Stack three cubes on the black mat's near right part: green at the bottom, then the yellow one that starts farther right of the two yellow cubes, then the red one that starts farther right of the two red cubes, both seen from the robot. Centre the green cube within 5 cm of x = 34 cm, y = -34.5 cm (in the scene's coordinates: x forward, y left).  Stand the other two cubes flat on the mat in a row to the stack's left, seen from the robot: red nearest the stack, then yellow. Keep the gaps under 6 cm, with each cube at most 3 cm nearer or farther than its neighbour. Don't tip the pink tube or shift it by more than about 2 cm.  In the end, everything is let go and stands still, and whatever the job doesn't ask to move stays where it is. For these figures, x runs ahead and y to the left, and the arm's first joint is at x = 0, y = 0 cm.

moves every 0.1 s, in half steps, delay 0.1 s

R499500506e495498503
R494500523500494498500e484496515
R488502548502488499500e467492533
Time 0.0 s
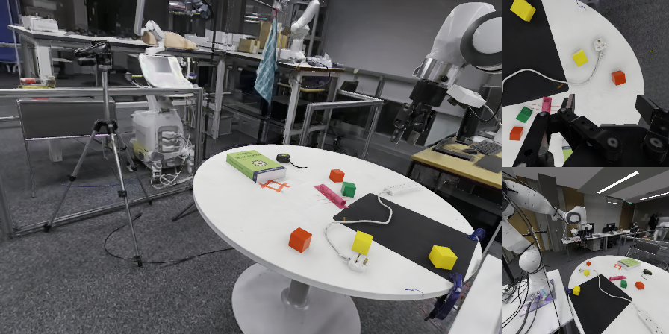C523 R610553438486599501418488445086e699469351

R481504584503482497500e444490558
R474508621505474495500e421488585
R471520656506468493500e401492613
R472534685506462491500e389502639
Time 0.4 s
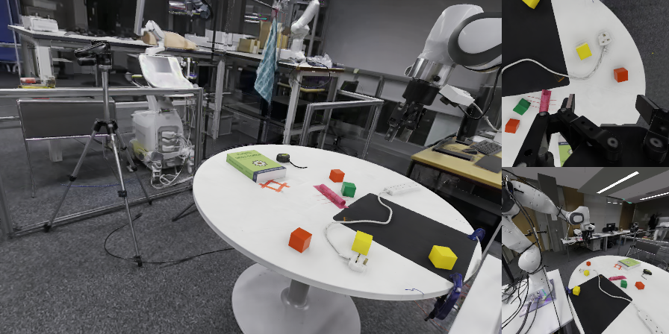C523 R608554449486599502423490437086e693468358

R475552708505458489500e383516662
R483572725505454489500e382534681
R492592737503452488500e387554694
R505612743503450488500e398576701
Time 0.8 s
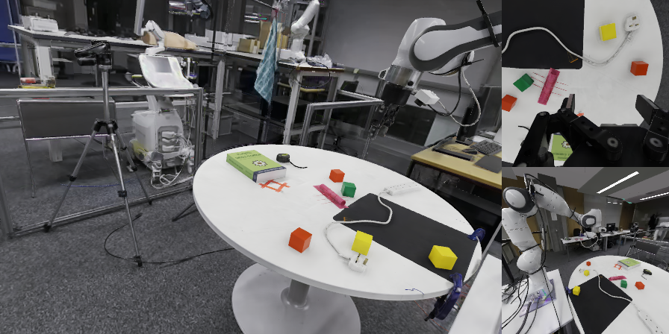C523 R607565481491600502440496420086e678472382

R520628742503450488500e414598703
R532642733502448490500e430616697
R544652717502448492500e449632687
R553656699502450492500e465642671
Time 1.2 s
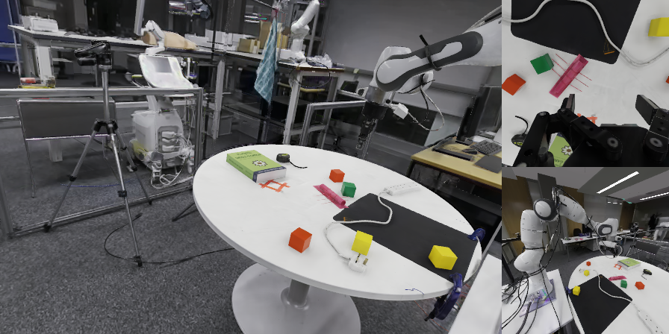C523 R615587512496600500460499408086e669485407

R562654679502454492500e480646654
R564646656501458494500e492644632
R560632632501462496500e499636611
R553612610500466498500e505622588
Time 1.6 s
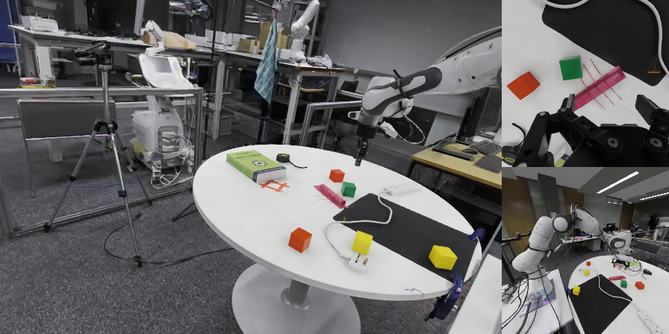C523 R628610531499600499479498402086e667502424

R540586586502472499500e506600567
R523554564502480499500e505574545
R507524545504488499500e502546525
R495502530504492501500
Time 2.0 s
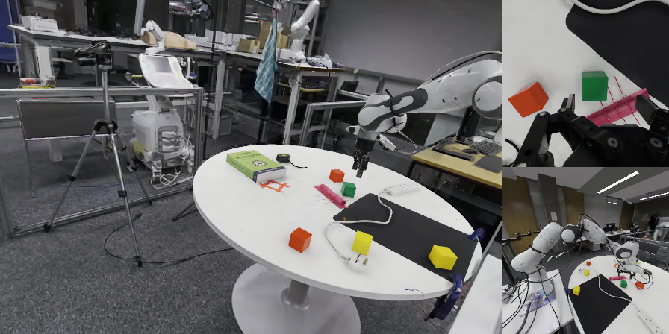C523 R633621538500600498487498401086e667512431

R493490521504494501500
R494488515
R497490514
R497494512
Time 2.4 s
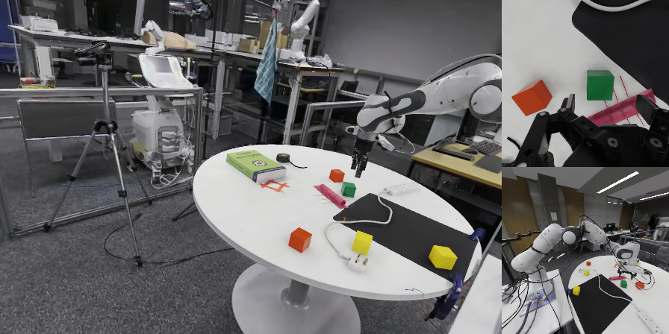C523 R632620540500600499488499401086e667514432

R498496508
R500500506
hold
hold
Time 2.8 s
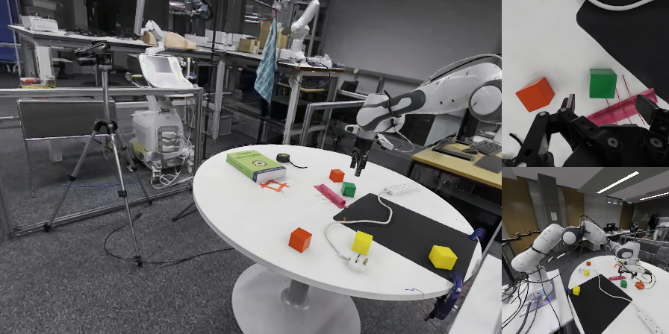C523 R632620541500600500489500401086e667514433

hold
hold
R499498496
R499498496
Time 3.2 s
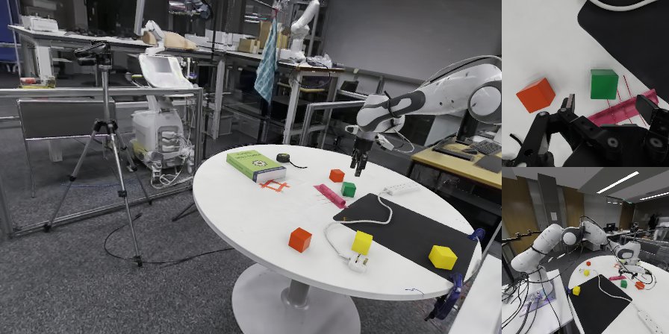C523 R632620541500600500489500401086e667515433

R501498496
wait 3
R494526500
R488556505500502500500
R488558505
R486576513500504500493
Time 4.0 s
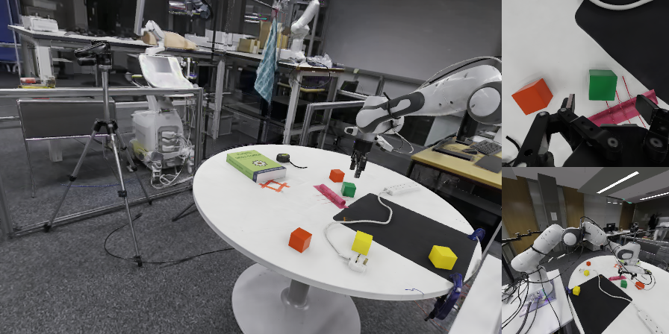C523 R632624540500600498490498401086e667517434

R483586518504504501493
R482582522504504501495
R484576523506504501460
R484566523506504500460
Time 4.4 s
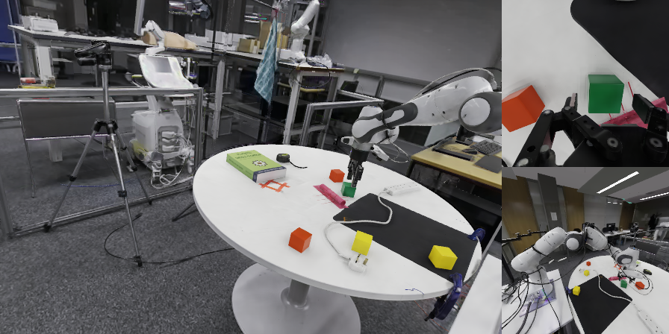C523 R631635540500600497490497401076e666524436

R486544521506504500460
R487524519506504500460
R489508518506504500460
R492500516506504500460
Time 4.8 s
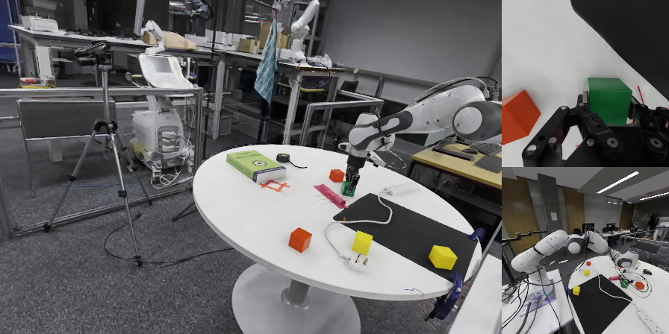C523 R630640541500600497490497401051e665528438

R493482513506504500460
R493462511504504499460
R501436502
R510414492
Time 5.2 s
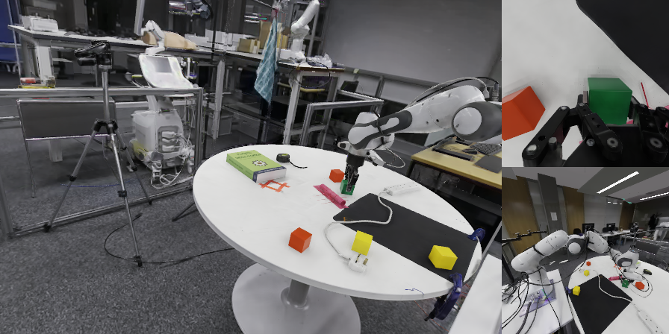C523 R629638543499600499490499401051e666527437

R530400470
R550394451
R549422446
R542450449
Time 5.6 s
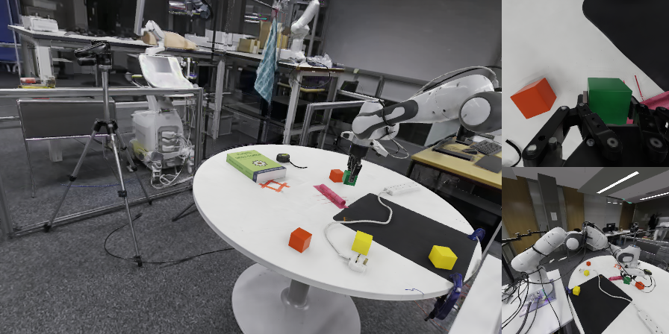C523 R632624542499600501489501401051e667519435

R528476455
R519494464
R513498472
R512496478
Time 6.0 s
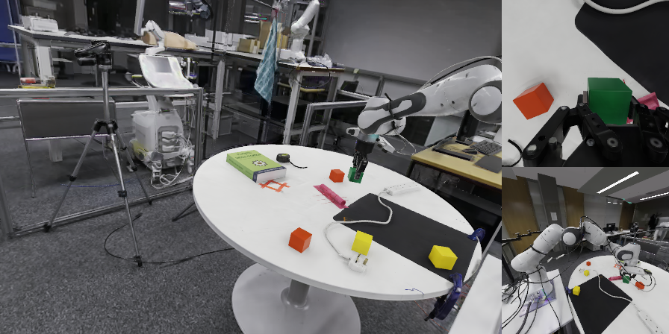C523 R634622539500600499488499401051e668513433

R510494484
R509496488
R506500491
R501504494
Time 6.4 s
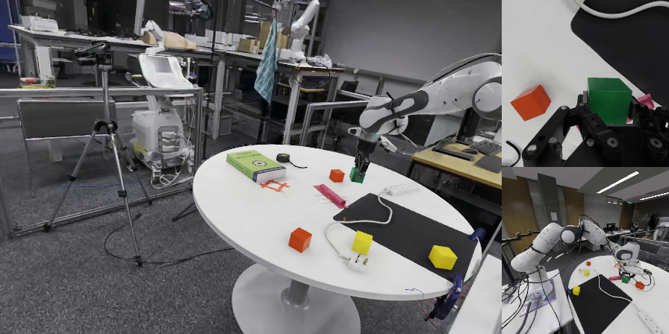C523 R635621538500600499488499401051e668512432

R499506498
R498506501
R497502503
R497500505
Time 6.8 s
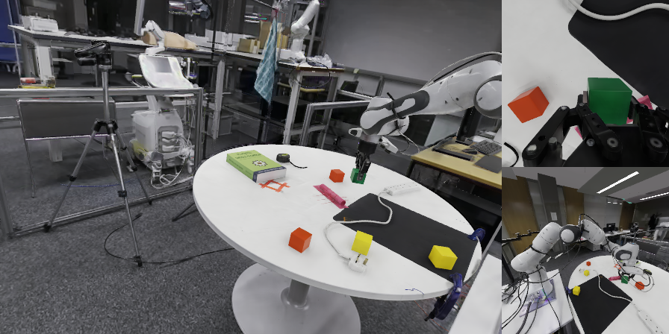C523 R635622537500600499488499401051e669511431

R497500505
R499500506
R499500506
R499500506
R499500506
R497500505
R497502503
R497502503
R500504502
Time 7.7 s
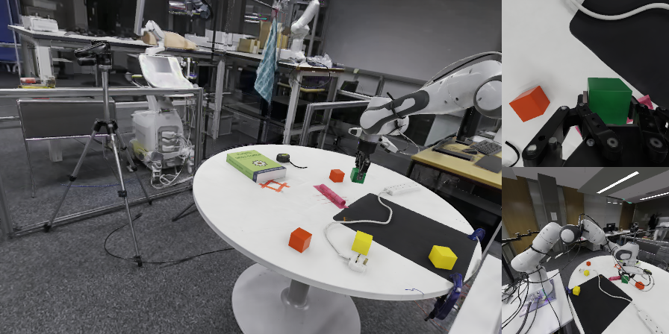C523 R635621538501600500488500401051e668511431

R500504502
R500504502
R500504500
hold
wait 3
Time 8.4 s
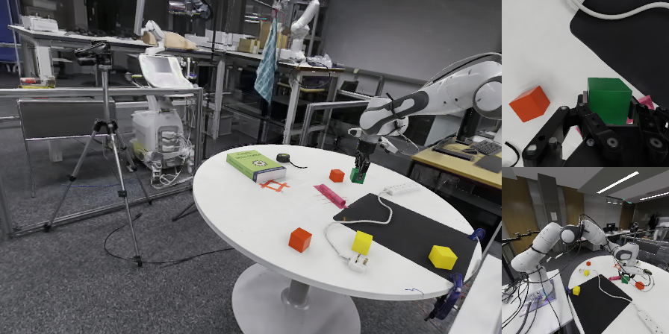C523 R635622538501600500488500401051e669511431

hold
R517500484500502502490
R535500468500504502490
R557500446500512502490
R571496429500520502490
R579488415501526502490
R580482405501532502490
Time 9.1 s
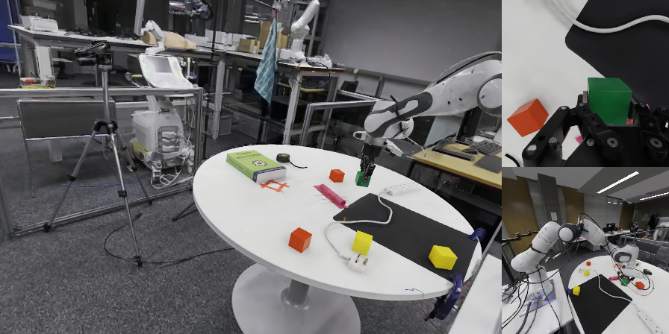C523 R644624534501600499482499402051e671507429

R577480398501534502490
R576482395501536502490
R557484411501530502490
R557484411501530502490
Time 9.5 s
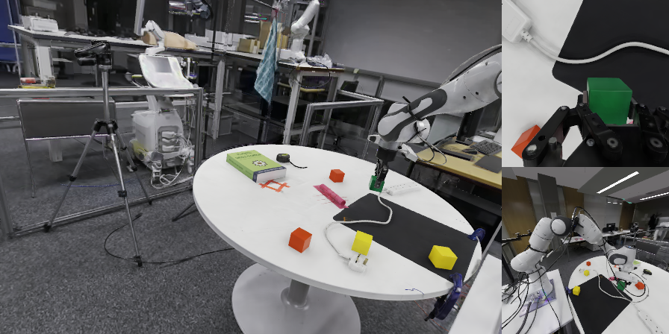C523 R655624524501600498468499405051e674498424

R560486410501532502490
R567486405503536503490
R555486419504530501490
R556486417504530501490
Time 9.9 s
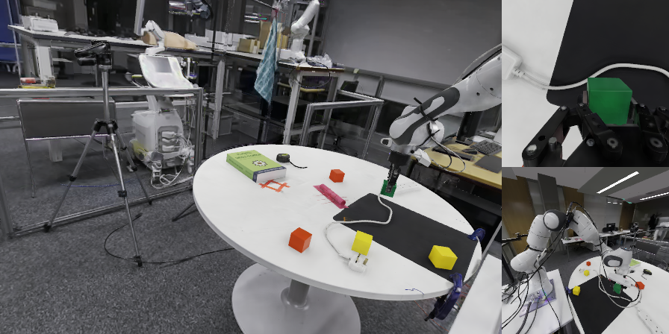C523 R664624516501600498456499410051e677492419

R557484413503532503490
R564486409503534503490
R553486421503528503490
R555486419503530503490
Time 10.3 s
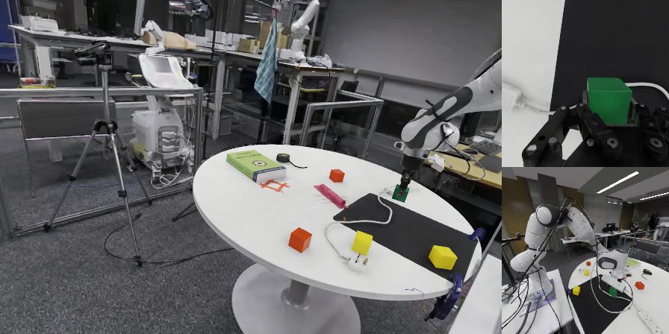C523 R674623507501600498444499417051e679487415

R556486417503532503490
R562488410504534501490
R567494407504532501490
R567498405503530503490
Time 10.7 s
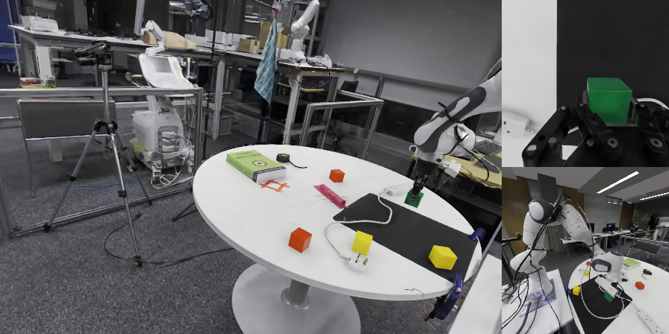C523 R683624499501600498433499425051e682483410

R552498418503524503490
R549510421503516503490
R546520425504512501490
R538540431504508501490
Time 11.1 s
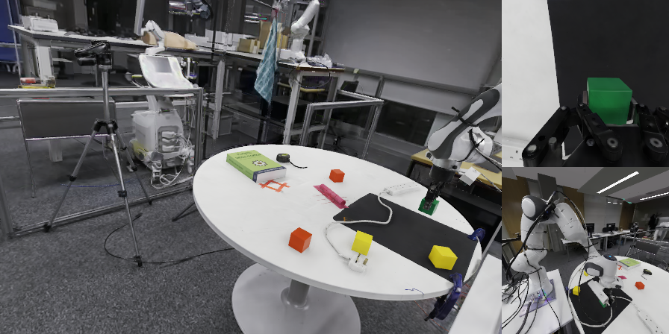C523 R693626490501600498427499432051e685481408

R532554438
R520560453
R508562469
R499554481
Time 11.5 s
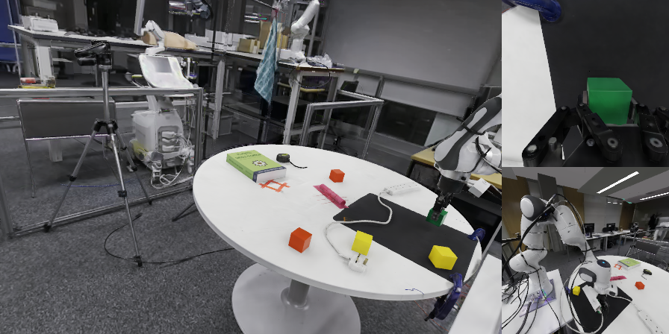C523 R698635484501600498425500434051e686483410

R493544486
R492526490
R494512492
R495502495
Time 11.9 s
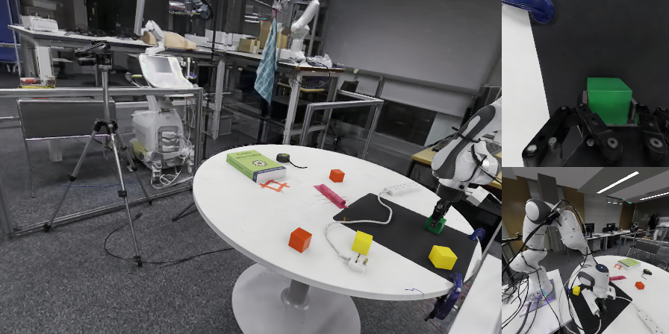C523 R698639483501600498425500433051e686485413

R495500497
R493500496
R495500495
R496500491501498502523
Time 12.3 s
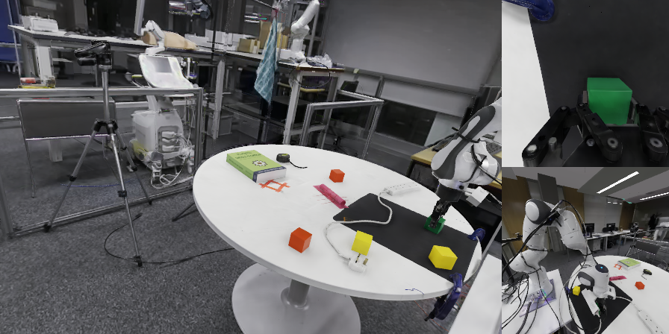C523 R697639484500600499426500433051e686485413

R499500489501500502523
R500500490500500500523
R500498492500500500517
R499496496500500500508
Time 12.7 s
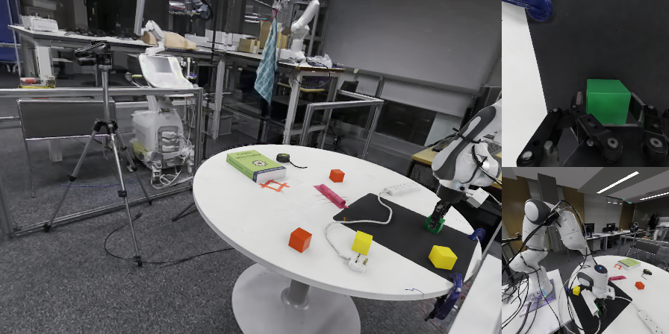C523 R697640483500600500426500433074e687485413

R498494500
R498494500
R498494500
R498496500
hold
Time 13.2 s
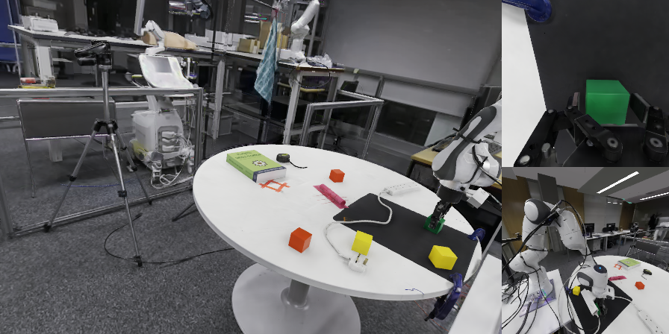C523 R697639483500600500426500433074e687485413

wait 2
R500478498
R500458500
R497432497498500500512
R497414495498500500512
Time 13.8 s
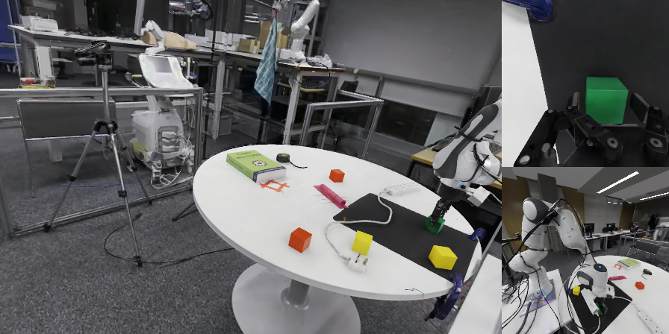C523 R696634484499600501426500433081e687482408

R483400485499500498510
R468396478
R471424476
R483454479
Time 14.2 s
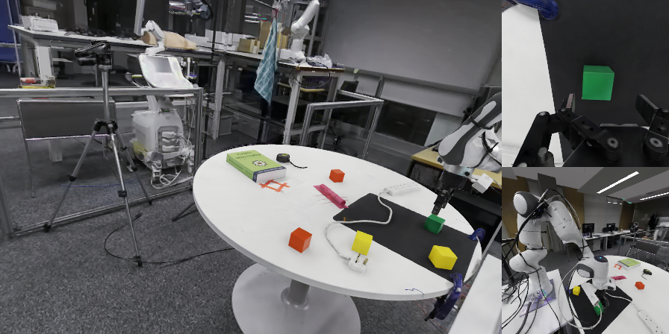C523 R692621483499600502427500432086e687477400

R498482485497504497500
R509498490495504497500
R512504495495504497500
R511504497497504497500
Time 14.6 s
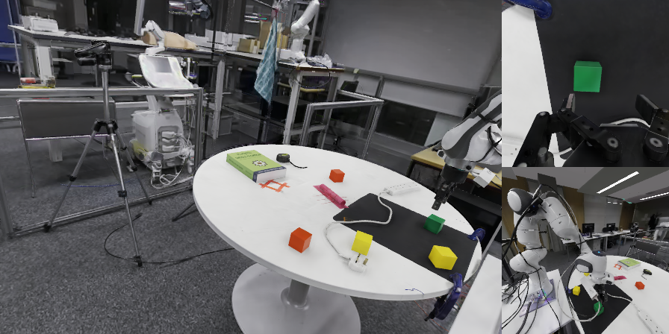C523 R691619481498600501427499432086e687475396

R508502500
R503502503
hold
R499502504
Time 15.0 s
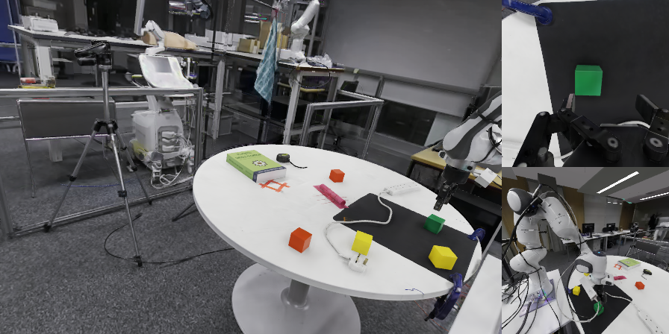C523 R692619480499600500426500433086e687475396

R499502504
R501502504
R501502504
R501502504
R501502504
R501502504
hold
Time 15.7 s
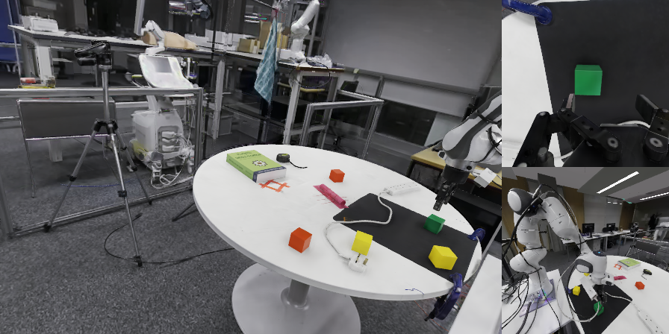C523 R692620481500600500426500433086e687475396

hold
hold
hold
hold
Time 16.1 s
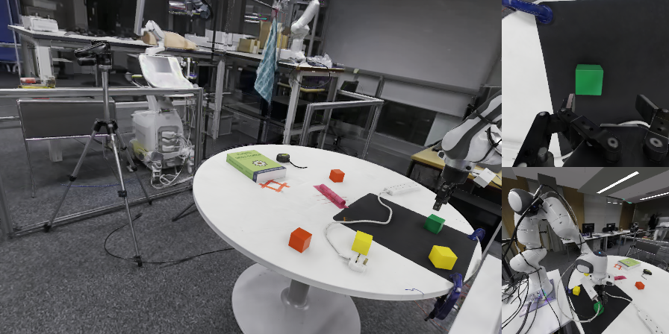C523 R692620481500600500426500433086e686475397

hold
R487498503e496500501
R451498513e484504506
R395498525500496500500e466508512
R327498533500496498500e446514519
R262500529500494498500e424520522
R208504513500492498500e404528521
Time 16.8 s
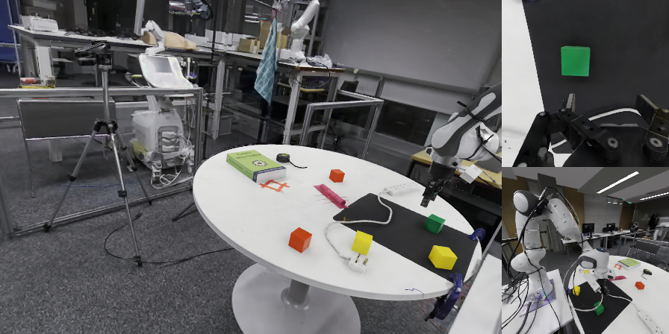C523 R672618485500600500427500431086e680476397

R281508503e425524518
R263510482499494498500e417528512
R242510452499494498500e408530504
R304506461e430524501
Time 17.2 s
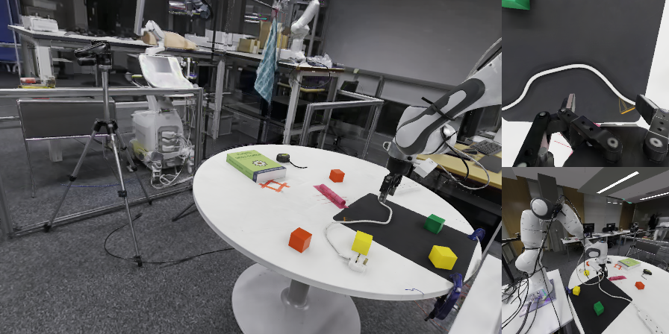C523 R628619480500600500431500427086e667479397

R263508426500496500500e416528489
R247510391500496500500e409532477
R309508413e430526482
R296508383500496498500e422528472
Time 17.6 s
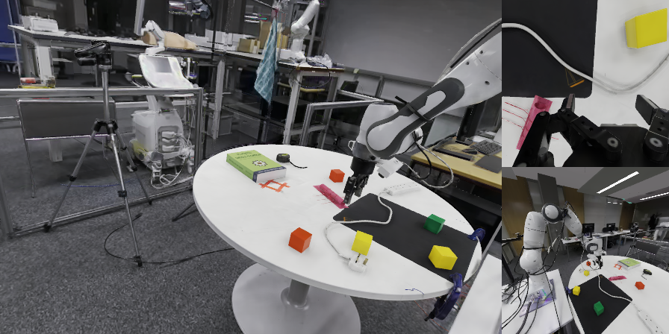C523 R596619467499600500433500426086e656482395

R305510364500496498500e426530465
R309508351500496500500e428530459
R332508355e436528461
R386508395e453522472
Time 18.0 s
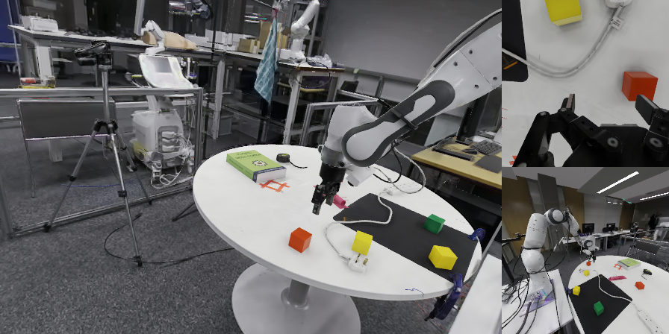C523 R567619445499600500436500423086e646486389

R443508449e474516489
R482506491
R501504511
R503502511
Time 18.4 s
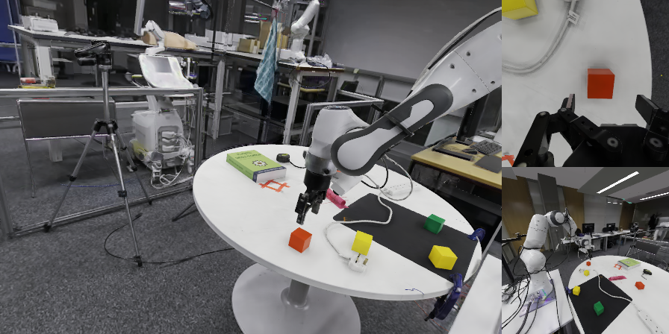C523 R559620437499600500436500423086e642488386

R502500507
hold
hold
hold
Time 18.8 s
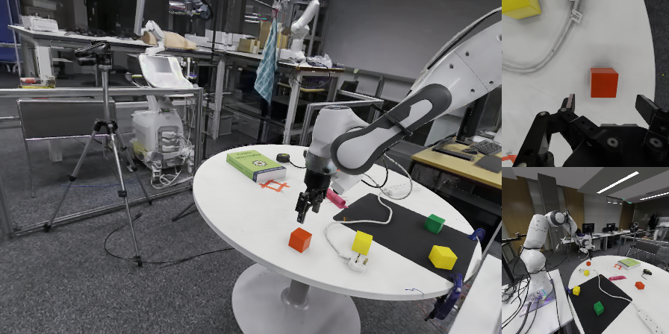C523 R560620439500600500435500424086e642488386

hold
hold
hold
hold
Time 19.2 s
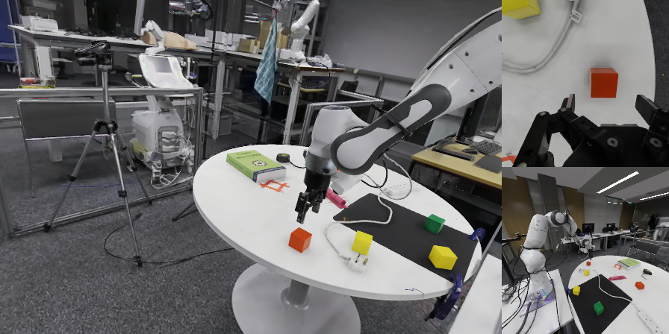C523 R560620438500600500435500424086e642488387

hold
hold
R492528500
R484558498
R484556500
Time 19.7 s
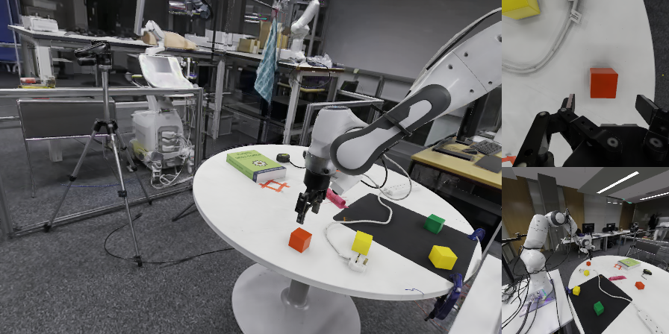C523 R559623438501600499435500424086e640490388

R481574503500498502493
R480584507501498502493
R479576509501500504495
R481570510501500504460
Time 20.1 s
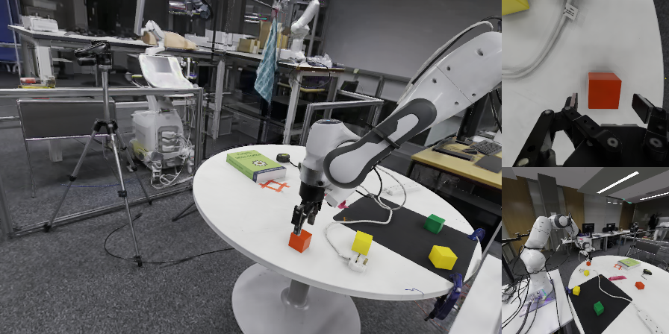C523 R558633437502600499436501424079e636494390

R483562508501500504460
R484540506501500504460
R486522507501500504460
R486504505501500504460
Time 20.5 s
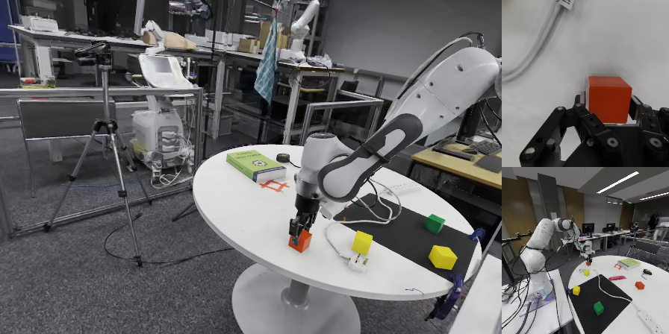C523 R557641438502600499436501423051e633499392

R491496504501500504460
R493476502501500504460
R493458502501500504460
R503430503
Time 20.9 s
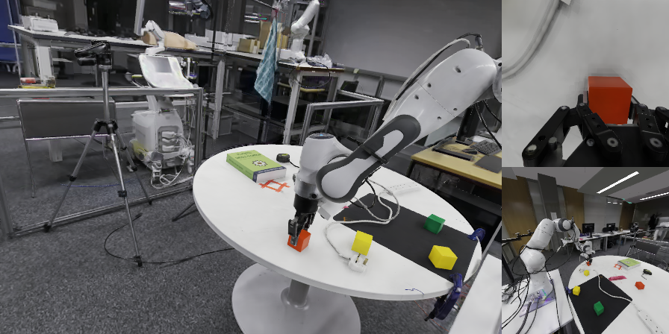C523 R556639439501600500436501423050e633498391

R516406502
R544392505
R568388507
R569416503
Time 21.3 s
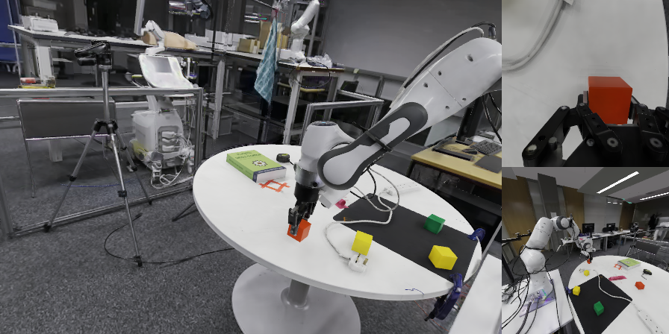C523 R558627441500600500434500425050e638493390

R559446496
R542472490
R528488488
R521492489500494500490
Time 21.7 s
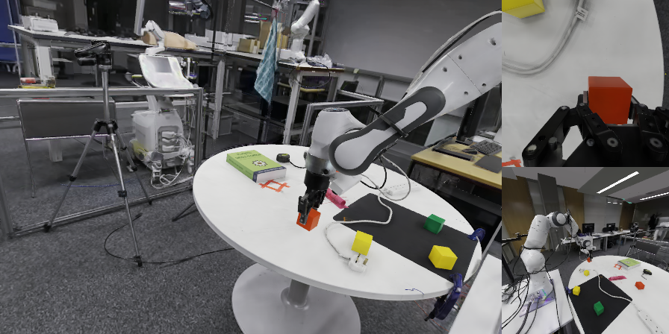C523 R562623441501600499434500425050e642489389

R516492494
R509490498
R502490500
R496494499
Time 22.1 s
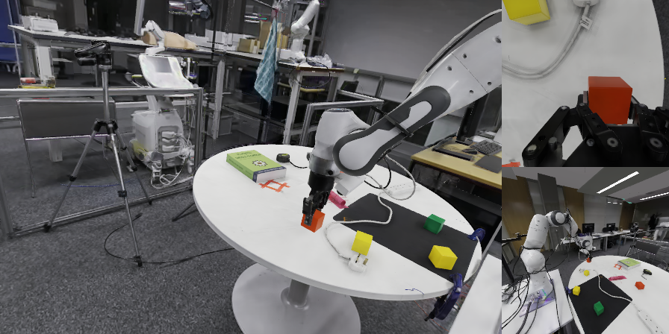C523 R564622440501600499436500423050e643487388

R494500500
R494504500
R496504501
R496504501
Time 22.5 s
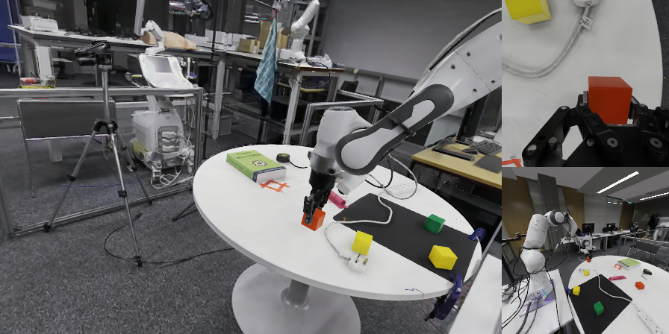C523 R564621440500600500436500423050e644487387

R496504501
R496504501
R498504501
R498504501
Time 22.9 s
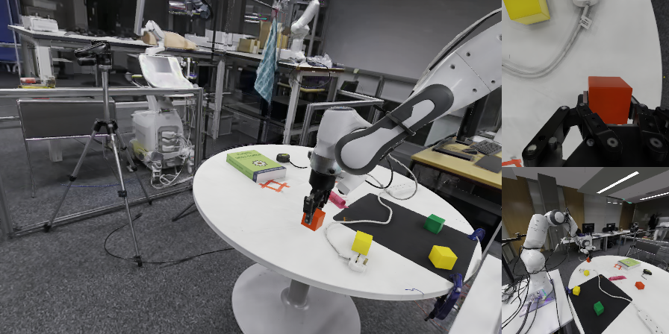C523 R564621440500600500436500423050e644487388

R498504501
R521504507
R542504513
R572502518
R592498521500502500490
R602490520
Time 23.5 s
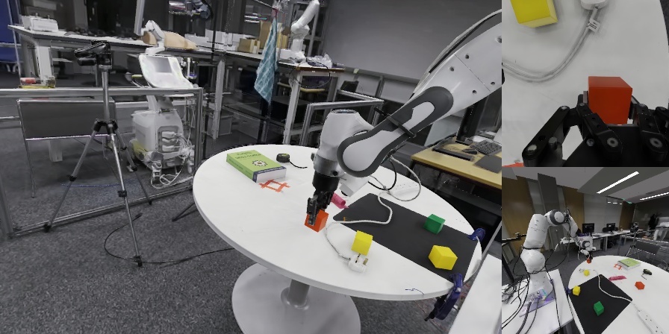C523 R572624444501600500435501424050e646485388

R608484515500504502490
R609480511
R607480508500504502490
R584480503
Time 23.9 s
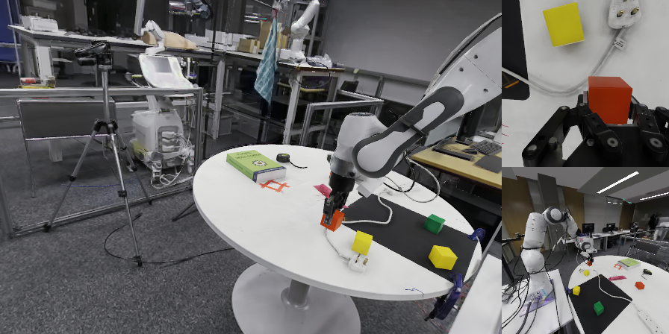C523 R585624447501600500434501425050e651483388

R584482503
R585484505500504502490
R595486509
R579486507
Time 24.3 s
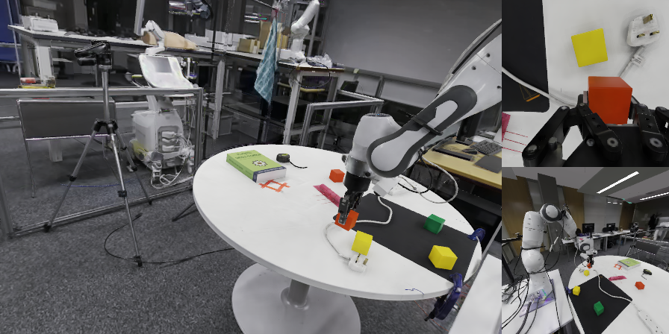C523 R597624450501600500433501426050e656479388

R581484508500502502490
R583484506499504504490
R591484508
R577484507
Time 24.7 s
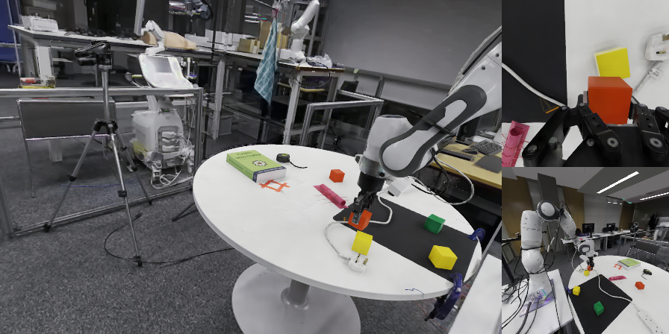C523 R609624452501600499431500427050e661477388

R579484507501502502490
R581484508501502502490
R588484510501504502490
R575484506
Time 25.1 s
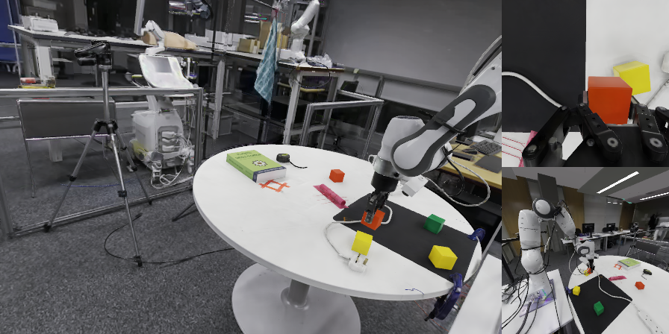C523 R623623456501600500430500429050e666475388

R577484507
R580484510500502502490
R588486512
R572486510
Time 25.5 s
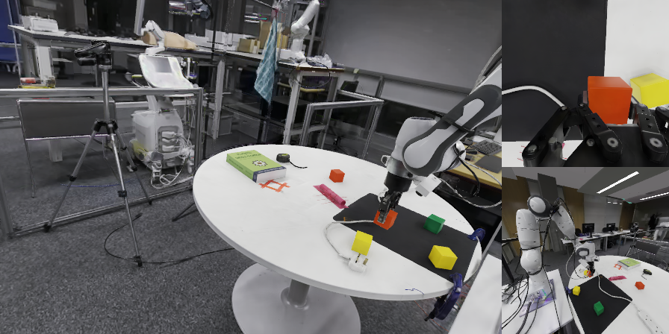C523 R633623458501600499429500430050e670474388

R574486510501502502490
R576486511
R586488511501504502490
R572488510
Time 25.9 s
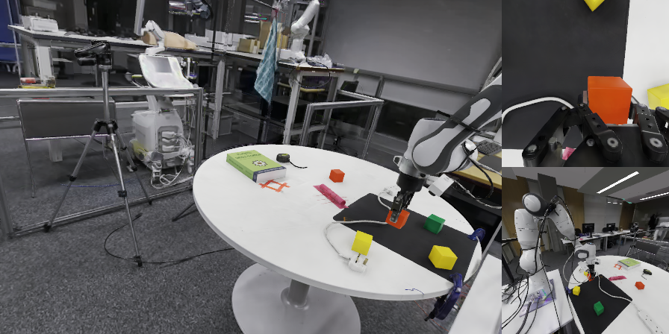C523 R645623460501600499428500431050e674473388

R574488510
R576488511501502502490
R585488515
R591494517
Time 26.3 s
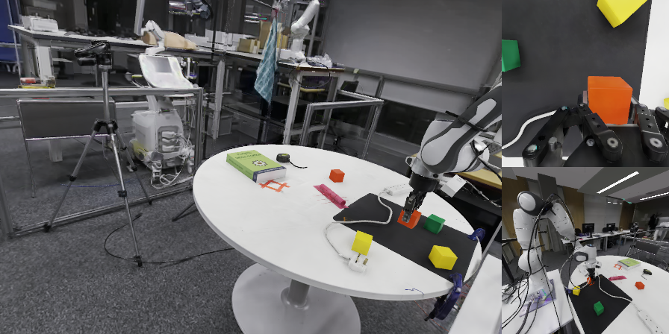C523 R657623463501600499427500432050e677473388

R593498517501502502490
R573500512
R569514513
R566528515
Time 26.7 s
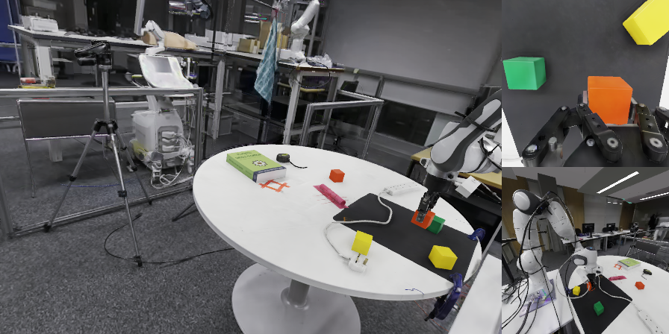C523 R670624465500600500426500433050e679473390

R561550513
R554568514
R534576511
R514576510
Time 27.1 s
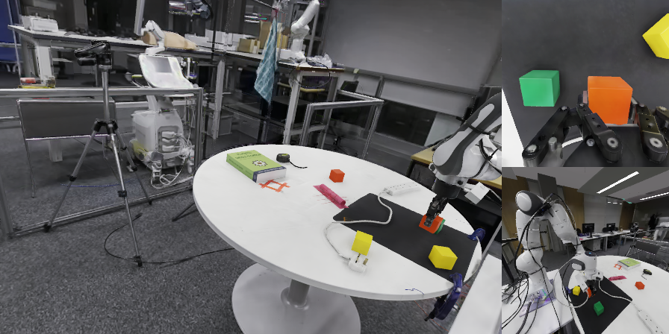C523 R679631466499600500425500434050e678476396

R499562512
R494548515
R492528516
R494514517
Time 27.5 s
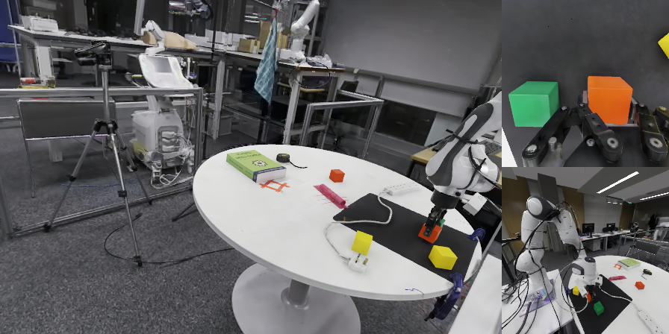C523 R680639466501600500426500433050e676479403

R492506516
R492502515
R493500513
R493502511
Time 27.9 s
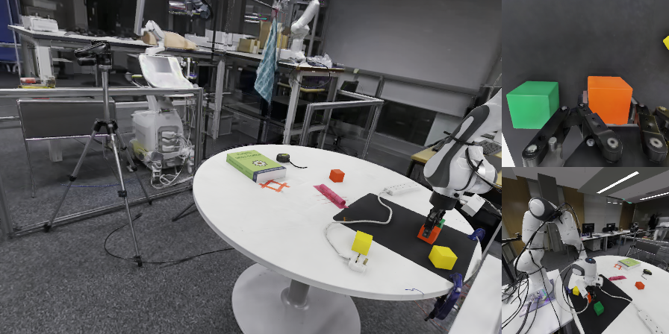C523 R680639466501600500426500433050e675480404

R494502509500500502523
R497502505500500502523
R498502501500500500523
R498502500500500500517
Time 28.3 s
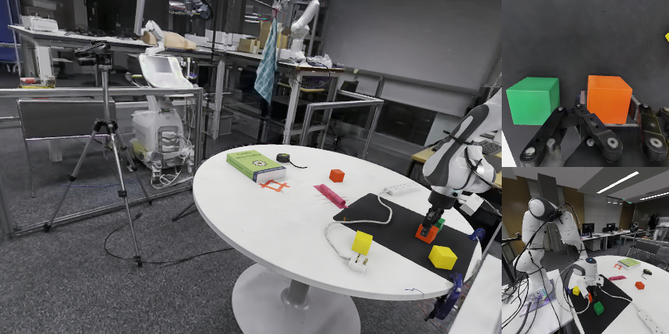C523 R680639468500600500426500433065e676481405

R499502498498500500508
hold
hold
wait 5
R500476498
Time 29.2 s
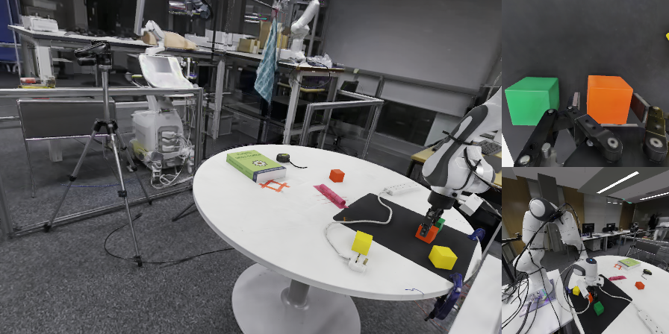C523 R679639468500600500426500433074e676480404

R500454500
R500428498500502500513
R496408493502502500513
R491392471501502502510
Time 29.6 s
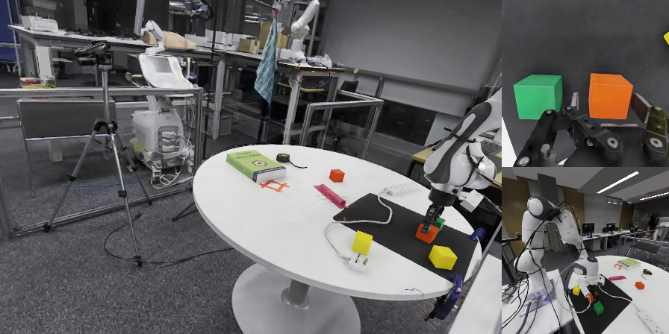C523 R680634469501600499427500432085e677478400

R488386448
R489414444
R490442450503504505500
R491470463503504505500
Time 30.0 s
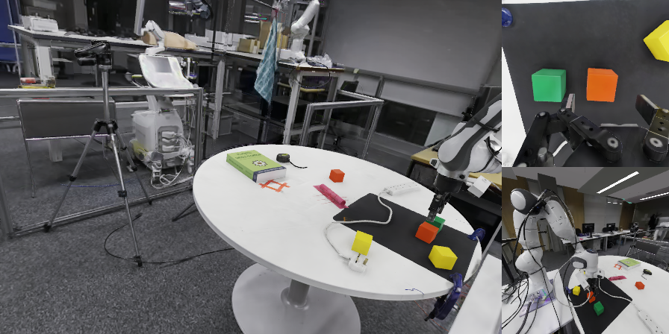C523 R679621466501600499427500432087e682472389

R495488472
R495494478
R498496485
R497494489
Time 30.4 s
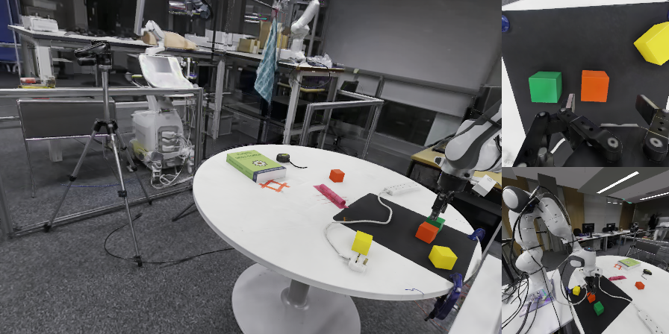C523 R679621463501600499426500433087e685471385

R498494493
R499494498
hold
hold
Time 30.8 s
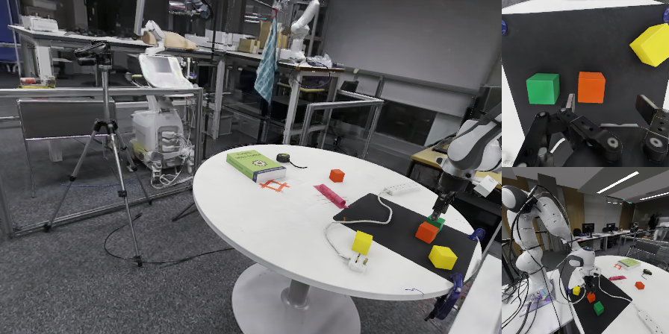C523 R679620462500600499426500433087e686470384

R501502504
R501502504
R501504502
R501504502
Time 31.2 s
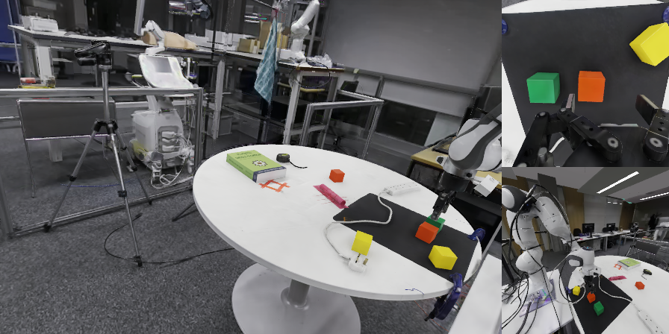C523 R679619462500600500426500433087e687470383

R501504502
R501504502
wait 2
R498506485498508500500
R496508468498516500500
R491508454500530500500
R486506447500538500500
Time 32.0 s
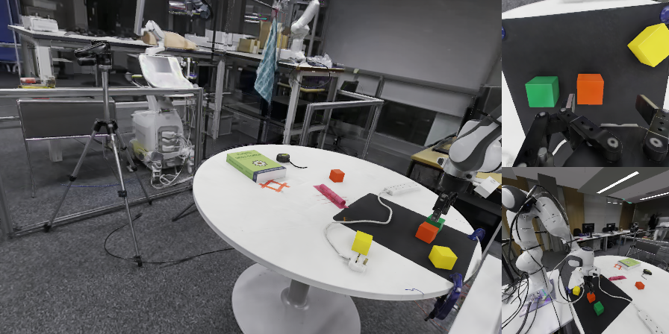C523 R679621460501600499421500438087e687470383

R484502442501544502500
R482498442501548502500
R482494442501550502500
R480494441501550504500
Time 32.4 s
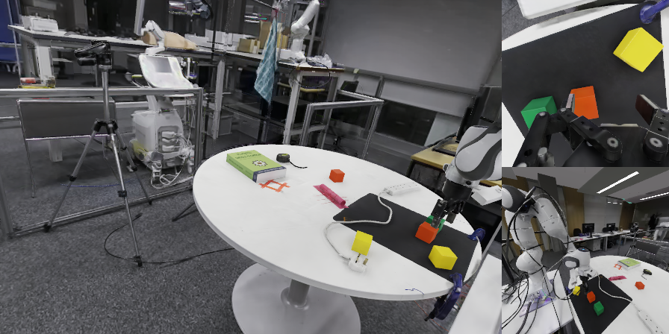C523 R677623451502600499408501461087e688469380

R481494444503550505500
R485494445503550503500
R487494443501550502500
R490494448501548502500
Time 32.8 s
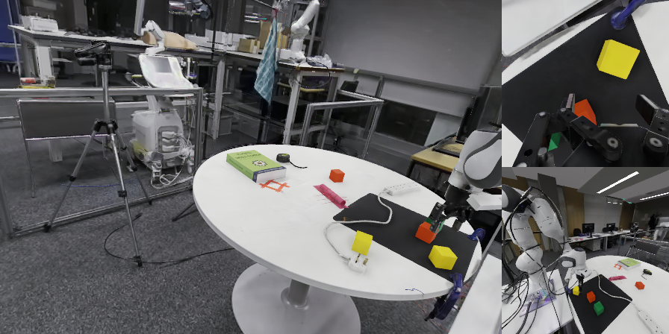C523 R675624444501600499402501482087e690469377

R492492459501538502500
R494492466501528502500
R495492472501520502500
R496492474502516500500
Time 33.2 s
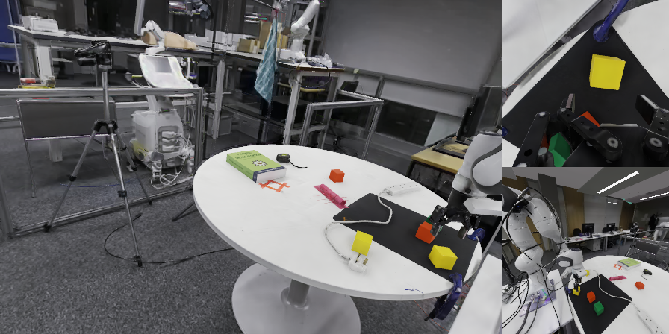C523 R674625439500600499400500499087e691468374

R498492477502514500500
R498494477502514500500
R498494477502512500500
R497494479502512500500
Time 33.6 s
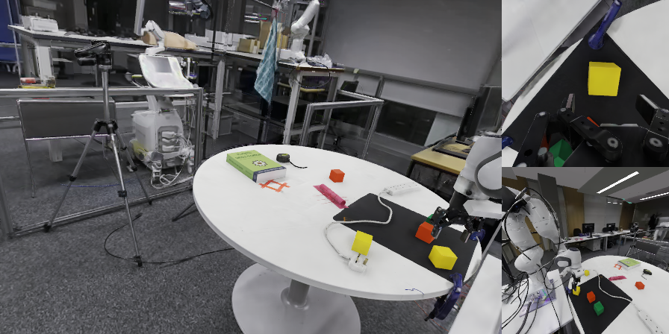C523 R673625436500600499400500505087e692468372

R500492485502508500500
R500492492
R501490496
R503490497
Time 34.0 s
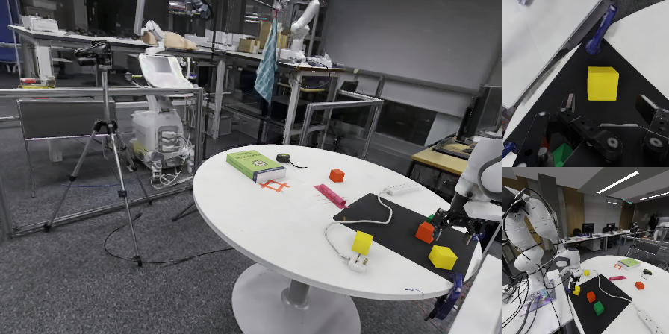C523 R673625434500600500400500508087e692468371

R503492497
R503492497
R501492496
R500494498
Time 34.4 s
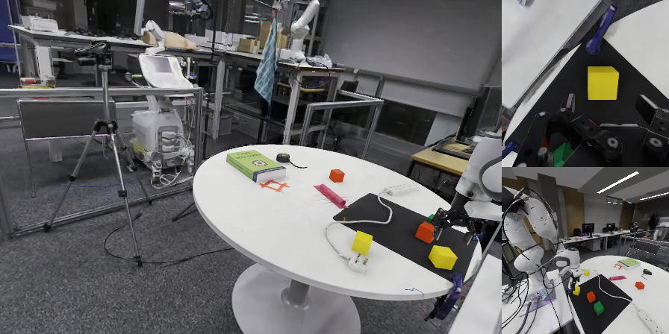C523 R673624434500600500400500509087e692468370

R500496498
hold
hold
hold
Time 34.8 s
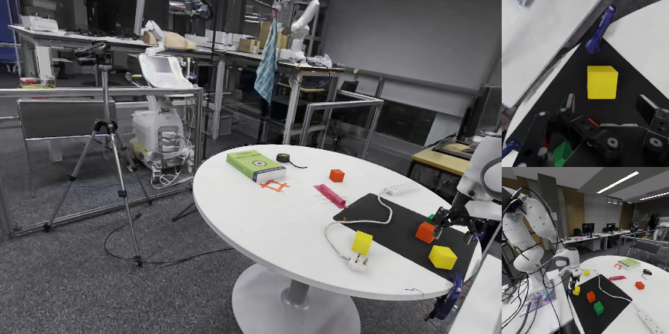C523 R673624434500600501400500509087e693468369

hold
hold
hold
hold
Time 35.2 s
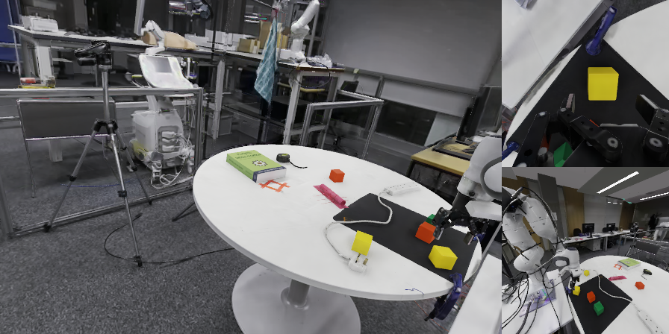C523 R673624434500600500400500509087e692468371

hold
R498524501
R496548499500498500500
R496574501500498500493
R498596501500496500493
R506594501499496498460
R513586507500494494460e413546633
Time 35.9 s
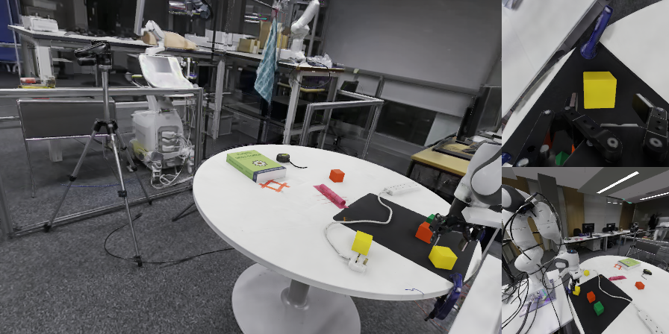C523 R671631432497600500401497510076e686470379

R514566510500494494460
R516546512501496496460
R515524514503496497460
R516512512503498497460
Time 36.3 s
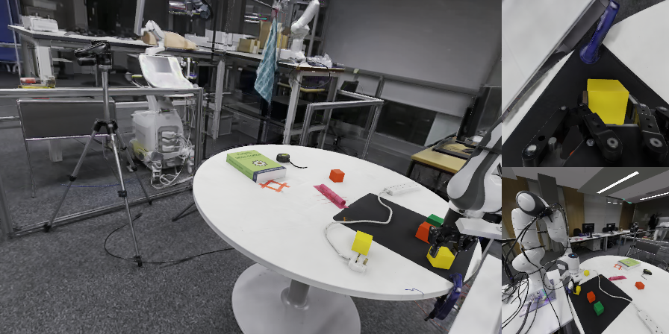C523 R671637433498600499400498509051e678473389

R516486510501498496460
R516462508501498496460
R516430518e589468407
R514398526e619464369
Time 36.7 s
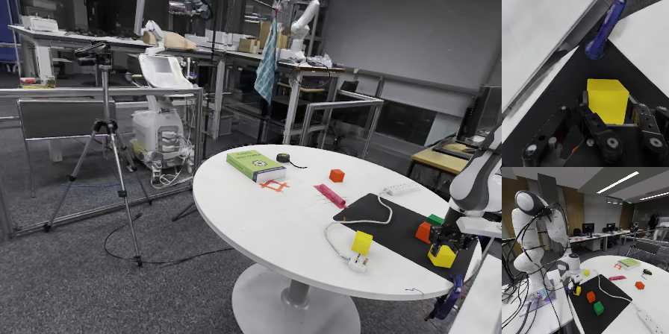C523 R673636434501600499400501507051e682472385

R523372547e633468350
R536354571505504505490e627476346
R528386561507504506490
R517428537505502505490
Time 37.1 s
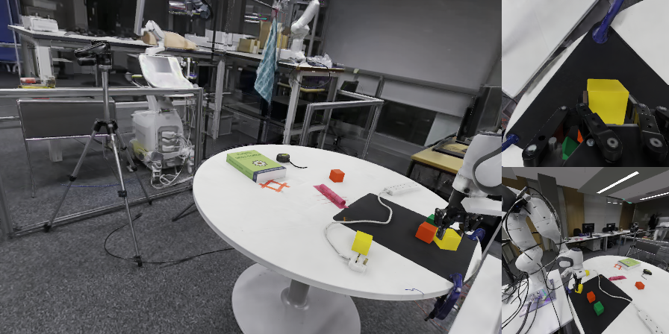C523 R677619443501600499400501508051e693468372

R506472510
R502496499
R502506499
R502506499
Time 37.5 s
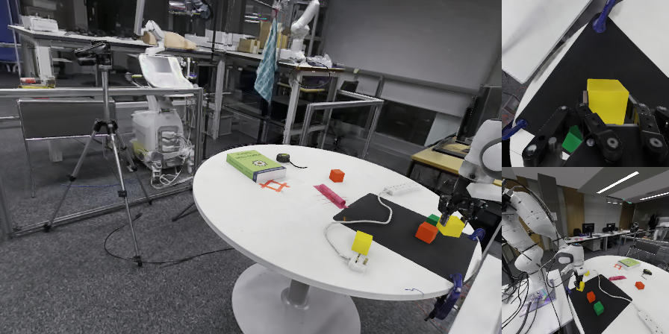C523 R677615444500600500400500508051e699468365

R502506499
R502506499
R500504500
hold
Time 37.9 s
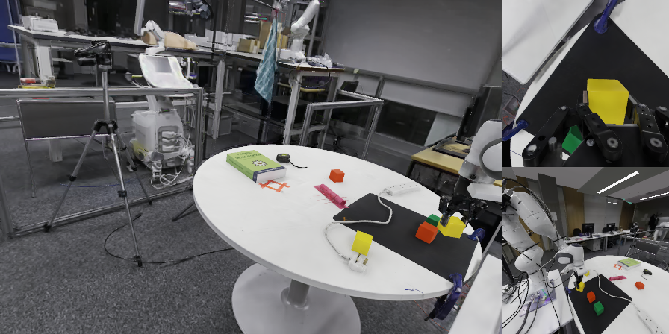C523 R678615444500600500400500508051e699468365

hold
hold
hold
hold
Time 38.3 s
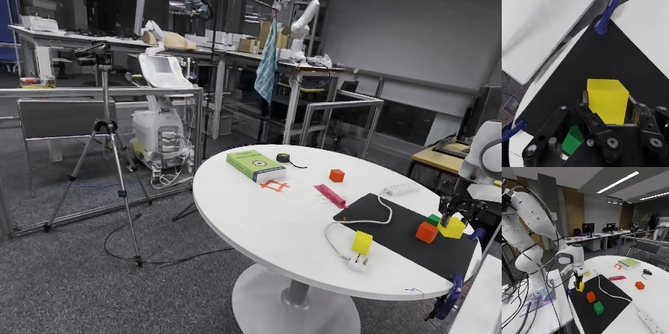C523 R678616444500600500400500507051e698468366

hold
R509500521502492500490
R517500539502482500490
R526500554500470500490
R528502563500460500490
R529502565498452500490
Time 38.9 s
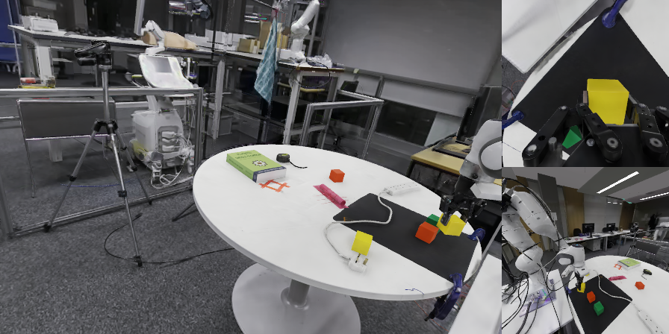C523 R681615450499600501400499491051e698468369

R527504565498450500490
R527504565499448498490
R527504565499448498490
R527504565499448498490
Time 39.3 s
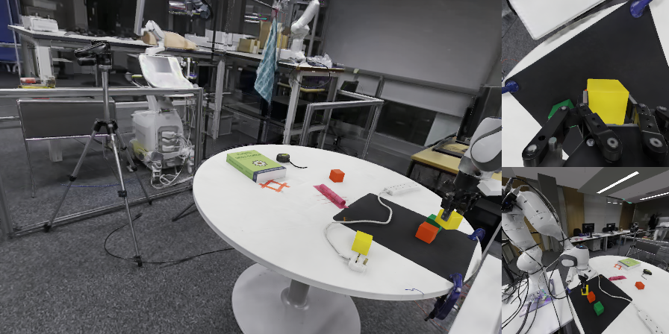C523 R685615457499600501405499468051e695469375

R527504565499446498490
R529504565499448498490
R530506567497448497490
R534510577496462499490
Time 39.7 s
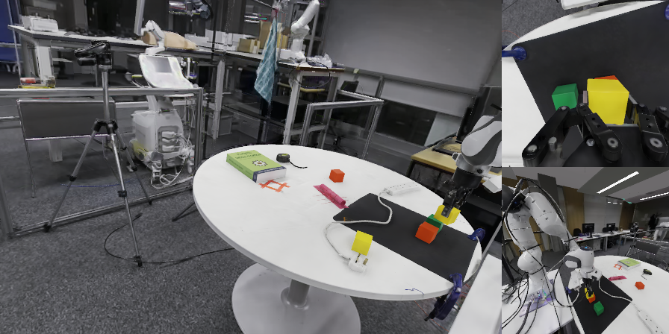C523 R689615466499600502418500443051e690470382

R536514579496478499490
R535516575496488499490
R531524564495494497490
R525528550494498499490
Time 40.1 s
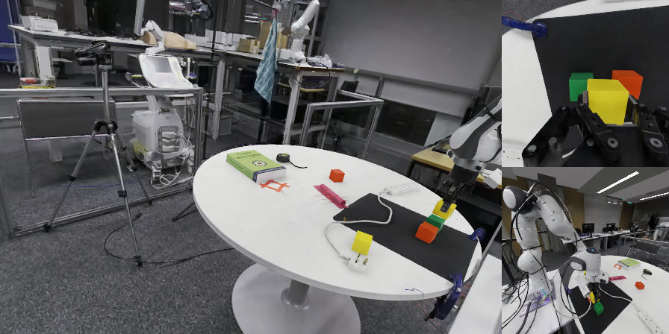C523 R695617476500600502424501435051e684473390

R517530539
R511528532
R506522524
R500520516
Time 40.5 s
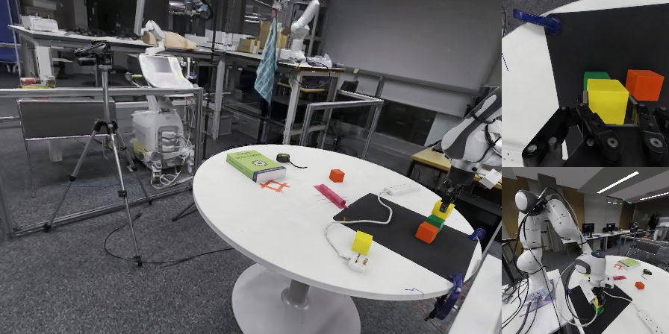C523 R698620481502600501425502434051e680476397

R495520511
R492520506
R493522504
R493522504
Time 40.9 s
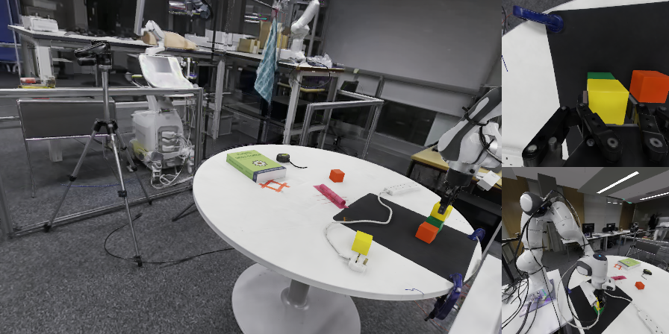C523 R698623482502600500425501434051e678478400

R495516505
R494512507
R496506509
R494504509
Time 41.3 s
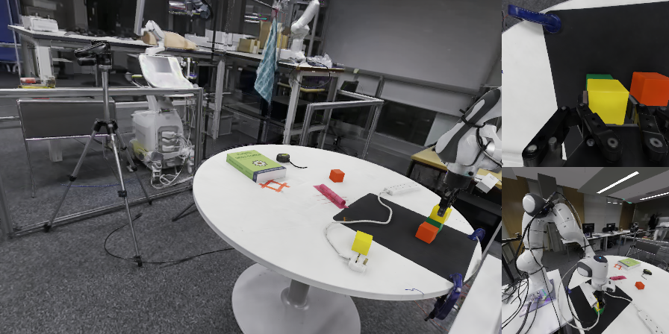C523 R698625482501600499425501434051e677478402

R494502507
R494504507
R497502505
R497502503
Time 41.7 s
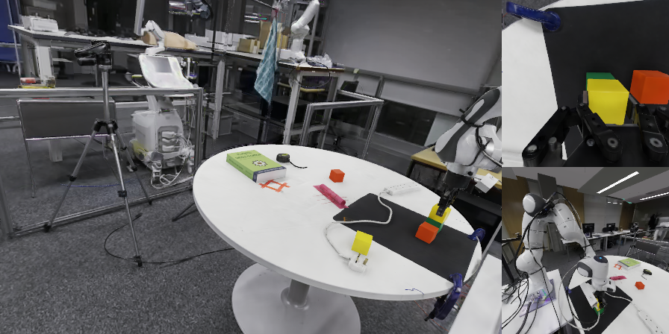C523 R698625482500600500424500435051e678479402

hold
hold
hold
hold
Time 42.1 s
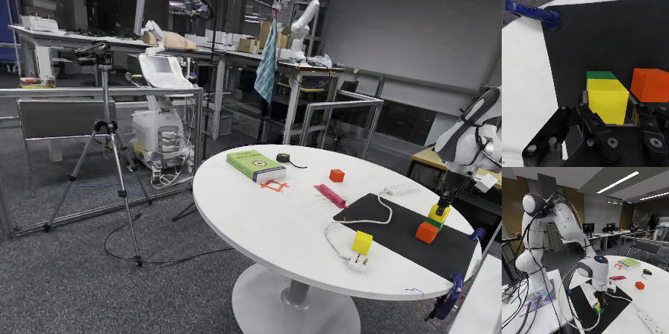C523 R697625483500600500424500435051e678479402

hold
R500502498500500500529
R500502498500500500529
R500502498500500500529
R500500498500500500522
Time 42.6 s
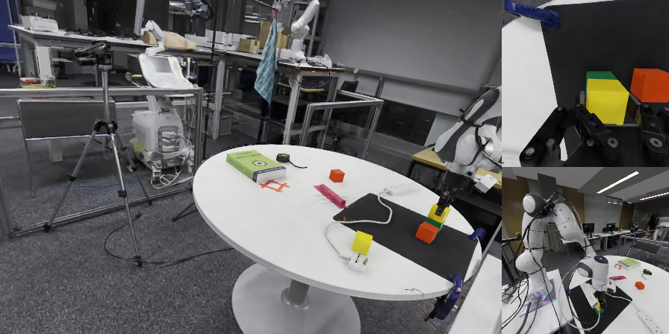C523 R697625483500600499424499435066e678479402

R502498500500500500513
R501496502500500500505
R501496502
R502496500
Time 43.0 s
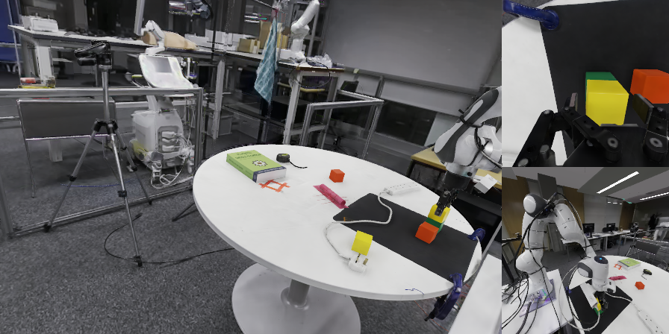C523 R697625483500600500424500435080e678479402

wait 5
R500476498
R500452498
R482434489500500500506
R460424480500502502506
R429438464
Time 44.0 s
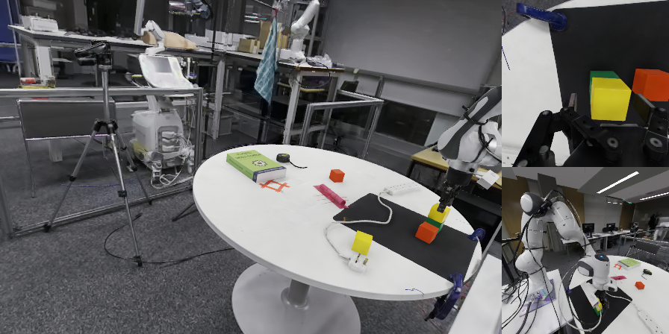C523 R698619484501600500425501434087e679477399

R408460448499500504500
R413478443
R412494439498496501500
R414502439498494500500
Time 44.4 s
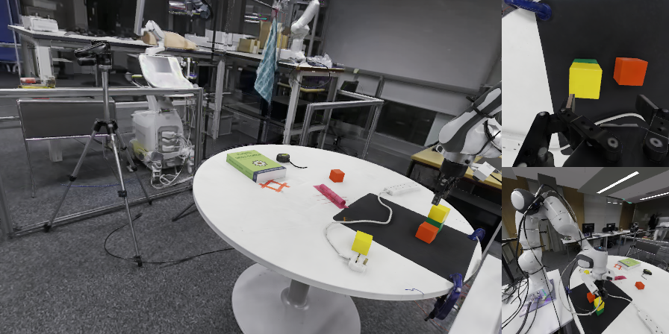C523 R686614480500600500426500432086e681473391

R408508440500492500500
R426506450502494500500
R423508454502494500500
R421508453502492500500
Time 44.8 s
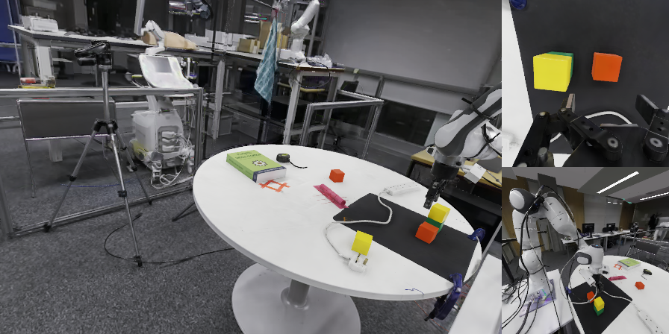C523 R675616474500600499430499429086e681472388

R412508449502492500500
R426506457504494501500
R425508454504492501500
R423508454504492501500
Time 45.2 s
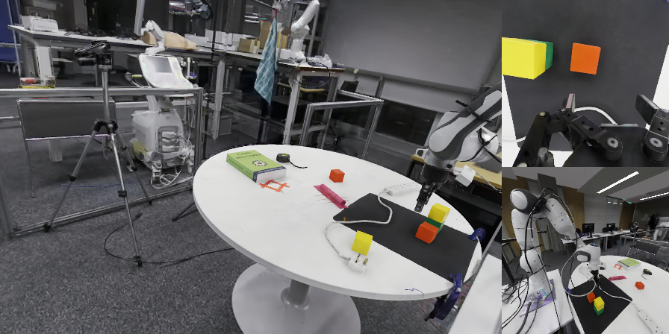C523 R663618468500600499435499424086e679472386

R414508449502490500500
R429506455502494500500
R427508455502494500500
R425508454502492500500
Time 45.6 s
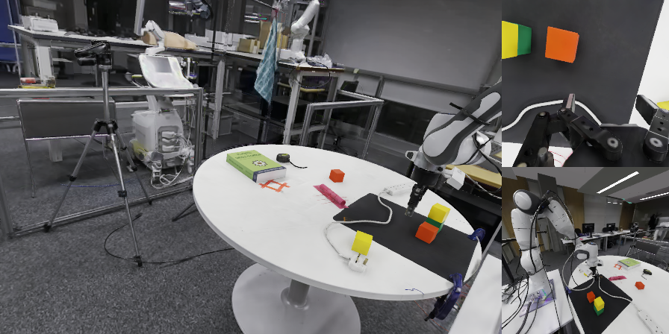C523 R653619463500600499438499421086e677472385

R416510450502492500500
R430510458502494500500
R428512457502494500500
R426514457502494500500
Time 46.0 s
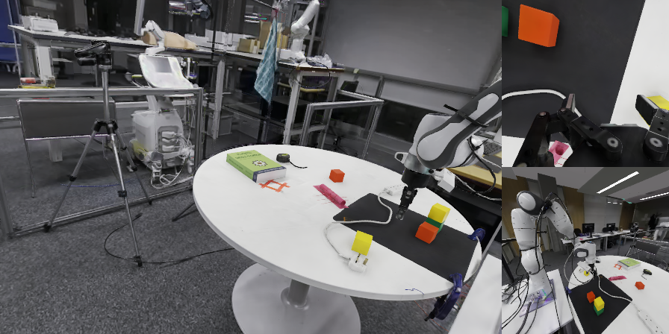C523 R642619458500600499443499418086e675472384

R417518452502492500500
R432518460
R428520459502494500500
R425522461502494500500
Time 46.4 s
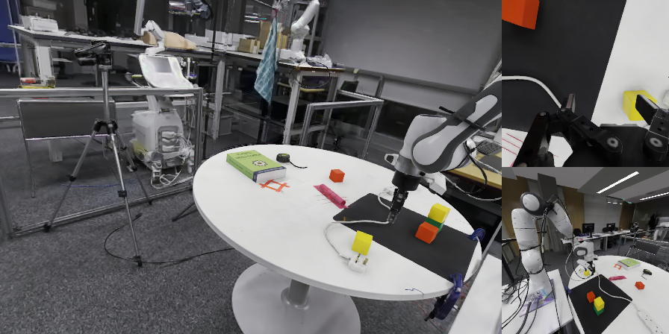C523 R632620453500600499449499414086e672472383

R420522459502494500500
R426520465
R433518471
R444518478500502498500
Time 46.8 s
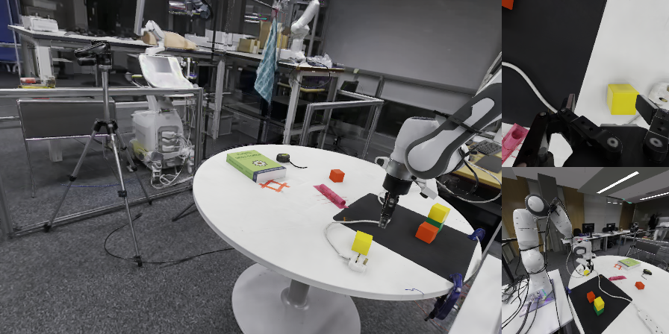C523 R621622447500600500453499412086e668473383

R451516482
R457516483
R463514484
R468512486500504500500
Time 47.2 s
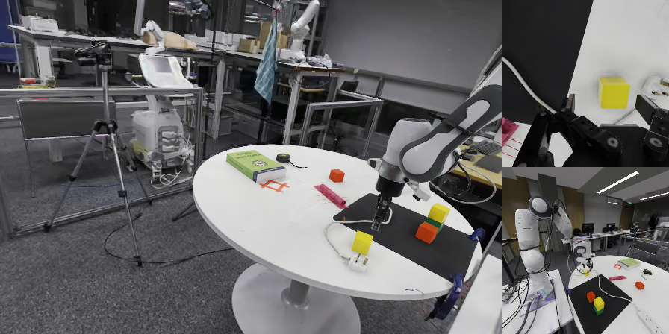C523 R616623445500600500453500411086e666474383

R470512486
R472512487
R471512484
R473512485
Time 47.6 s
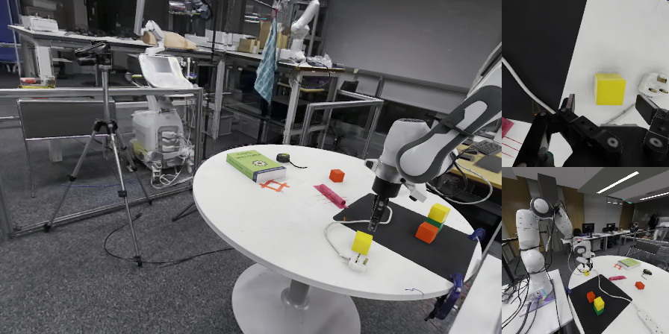C523 R614623444500600500454500411086e665474383

R478510488
R484510492
R487510493
R487510493
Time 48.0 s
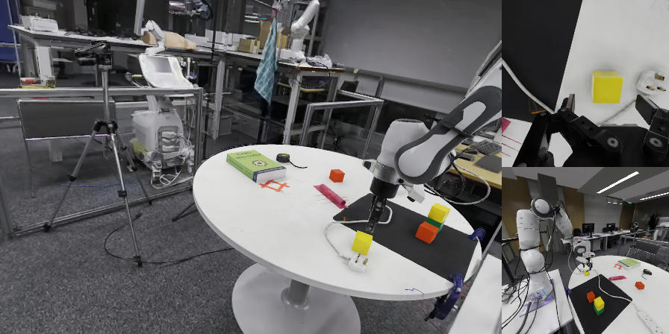C523 R613624444500600500454500411086e664475383

R489510493
R489508493
R493506496
R496504499
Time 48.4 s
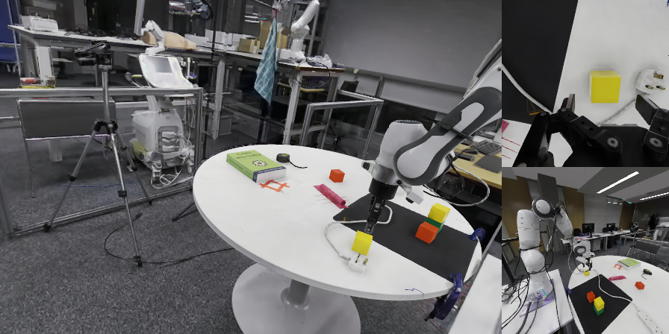C523 R611625443500600500452500412086e663475383

R498500500
hold
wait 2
R494522499
R486546499
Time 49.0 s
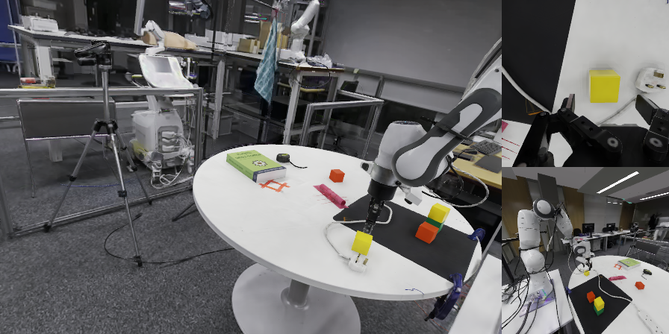C523 R610626443499600500451500413086e660476384

R486572499500498500493
R491592504500496498493
R496586509499494498460
R501574513499494498460
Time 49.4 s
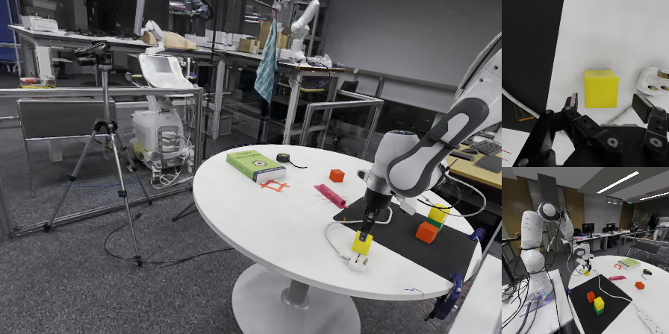C523 R609635441500600500450500413076e655480387

R502546515498494500460
R501524513500494500460
R501504511500494502460
R502494507500494502460
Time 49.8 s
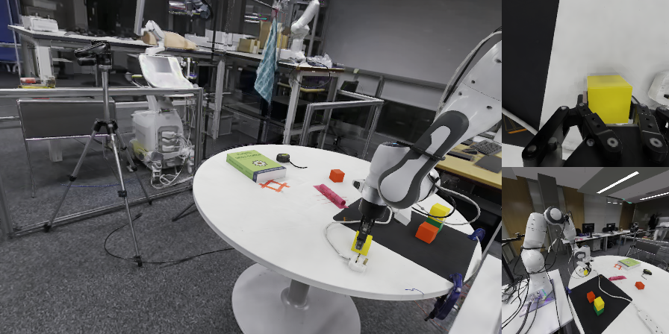C523 R608641442501600500451500413051e650484390

R503476505500494502460
R503458505500494502460
R513430505
R523404506
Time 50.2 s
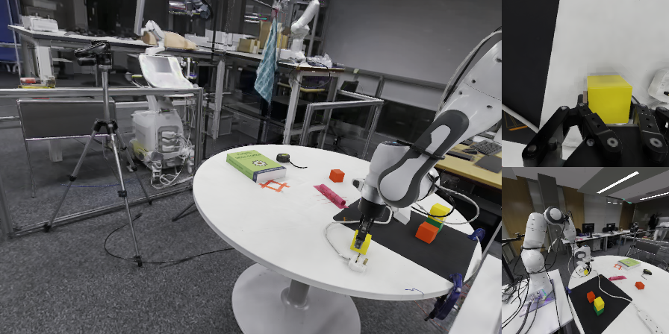C523 R607639443499600501451500413051e652482389

R550390504
R574384500
R568412490
R552442480
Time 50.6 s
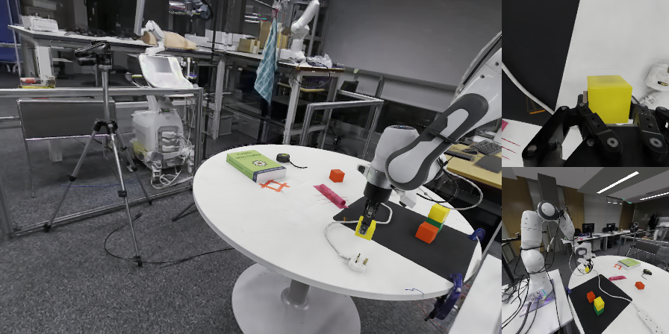C523 R612625447499600501452500412051e660477386

R535468476
R524486479
R522492485
R520492486
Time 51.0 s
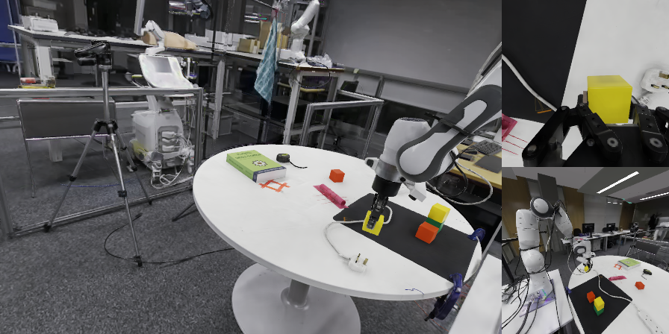C523 R614623446499600500452500412051e665474383

R517490490
R512488493
R505490497
R502494499
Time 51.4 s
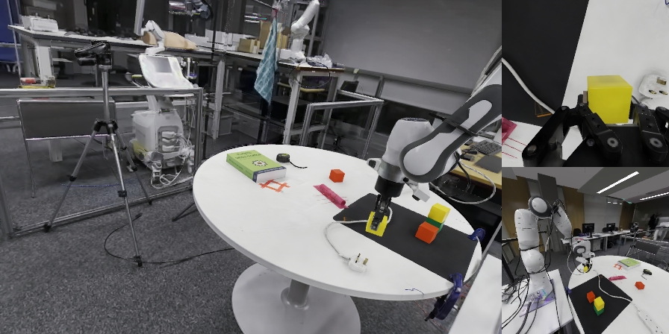C523 R616622444500600500453500412051e667473382

hold
hold
R500504502
R497504503
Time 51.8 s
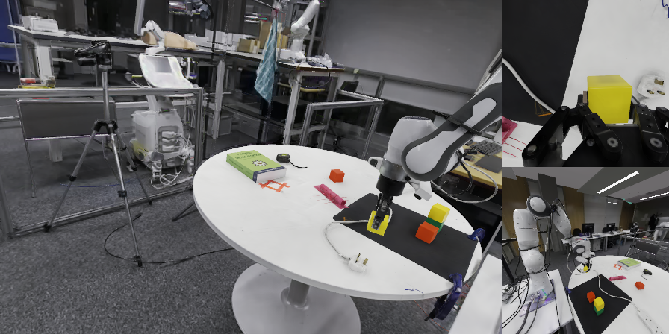C523 R617621444500600500453499412051e668473382

R497504503
R497504503
R497504503
R497504503
R497504503
R497504503
R521502507500504498490
R545502511500508498490
R572502516500516500490
R593500515500522500490
R601496515501526502490
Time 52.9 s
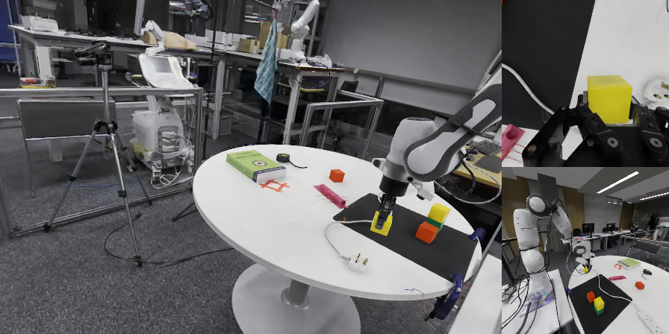C523 R624623446502600499447500415051e669473382

R572490508503520503490
R569488503503520505490
R571488503503522505490
R585490507503524505490
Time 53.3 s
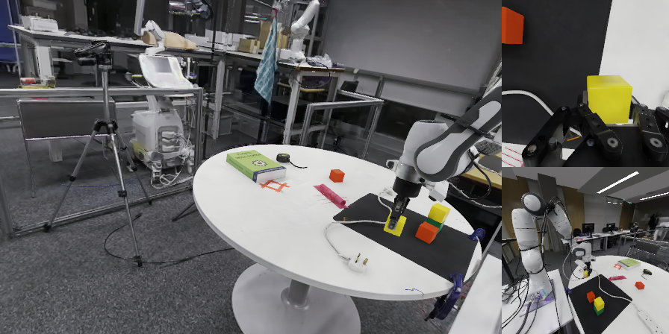C523 R636623449502600498438500422051e673472383

R595496509503526505490
R597500510503526505490
R577500505505522505490
R569514505505514505490
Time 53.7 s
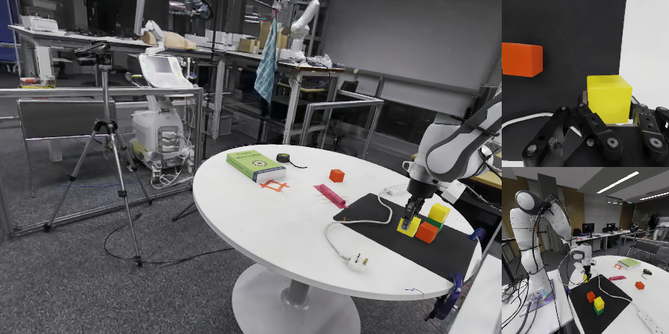C523 R651624451502600498428500431051e677471384

R567524504505506505490
R559546504
R554564505
R538574505
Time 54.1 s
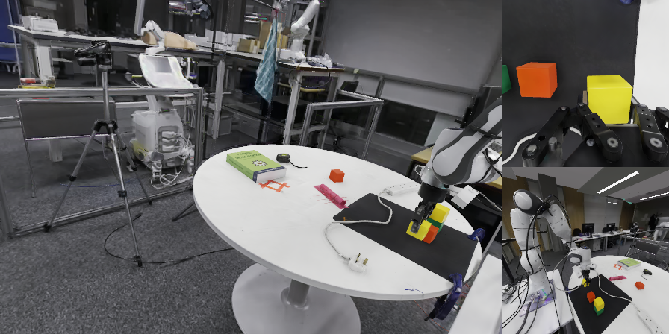C523 R660629452499600499424499434051e675473388

R522576503
R511564505
R504550509
R502530515
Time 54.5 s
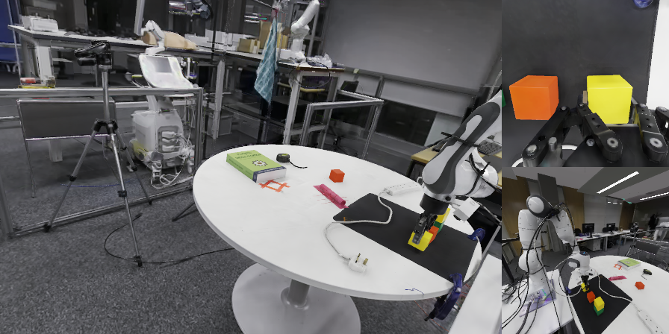C523 R661638450500600499425499434051e670477394

R502516515
R502506515
R501500513
R501500511
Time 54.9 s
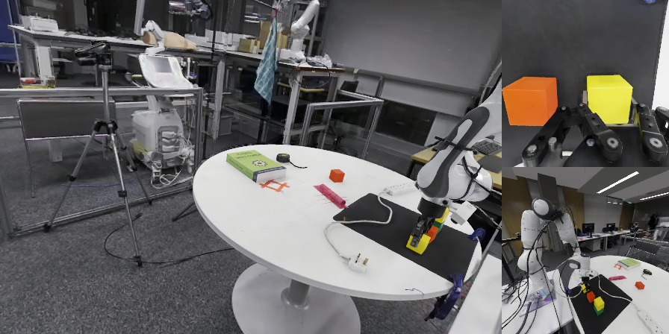C523 R662640451501600499425500434051e668478397

R502500509
R502502507502498500523
R503502505502498500523
R501502502500500500523
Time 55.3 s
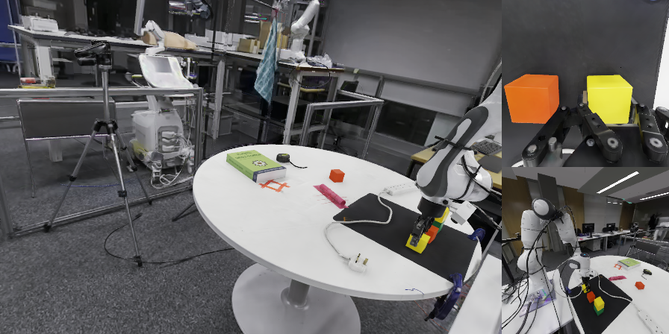C523 R662640452500600500426500433057e669478397

R500502500500500500517
R500502498500500500508
hold
hold
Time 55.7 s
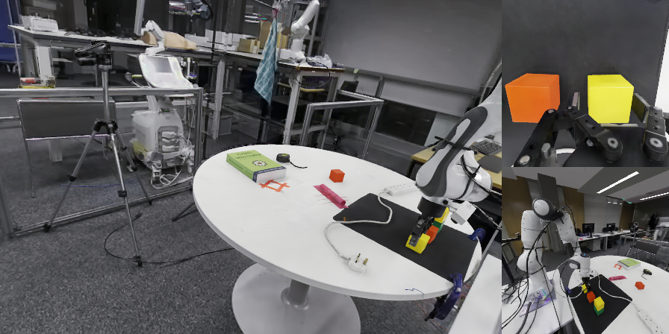C523 R662640452500600500426500433074e669478397

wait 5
R500476500
R500454500
R498428501500500500512
R493406496498502501512
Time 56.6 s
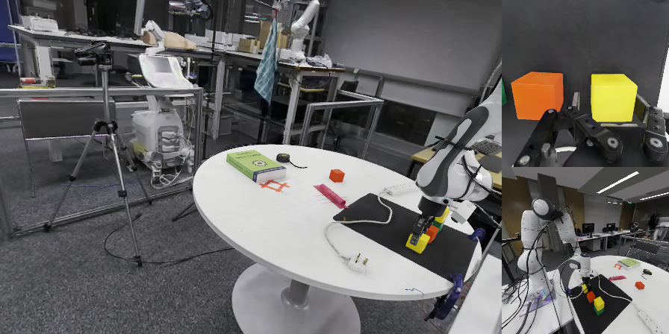C523 R663637455501600501427502432076e670477395

R485390502497504503510
R479382509497504505500
R483410502495504505500
R489440495495506503500
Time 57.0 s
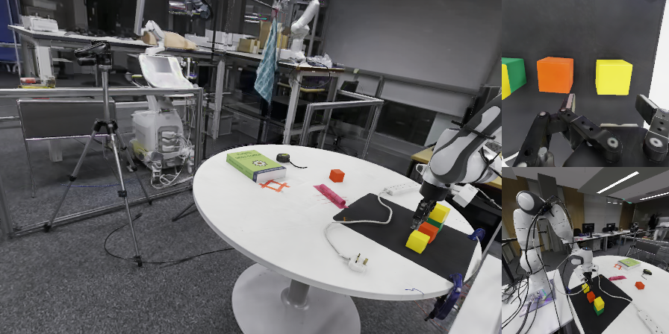C523 R661623459500600502427501432086e678472387

R495470488496504501500
R498488485496504499500
R500496484495504497500
R500496484495504497500
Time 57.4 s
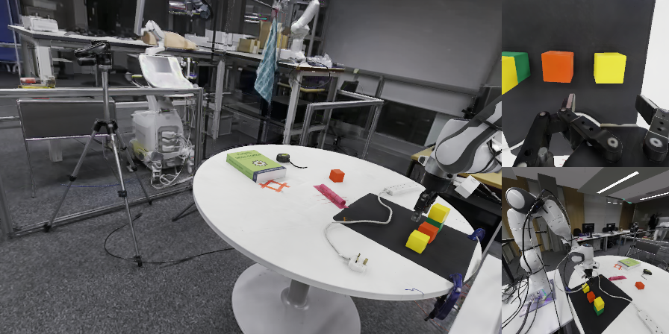C523 R660620458499600501426500432086e682470383

R499496487
R500494494
R501494496
R500494498
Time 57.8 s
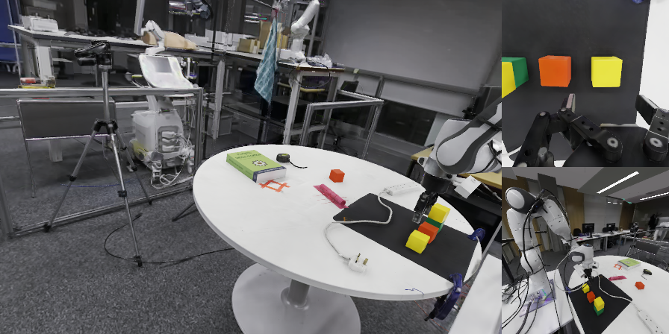C523 R660620457500600500426500433086e682470382

hold
hold
hold
hold
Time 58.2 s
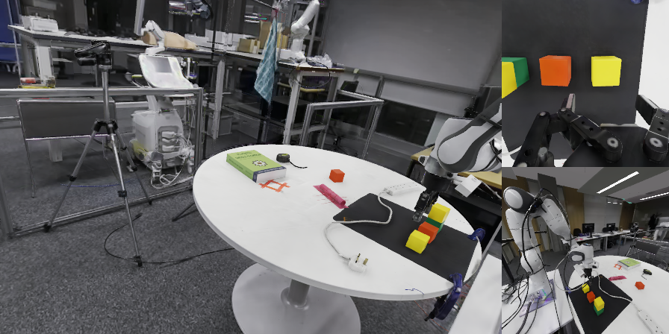C523 R660619457500600499425500433086e683470382

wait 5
R500500508e497502503
R497496530504502499500e489504510
R495490563509504498500e478508521
R492482605515508498500e462514536
R488480647519512497500e445524554
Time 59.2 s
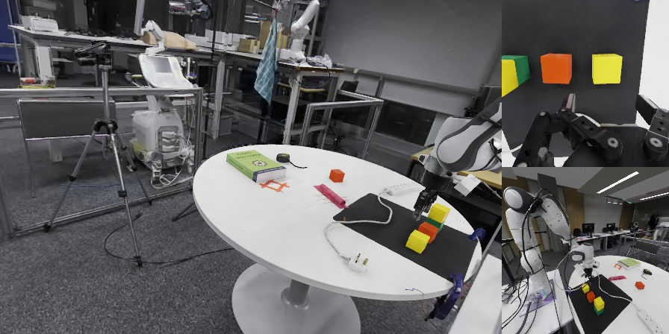C523 R659617461499600502425501434086e682471383

R485480682522516495500e428534575
R480486710524518496500e415548594
R470492727526520496500e407562609
R457500739527518499500e401576622
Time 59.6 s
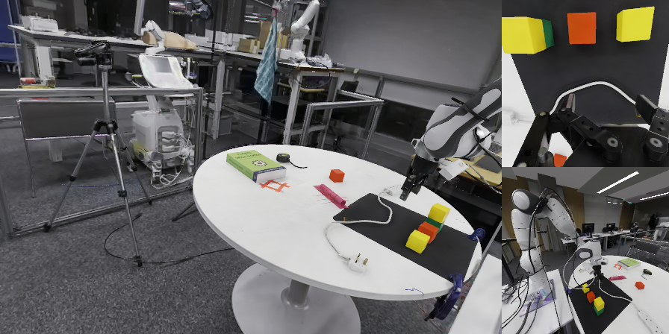C523 R656609490500599516419510442086e675475391

R445508744527518501500e404590628
R436518746528518503500e411606634
R429528742528516505500e420620639
R425538735527516509500e430632637
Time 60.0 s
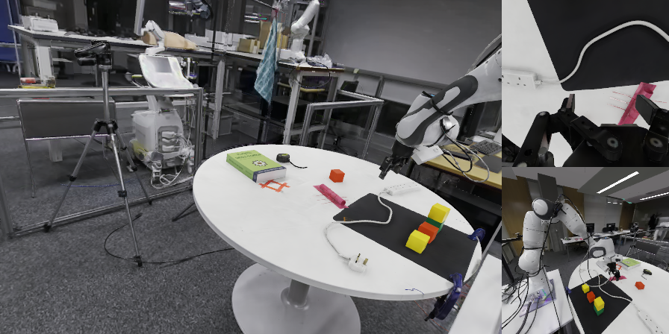C523 R649606519500596529415515450086e666483403

R421548725523516514500e444642634
R420556713522514518500e455650629
R424562697521514522500e469656622
R428566680521514524500e480658611
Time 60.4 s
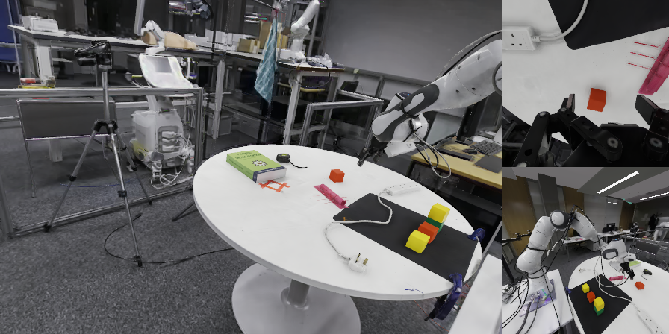C523 R639608546496592540411515458086e660498418

R434568663518512525500e492658599
R441566644516512525500e498654588
R450564626516512527500e506646576
R459558607515510524500e511634563
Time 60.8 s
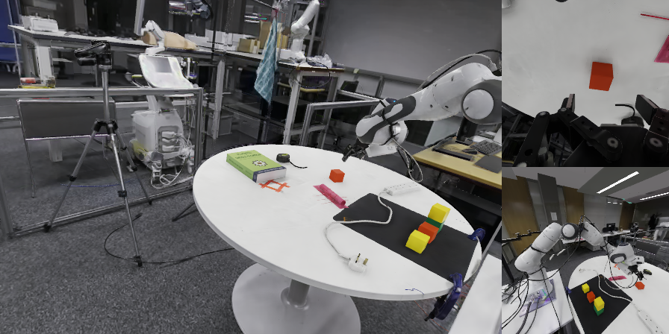C523 R631613565490588547407509464086e658514429

R469554589513510524500e512620552
R478546571510508519500e513602540
R484540554506506516500e511582532
R488532538505504512500e509562523
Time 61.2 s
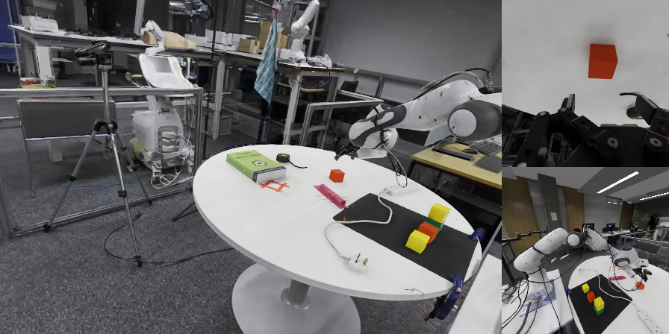C523 R628617574485584552405503468086e659525434

R492528525504502509500
R494528517502502509500
R495528511500500506500
R498528510500502506500
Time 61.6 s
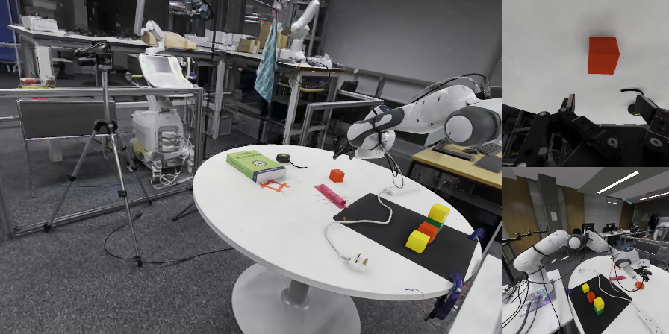C523 R626617576484583553405502469086e659529435

R500526508
R500518506
R499508506
hold
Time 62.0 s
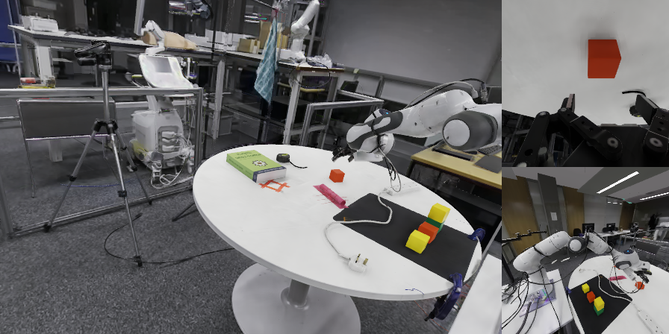C523 R627621577483583553405500470086e660532436

R498494500
R499494498
R501496496
R501498494
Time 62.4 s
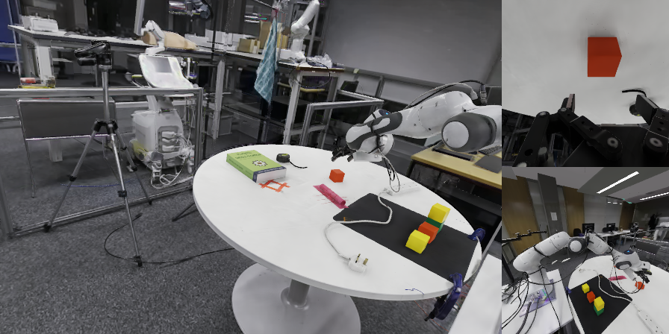C523 R626620578483583553405500469086e660533437

R501500494
R501500494
R501500494
R501500494
R501500494
R500528498
R500558502
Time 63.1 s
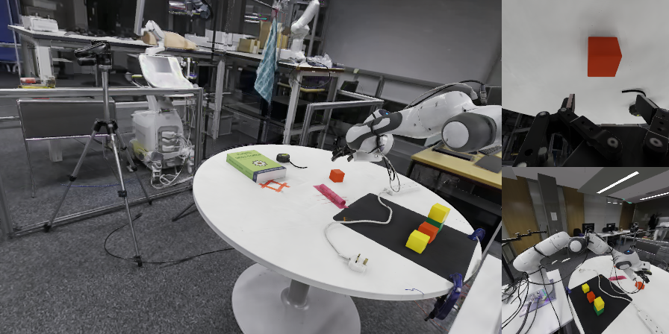C523 R626621578483583553405500469086e660534437

R499586506500502500493
R499604514500502500493
R497588520502502500493
R494574525504502501460
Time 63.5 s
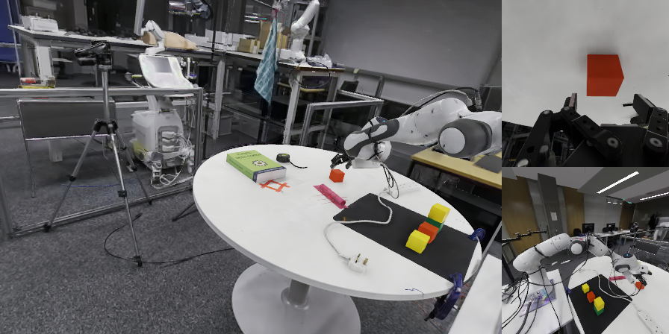C523 R627633576484585551405500469079e660539438

R493558527505502503460
R491534527505504503460
R492520523505504503460
R493504521505504503460
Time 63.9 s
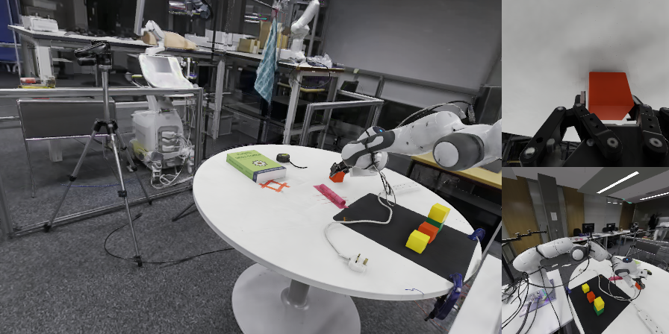C523 R627640577483584552405501468051e660547439

R494498517503504503460
R495480513503504503460
R495462513501504502460
R501434504
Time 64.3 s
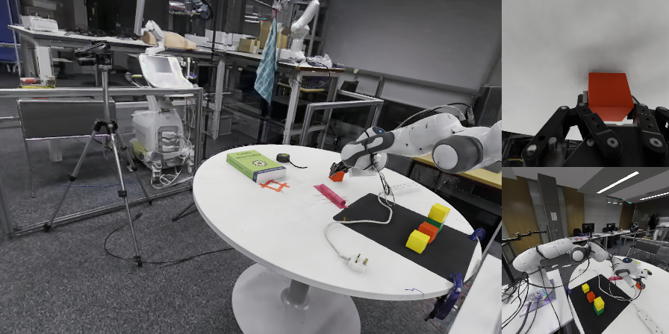C523 R626639578483583553405501468051e661547439

R507410496
R523396473
R535392449
R548390425
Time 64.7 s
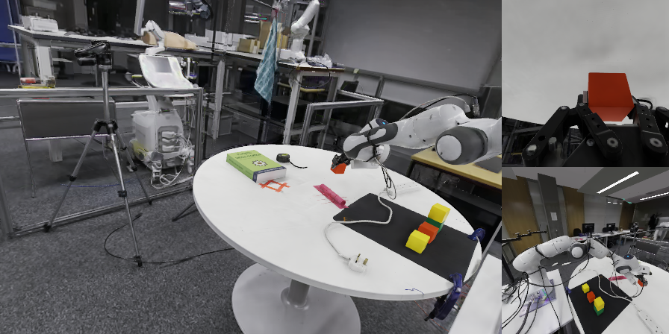C523 R628625580483582555405500470051e661537437

R552388406
R558388393494500499490
R559386387494500499490
R544420406494500499490
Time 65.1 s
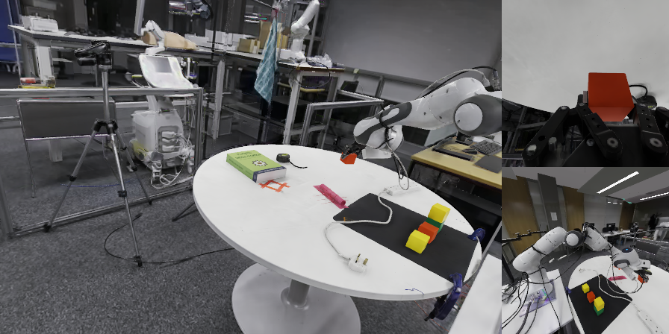C523 R635609571483582555405500470051e663517432

R528452429
R516482452
R509498471
R508504484
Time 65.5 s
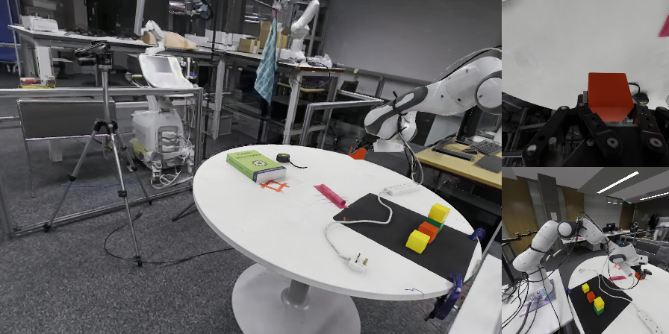C523 R638603564483583553405500469051e665506427

R506500491
R503494497
R500490500
R500490500
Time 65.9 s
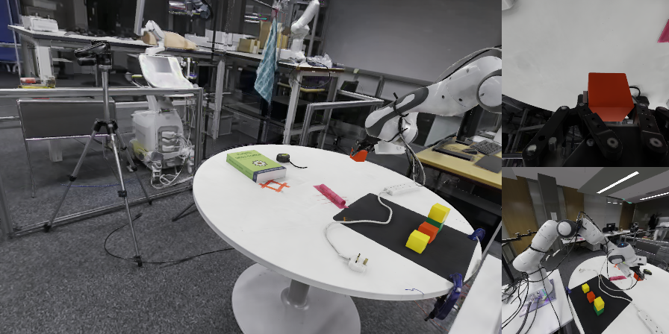C523 R638604562483583553405500470051e665505426

R500494500
hold
hold
R501504502
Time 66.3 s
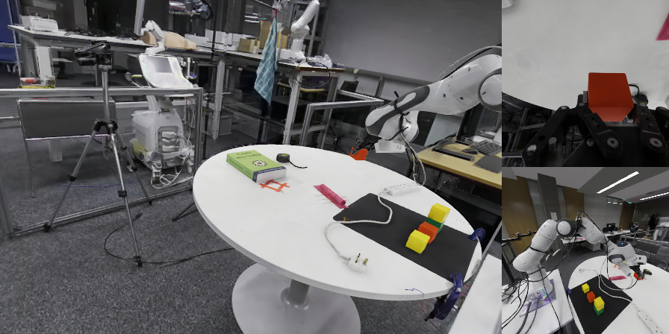C523 R639603562483583553405500470051e665504426

R501504502
R501502502
R501502502
R501502502
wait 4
R512504484
R525504467
R543502445500494502490
R556494425500490502490
R558486418501488502490
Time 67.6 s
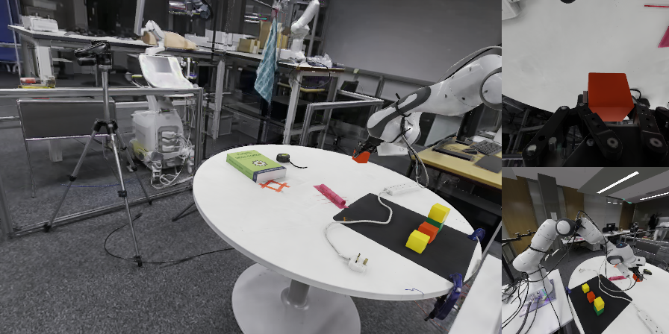C523 R643606558483583552405500469051e668501425

R558478409501484502490
R555476404502482500490
R554478400502482500490
R540478423502486500490
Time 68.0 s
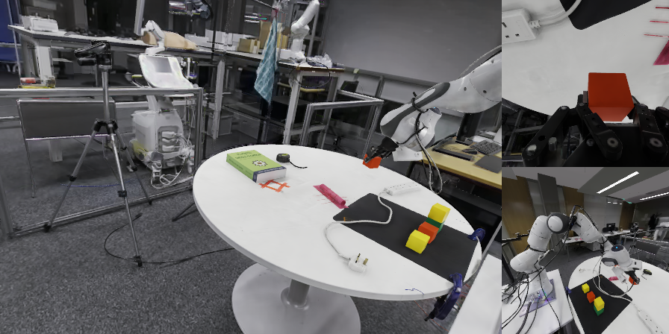C523 R652606547479584551407499463051e677494421

R540480423502486499490
R542480422504484499490
R548480415504482499490
R541480434504486499490
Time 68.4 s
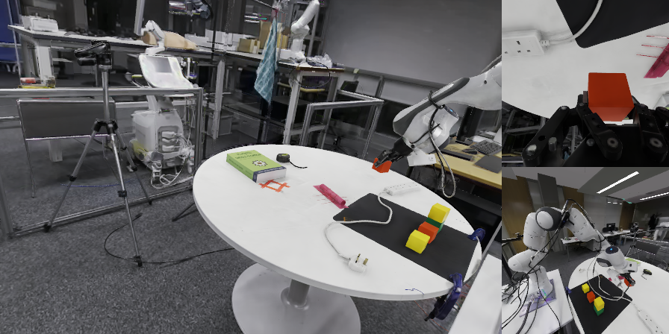C523 R659606535474584549410498456051e687488416

R548478434504486499490
R549478430504486499490
R553478421505484497490
R542478438505488497490
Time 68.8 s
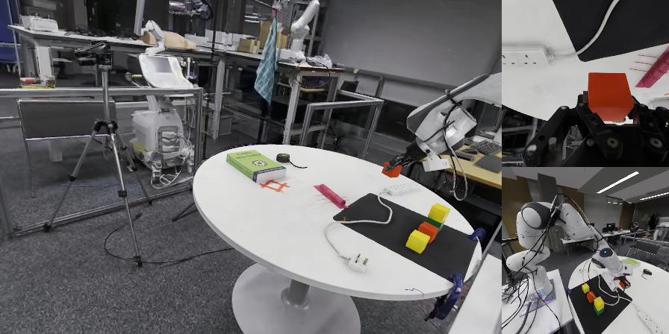C523 R665606527471583547413497451051e695484412

R547478437505488497490
R546478433505486497490
R550478424503484497490
R542478440503486497490
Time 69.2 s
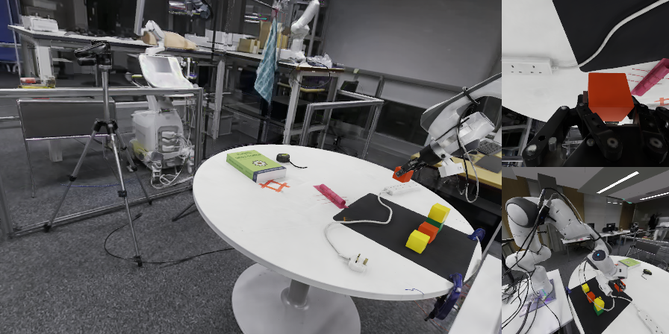C523 R672606518469583546416498446051e701481406

R542478438502486499490
R543476435504484499490
R548476425504482499490
R539476442503486497490
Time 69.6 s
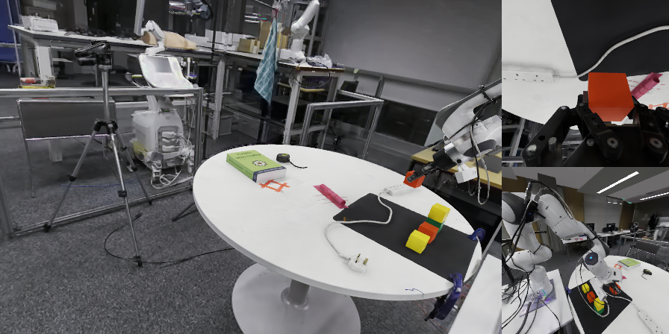C523 R679606508465583543420498440051e703478400

R544478441503488497490
R543480436503490497490
R548482425505490497490
R554488423505492497490
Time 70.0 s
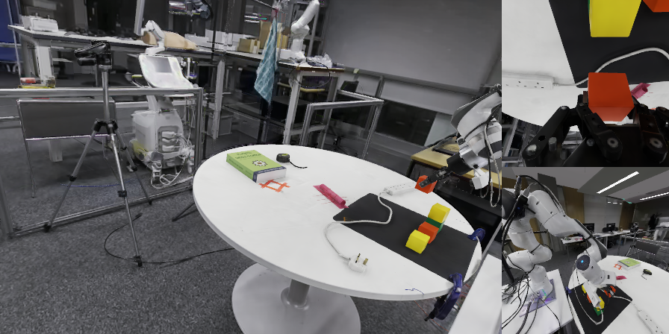C523 R686606498463583542423497436051e702474392

R553492427503496495490
R544494439503496495490
R532502454503498497490
R525508467
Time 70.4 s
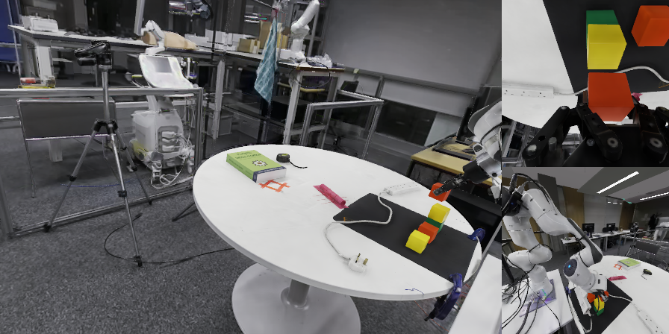C523 R692608489463583541423498436051e699472388

R520510478
R518510486
R514504495
R510506502
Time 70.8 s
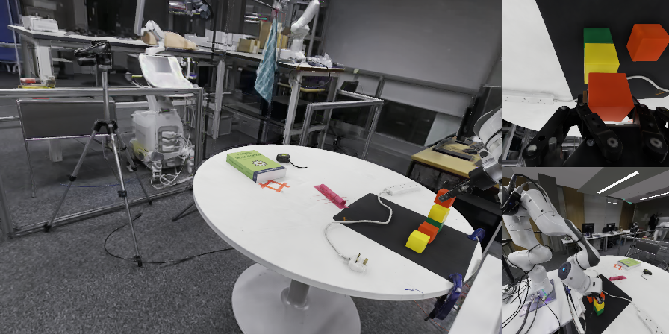C523 R695611484464584541423498436051e699472387

R504508507
R504512509
R505514512
R507514512
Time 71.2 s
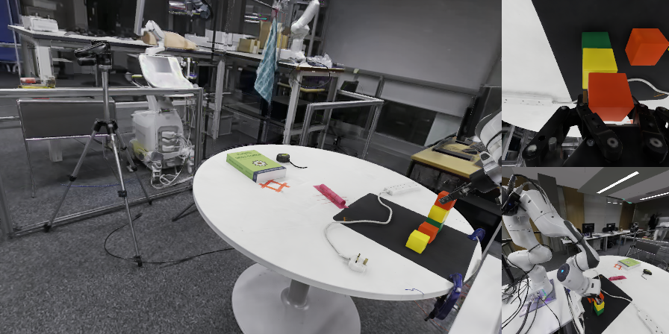C523 R695613483463583541424498435051e700472388

R508508517
R508502518
R506500518
R506500518
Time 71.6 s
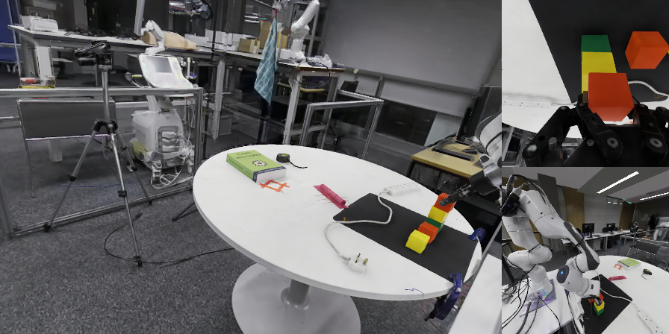C523 R695614483463583541424498435051e701473389

R506500518
R506500518
R504500516
R501500513
R500500508
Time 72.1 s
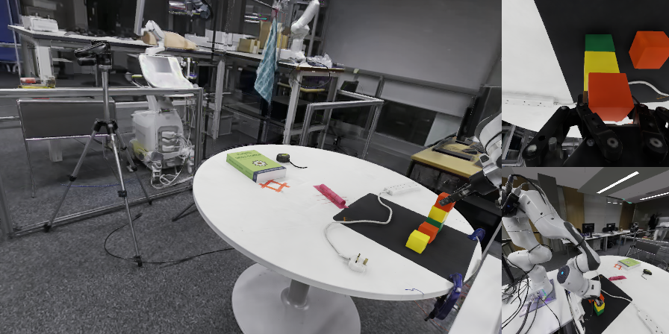C523 R696614485464583542424499435051e702473390

R497500503
hold
hold
R497500497
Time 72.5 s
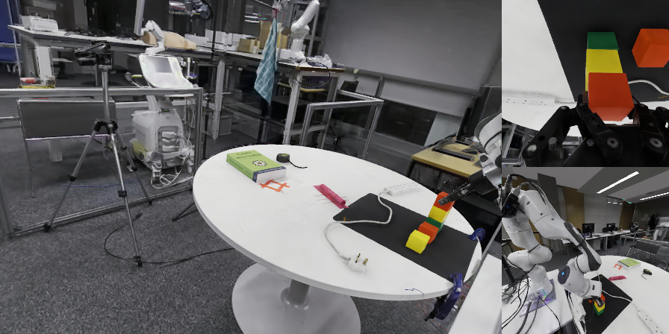C523 R696614486463583542424499435051e703473390

R499500498
hold
hold
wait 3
R499500496500498498529
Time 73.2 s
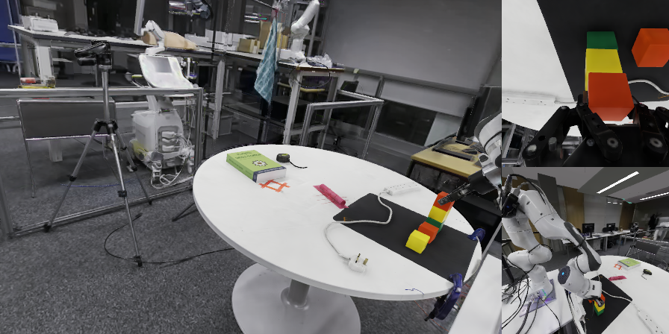C523 R695614486463583542424499435051e703473390

R499500496500498498529
R501500496500500500529
R502498499500500500522
R504496499500500498513
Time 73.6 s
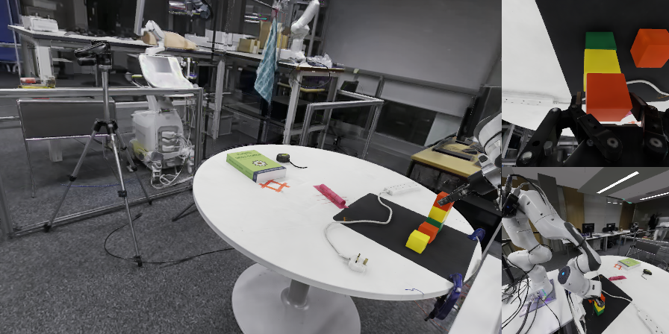C523 R695614485463583542424499435078e704473390

R504496501500500498505
R502496500
R502496500
R502496500
R502496500
R502496500
R502496500
hold
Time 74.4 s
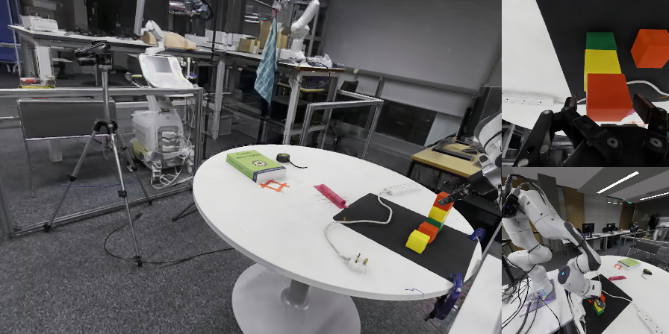C523 R695614485463583542424500435080e703473390

R500474500
R499452498
R497412497500500502506
R496378493498500501506
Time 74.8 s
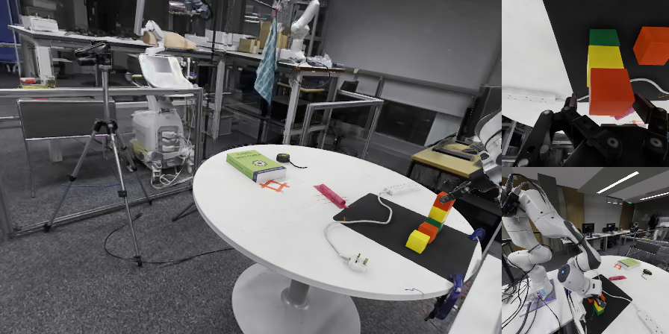C523 R695607488463582544425501434084e696471385

R500400485
R503434478
R502472474494504500500
R500496477493502502500
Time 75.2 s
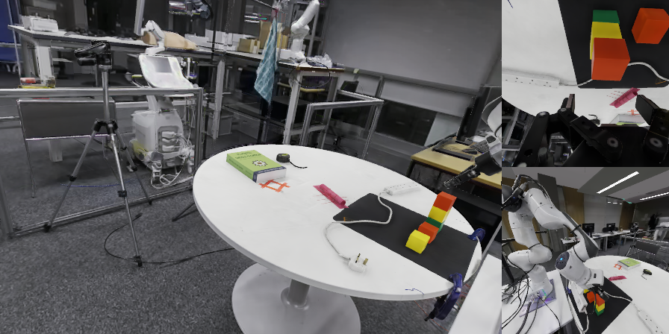C523 R696596487465582544424503435086e685469378

R498506483493502504500
R498506491495500505500
hold
R497498503
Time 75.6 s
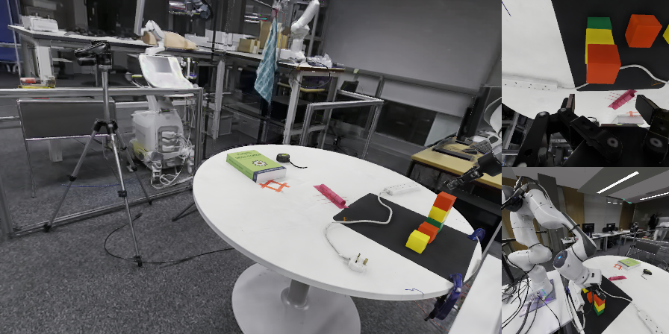C523 R696597485464583542424500435086e683469376

R497498505
R496498507
R496498507
R498498508
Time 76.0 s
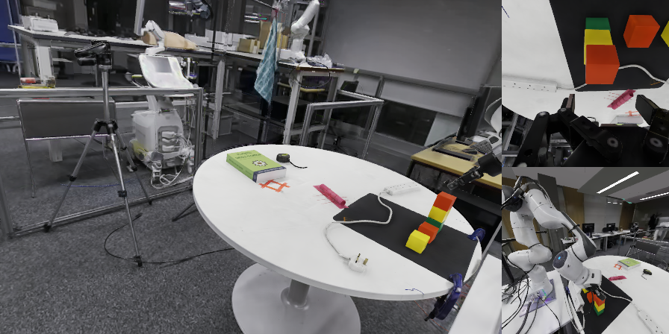C523 R695597485463583542424499435086e683469376

R499498506
R500498506
R501500504
hold
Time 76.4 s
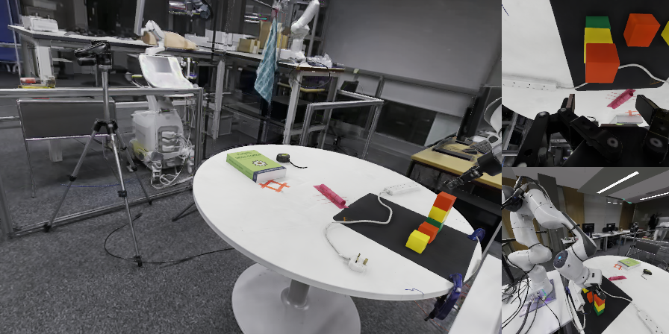C523 R695596485463583542424500435086e683469376

hold
hold
hold
hold
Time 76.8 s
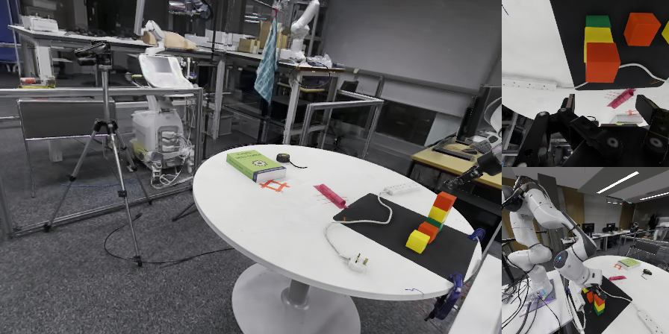C523 R695597485463583542424499435086e684469377

hold
hold
hold
hold
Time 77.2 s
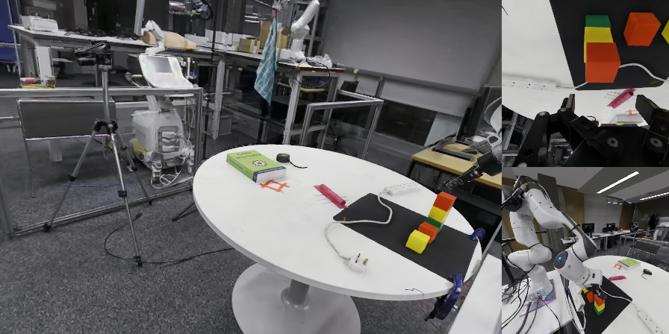C523 R695597485463583542424499435086e684469377

hold
hold
hold
hold
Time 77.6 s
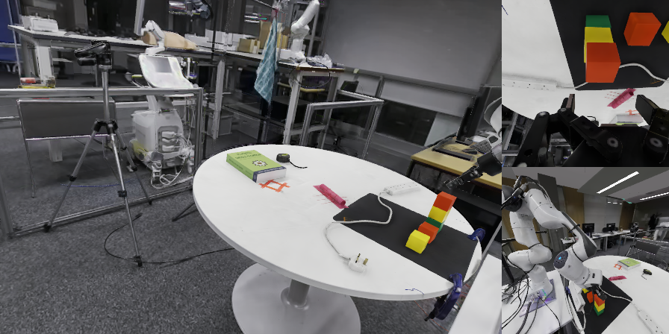C523 R695597485463583542424499435086e684469377

hold
hold
hold
hold
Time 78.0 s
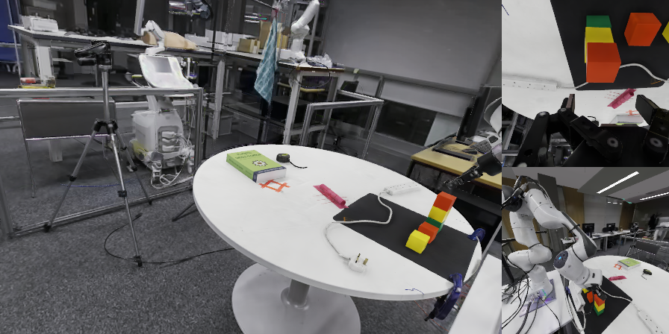C523 R695597485463583542424500435086e684469377

done
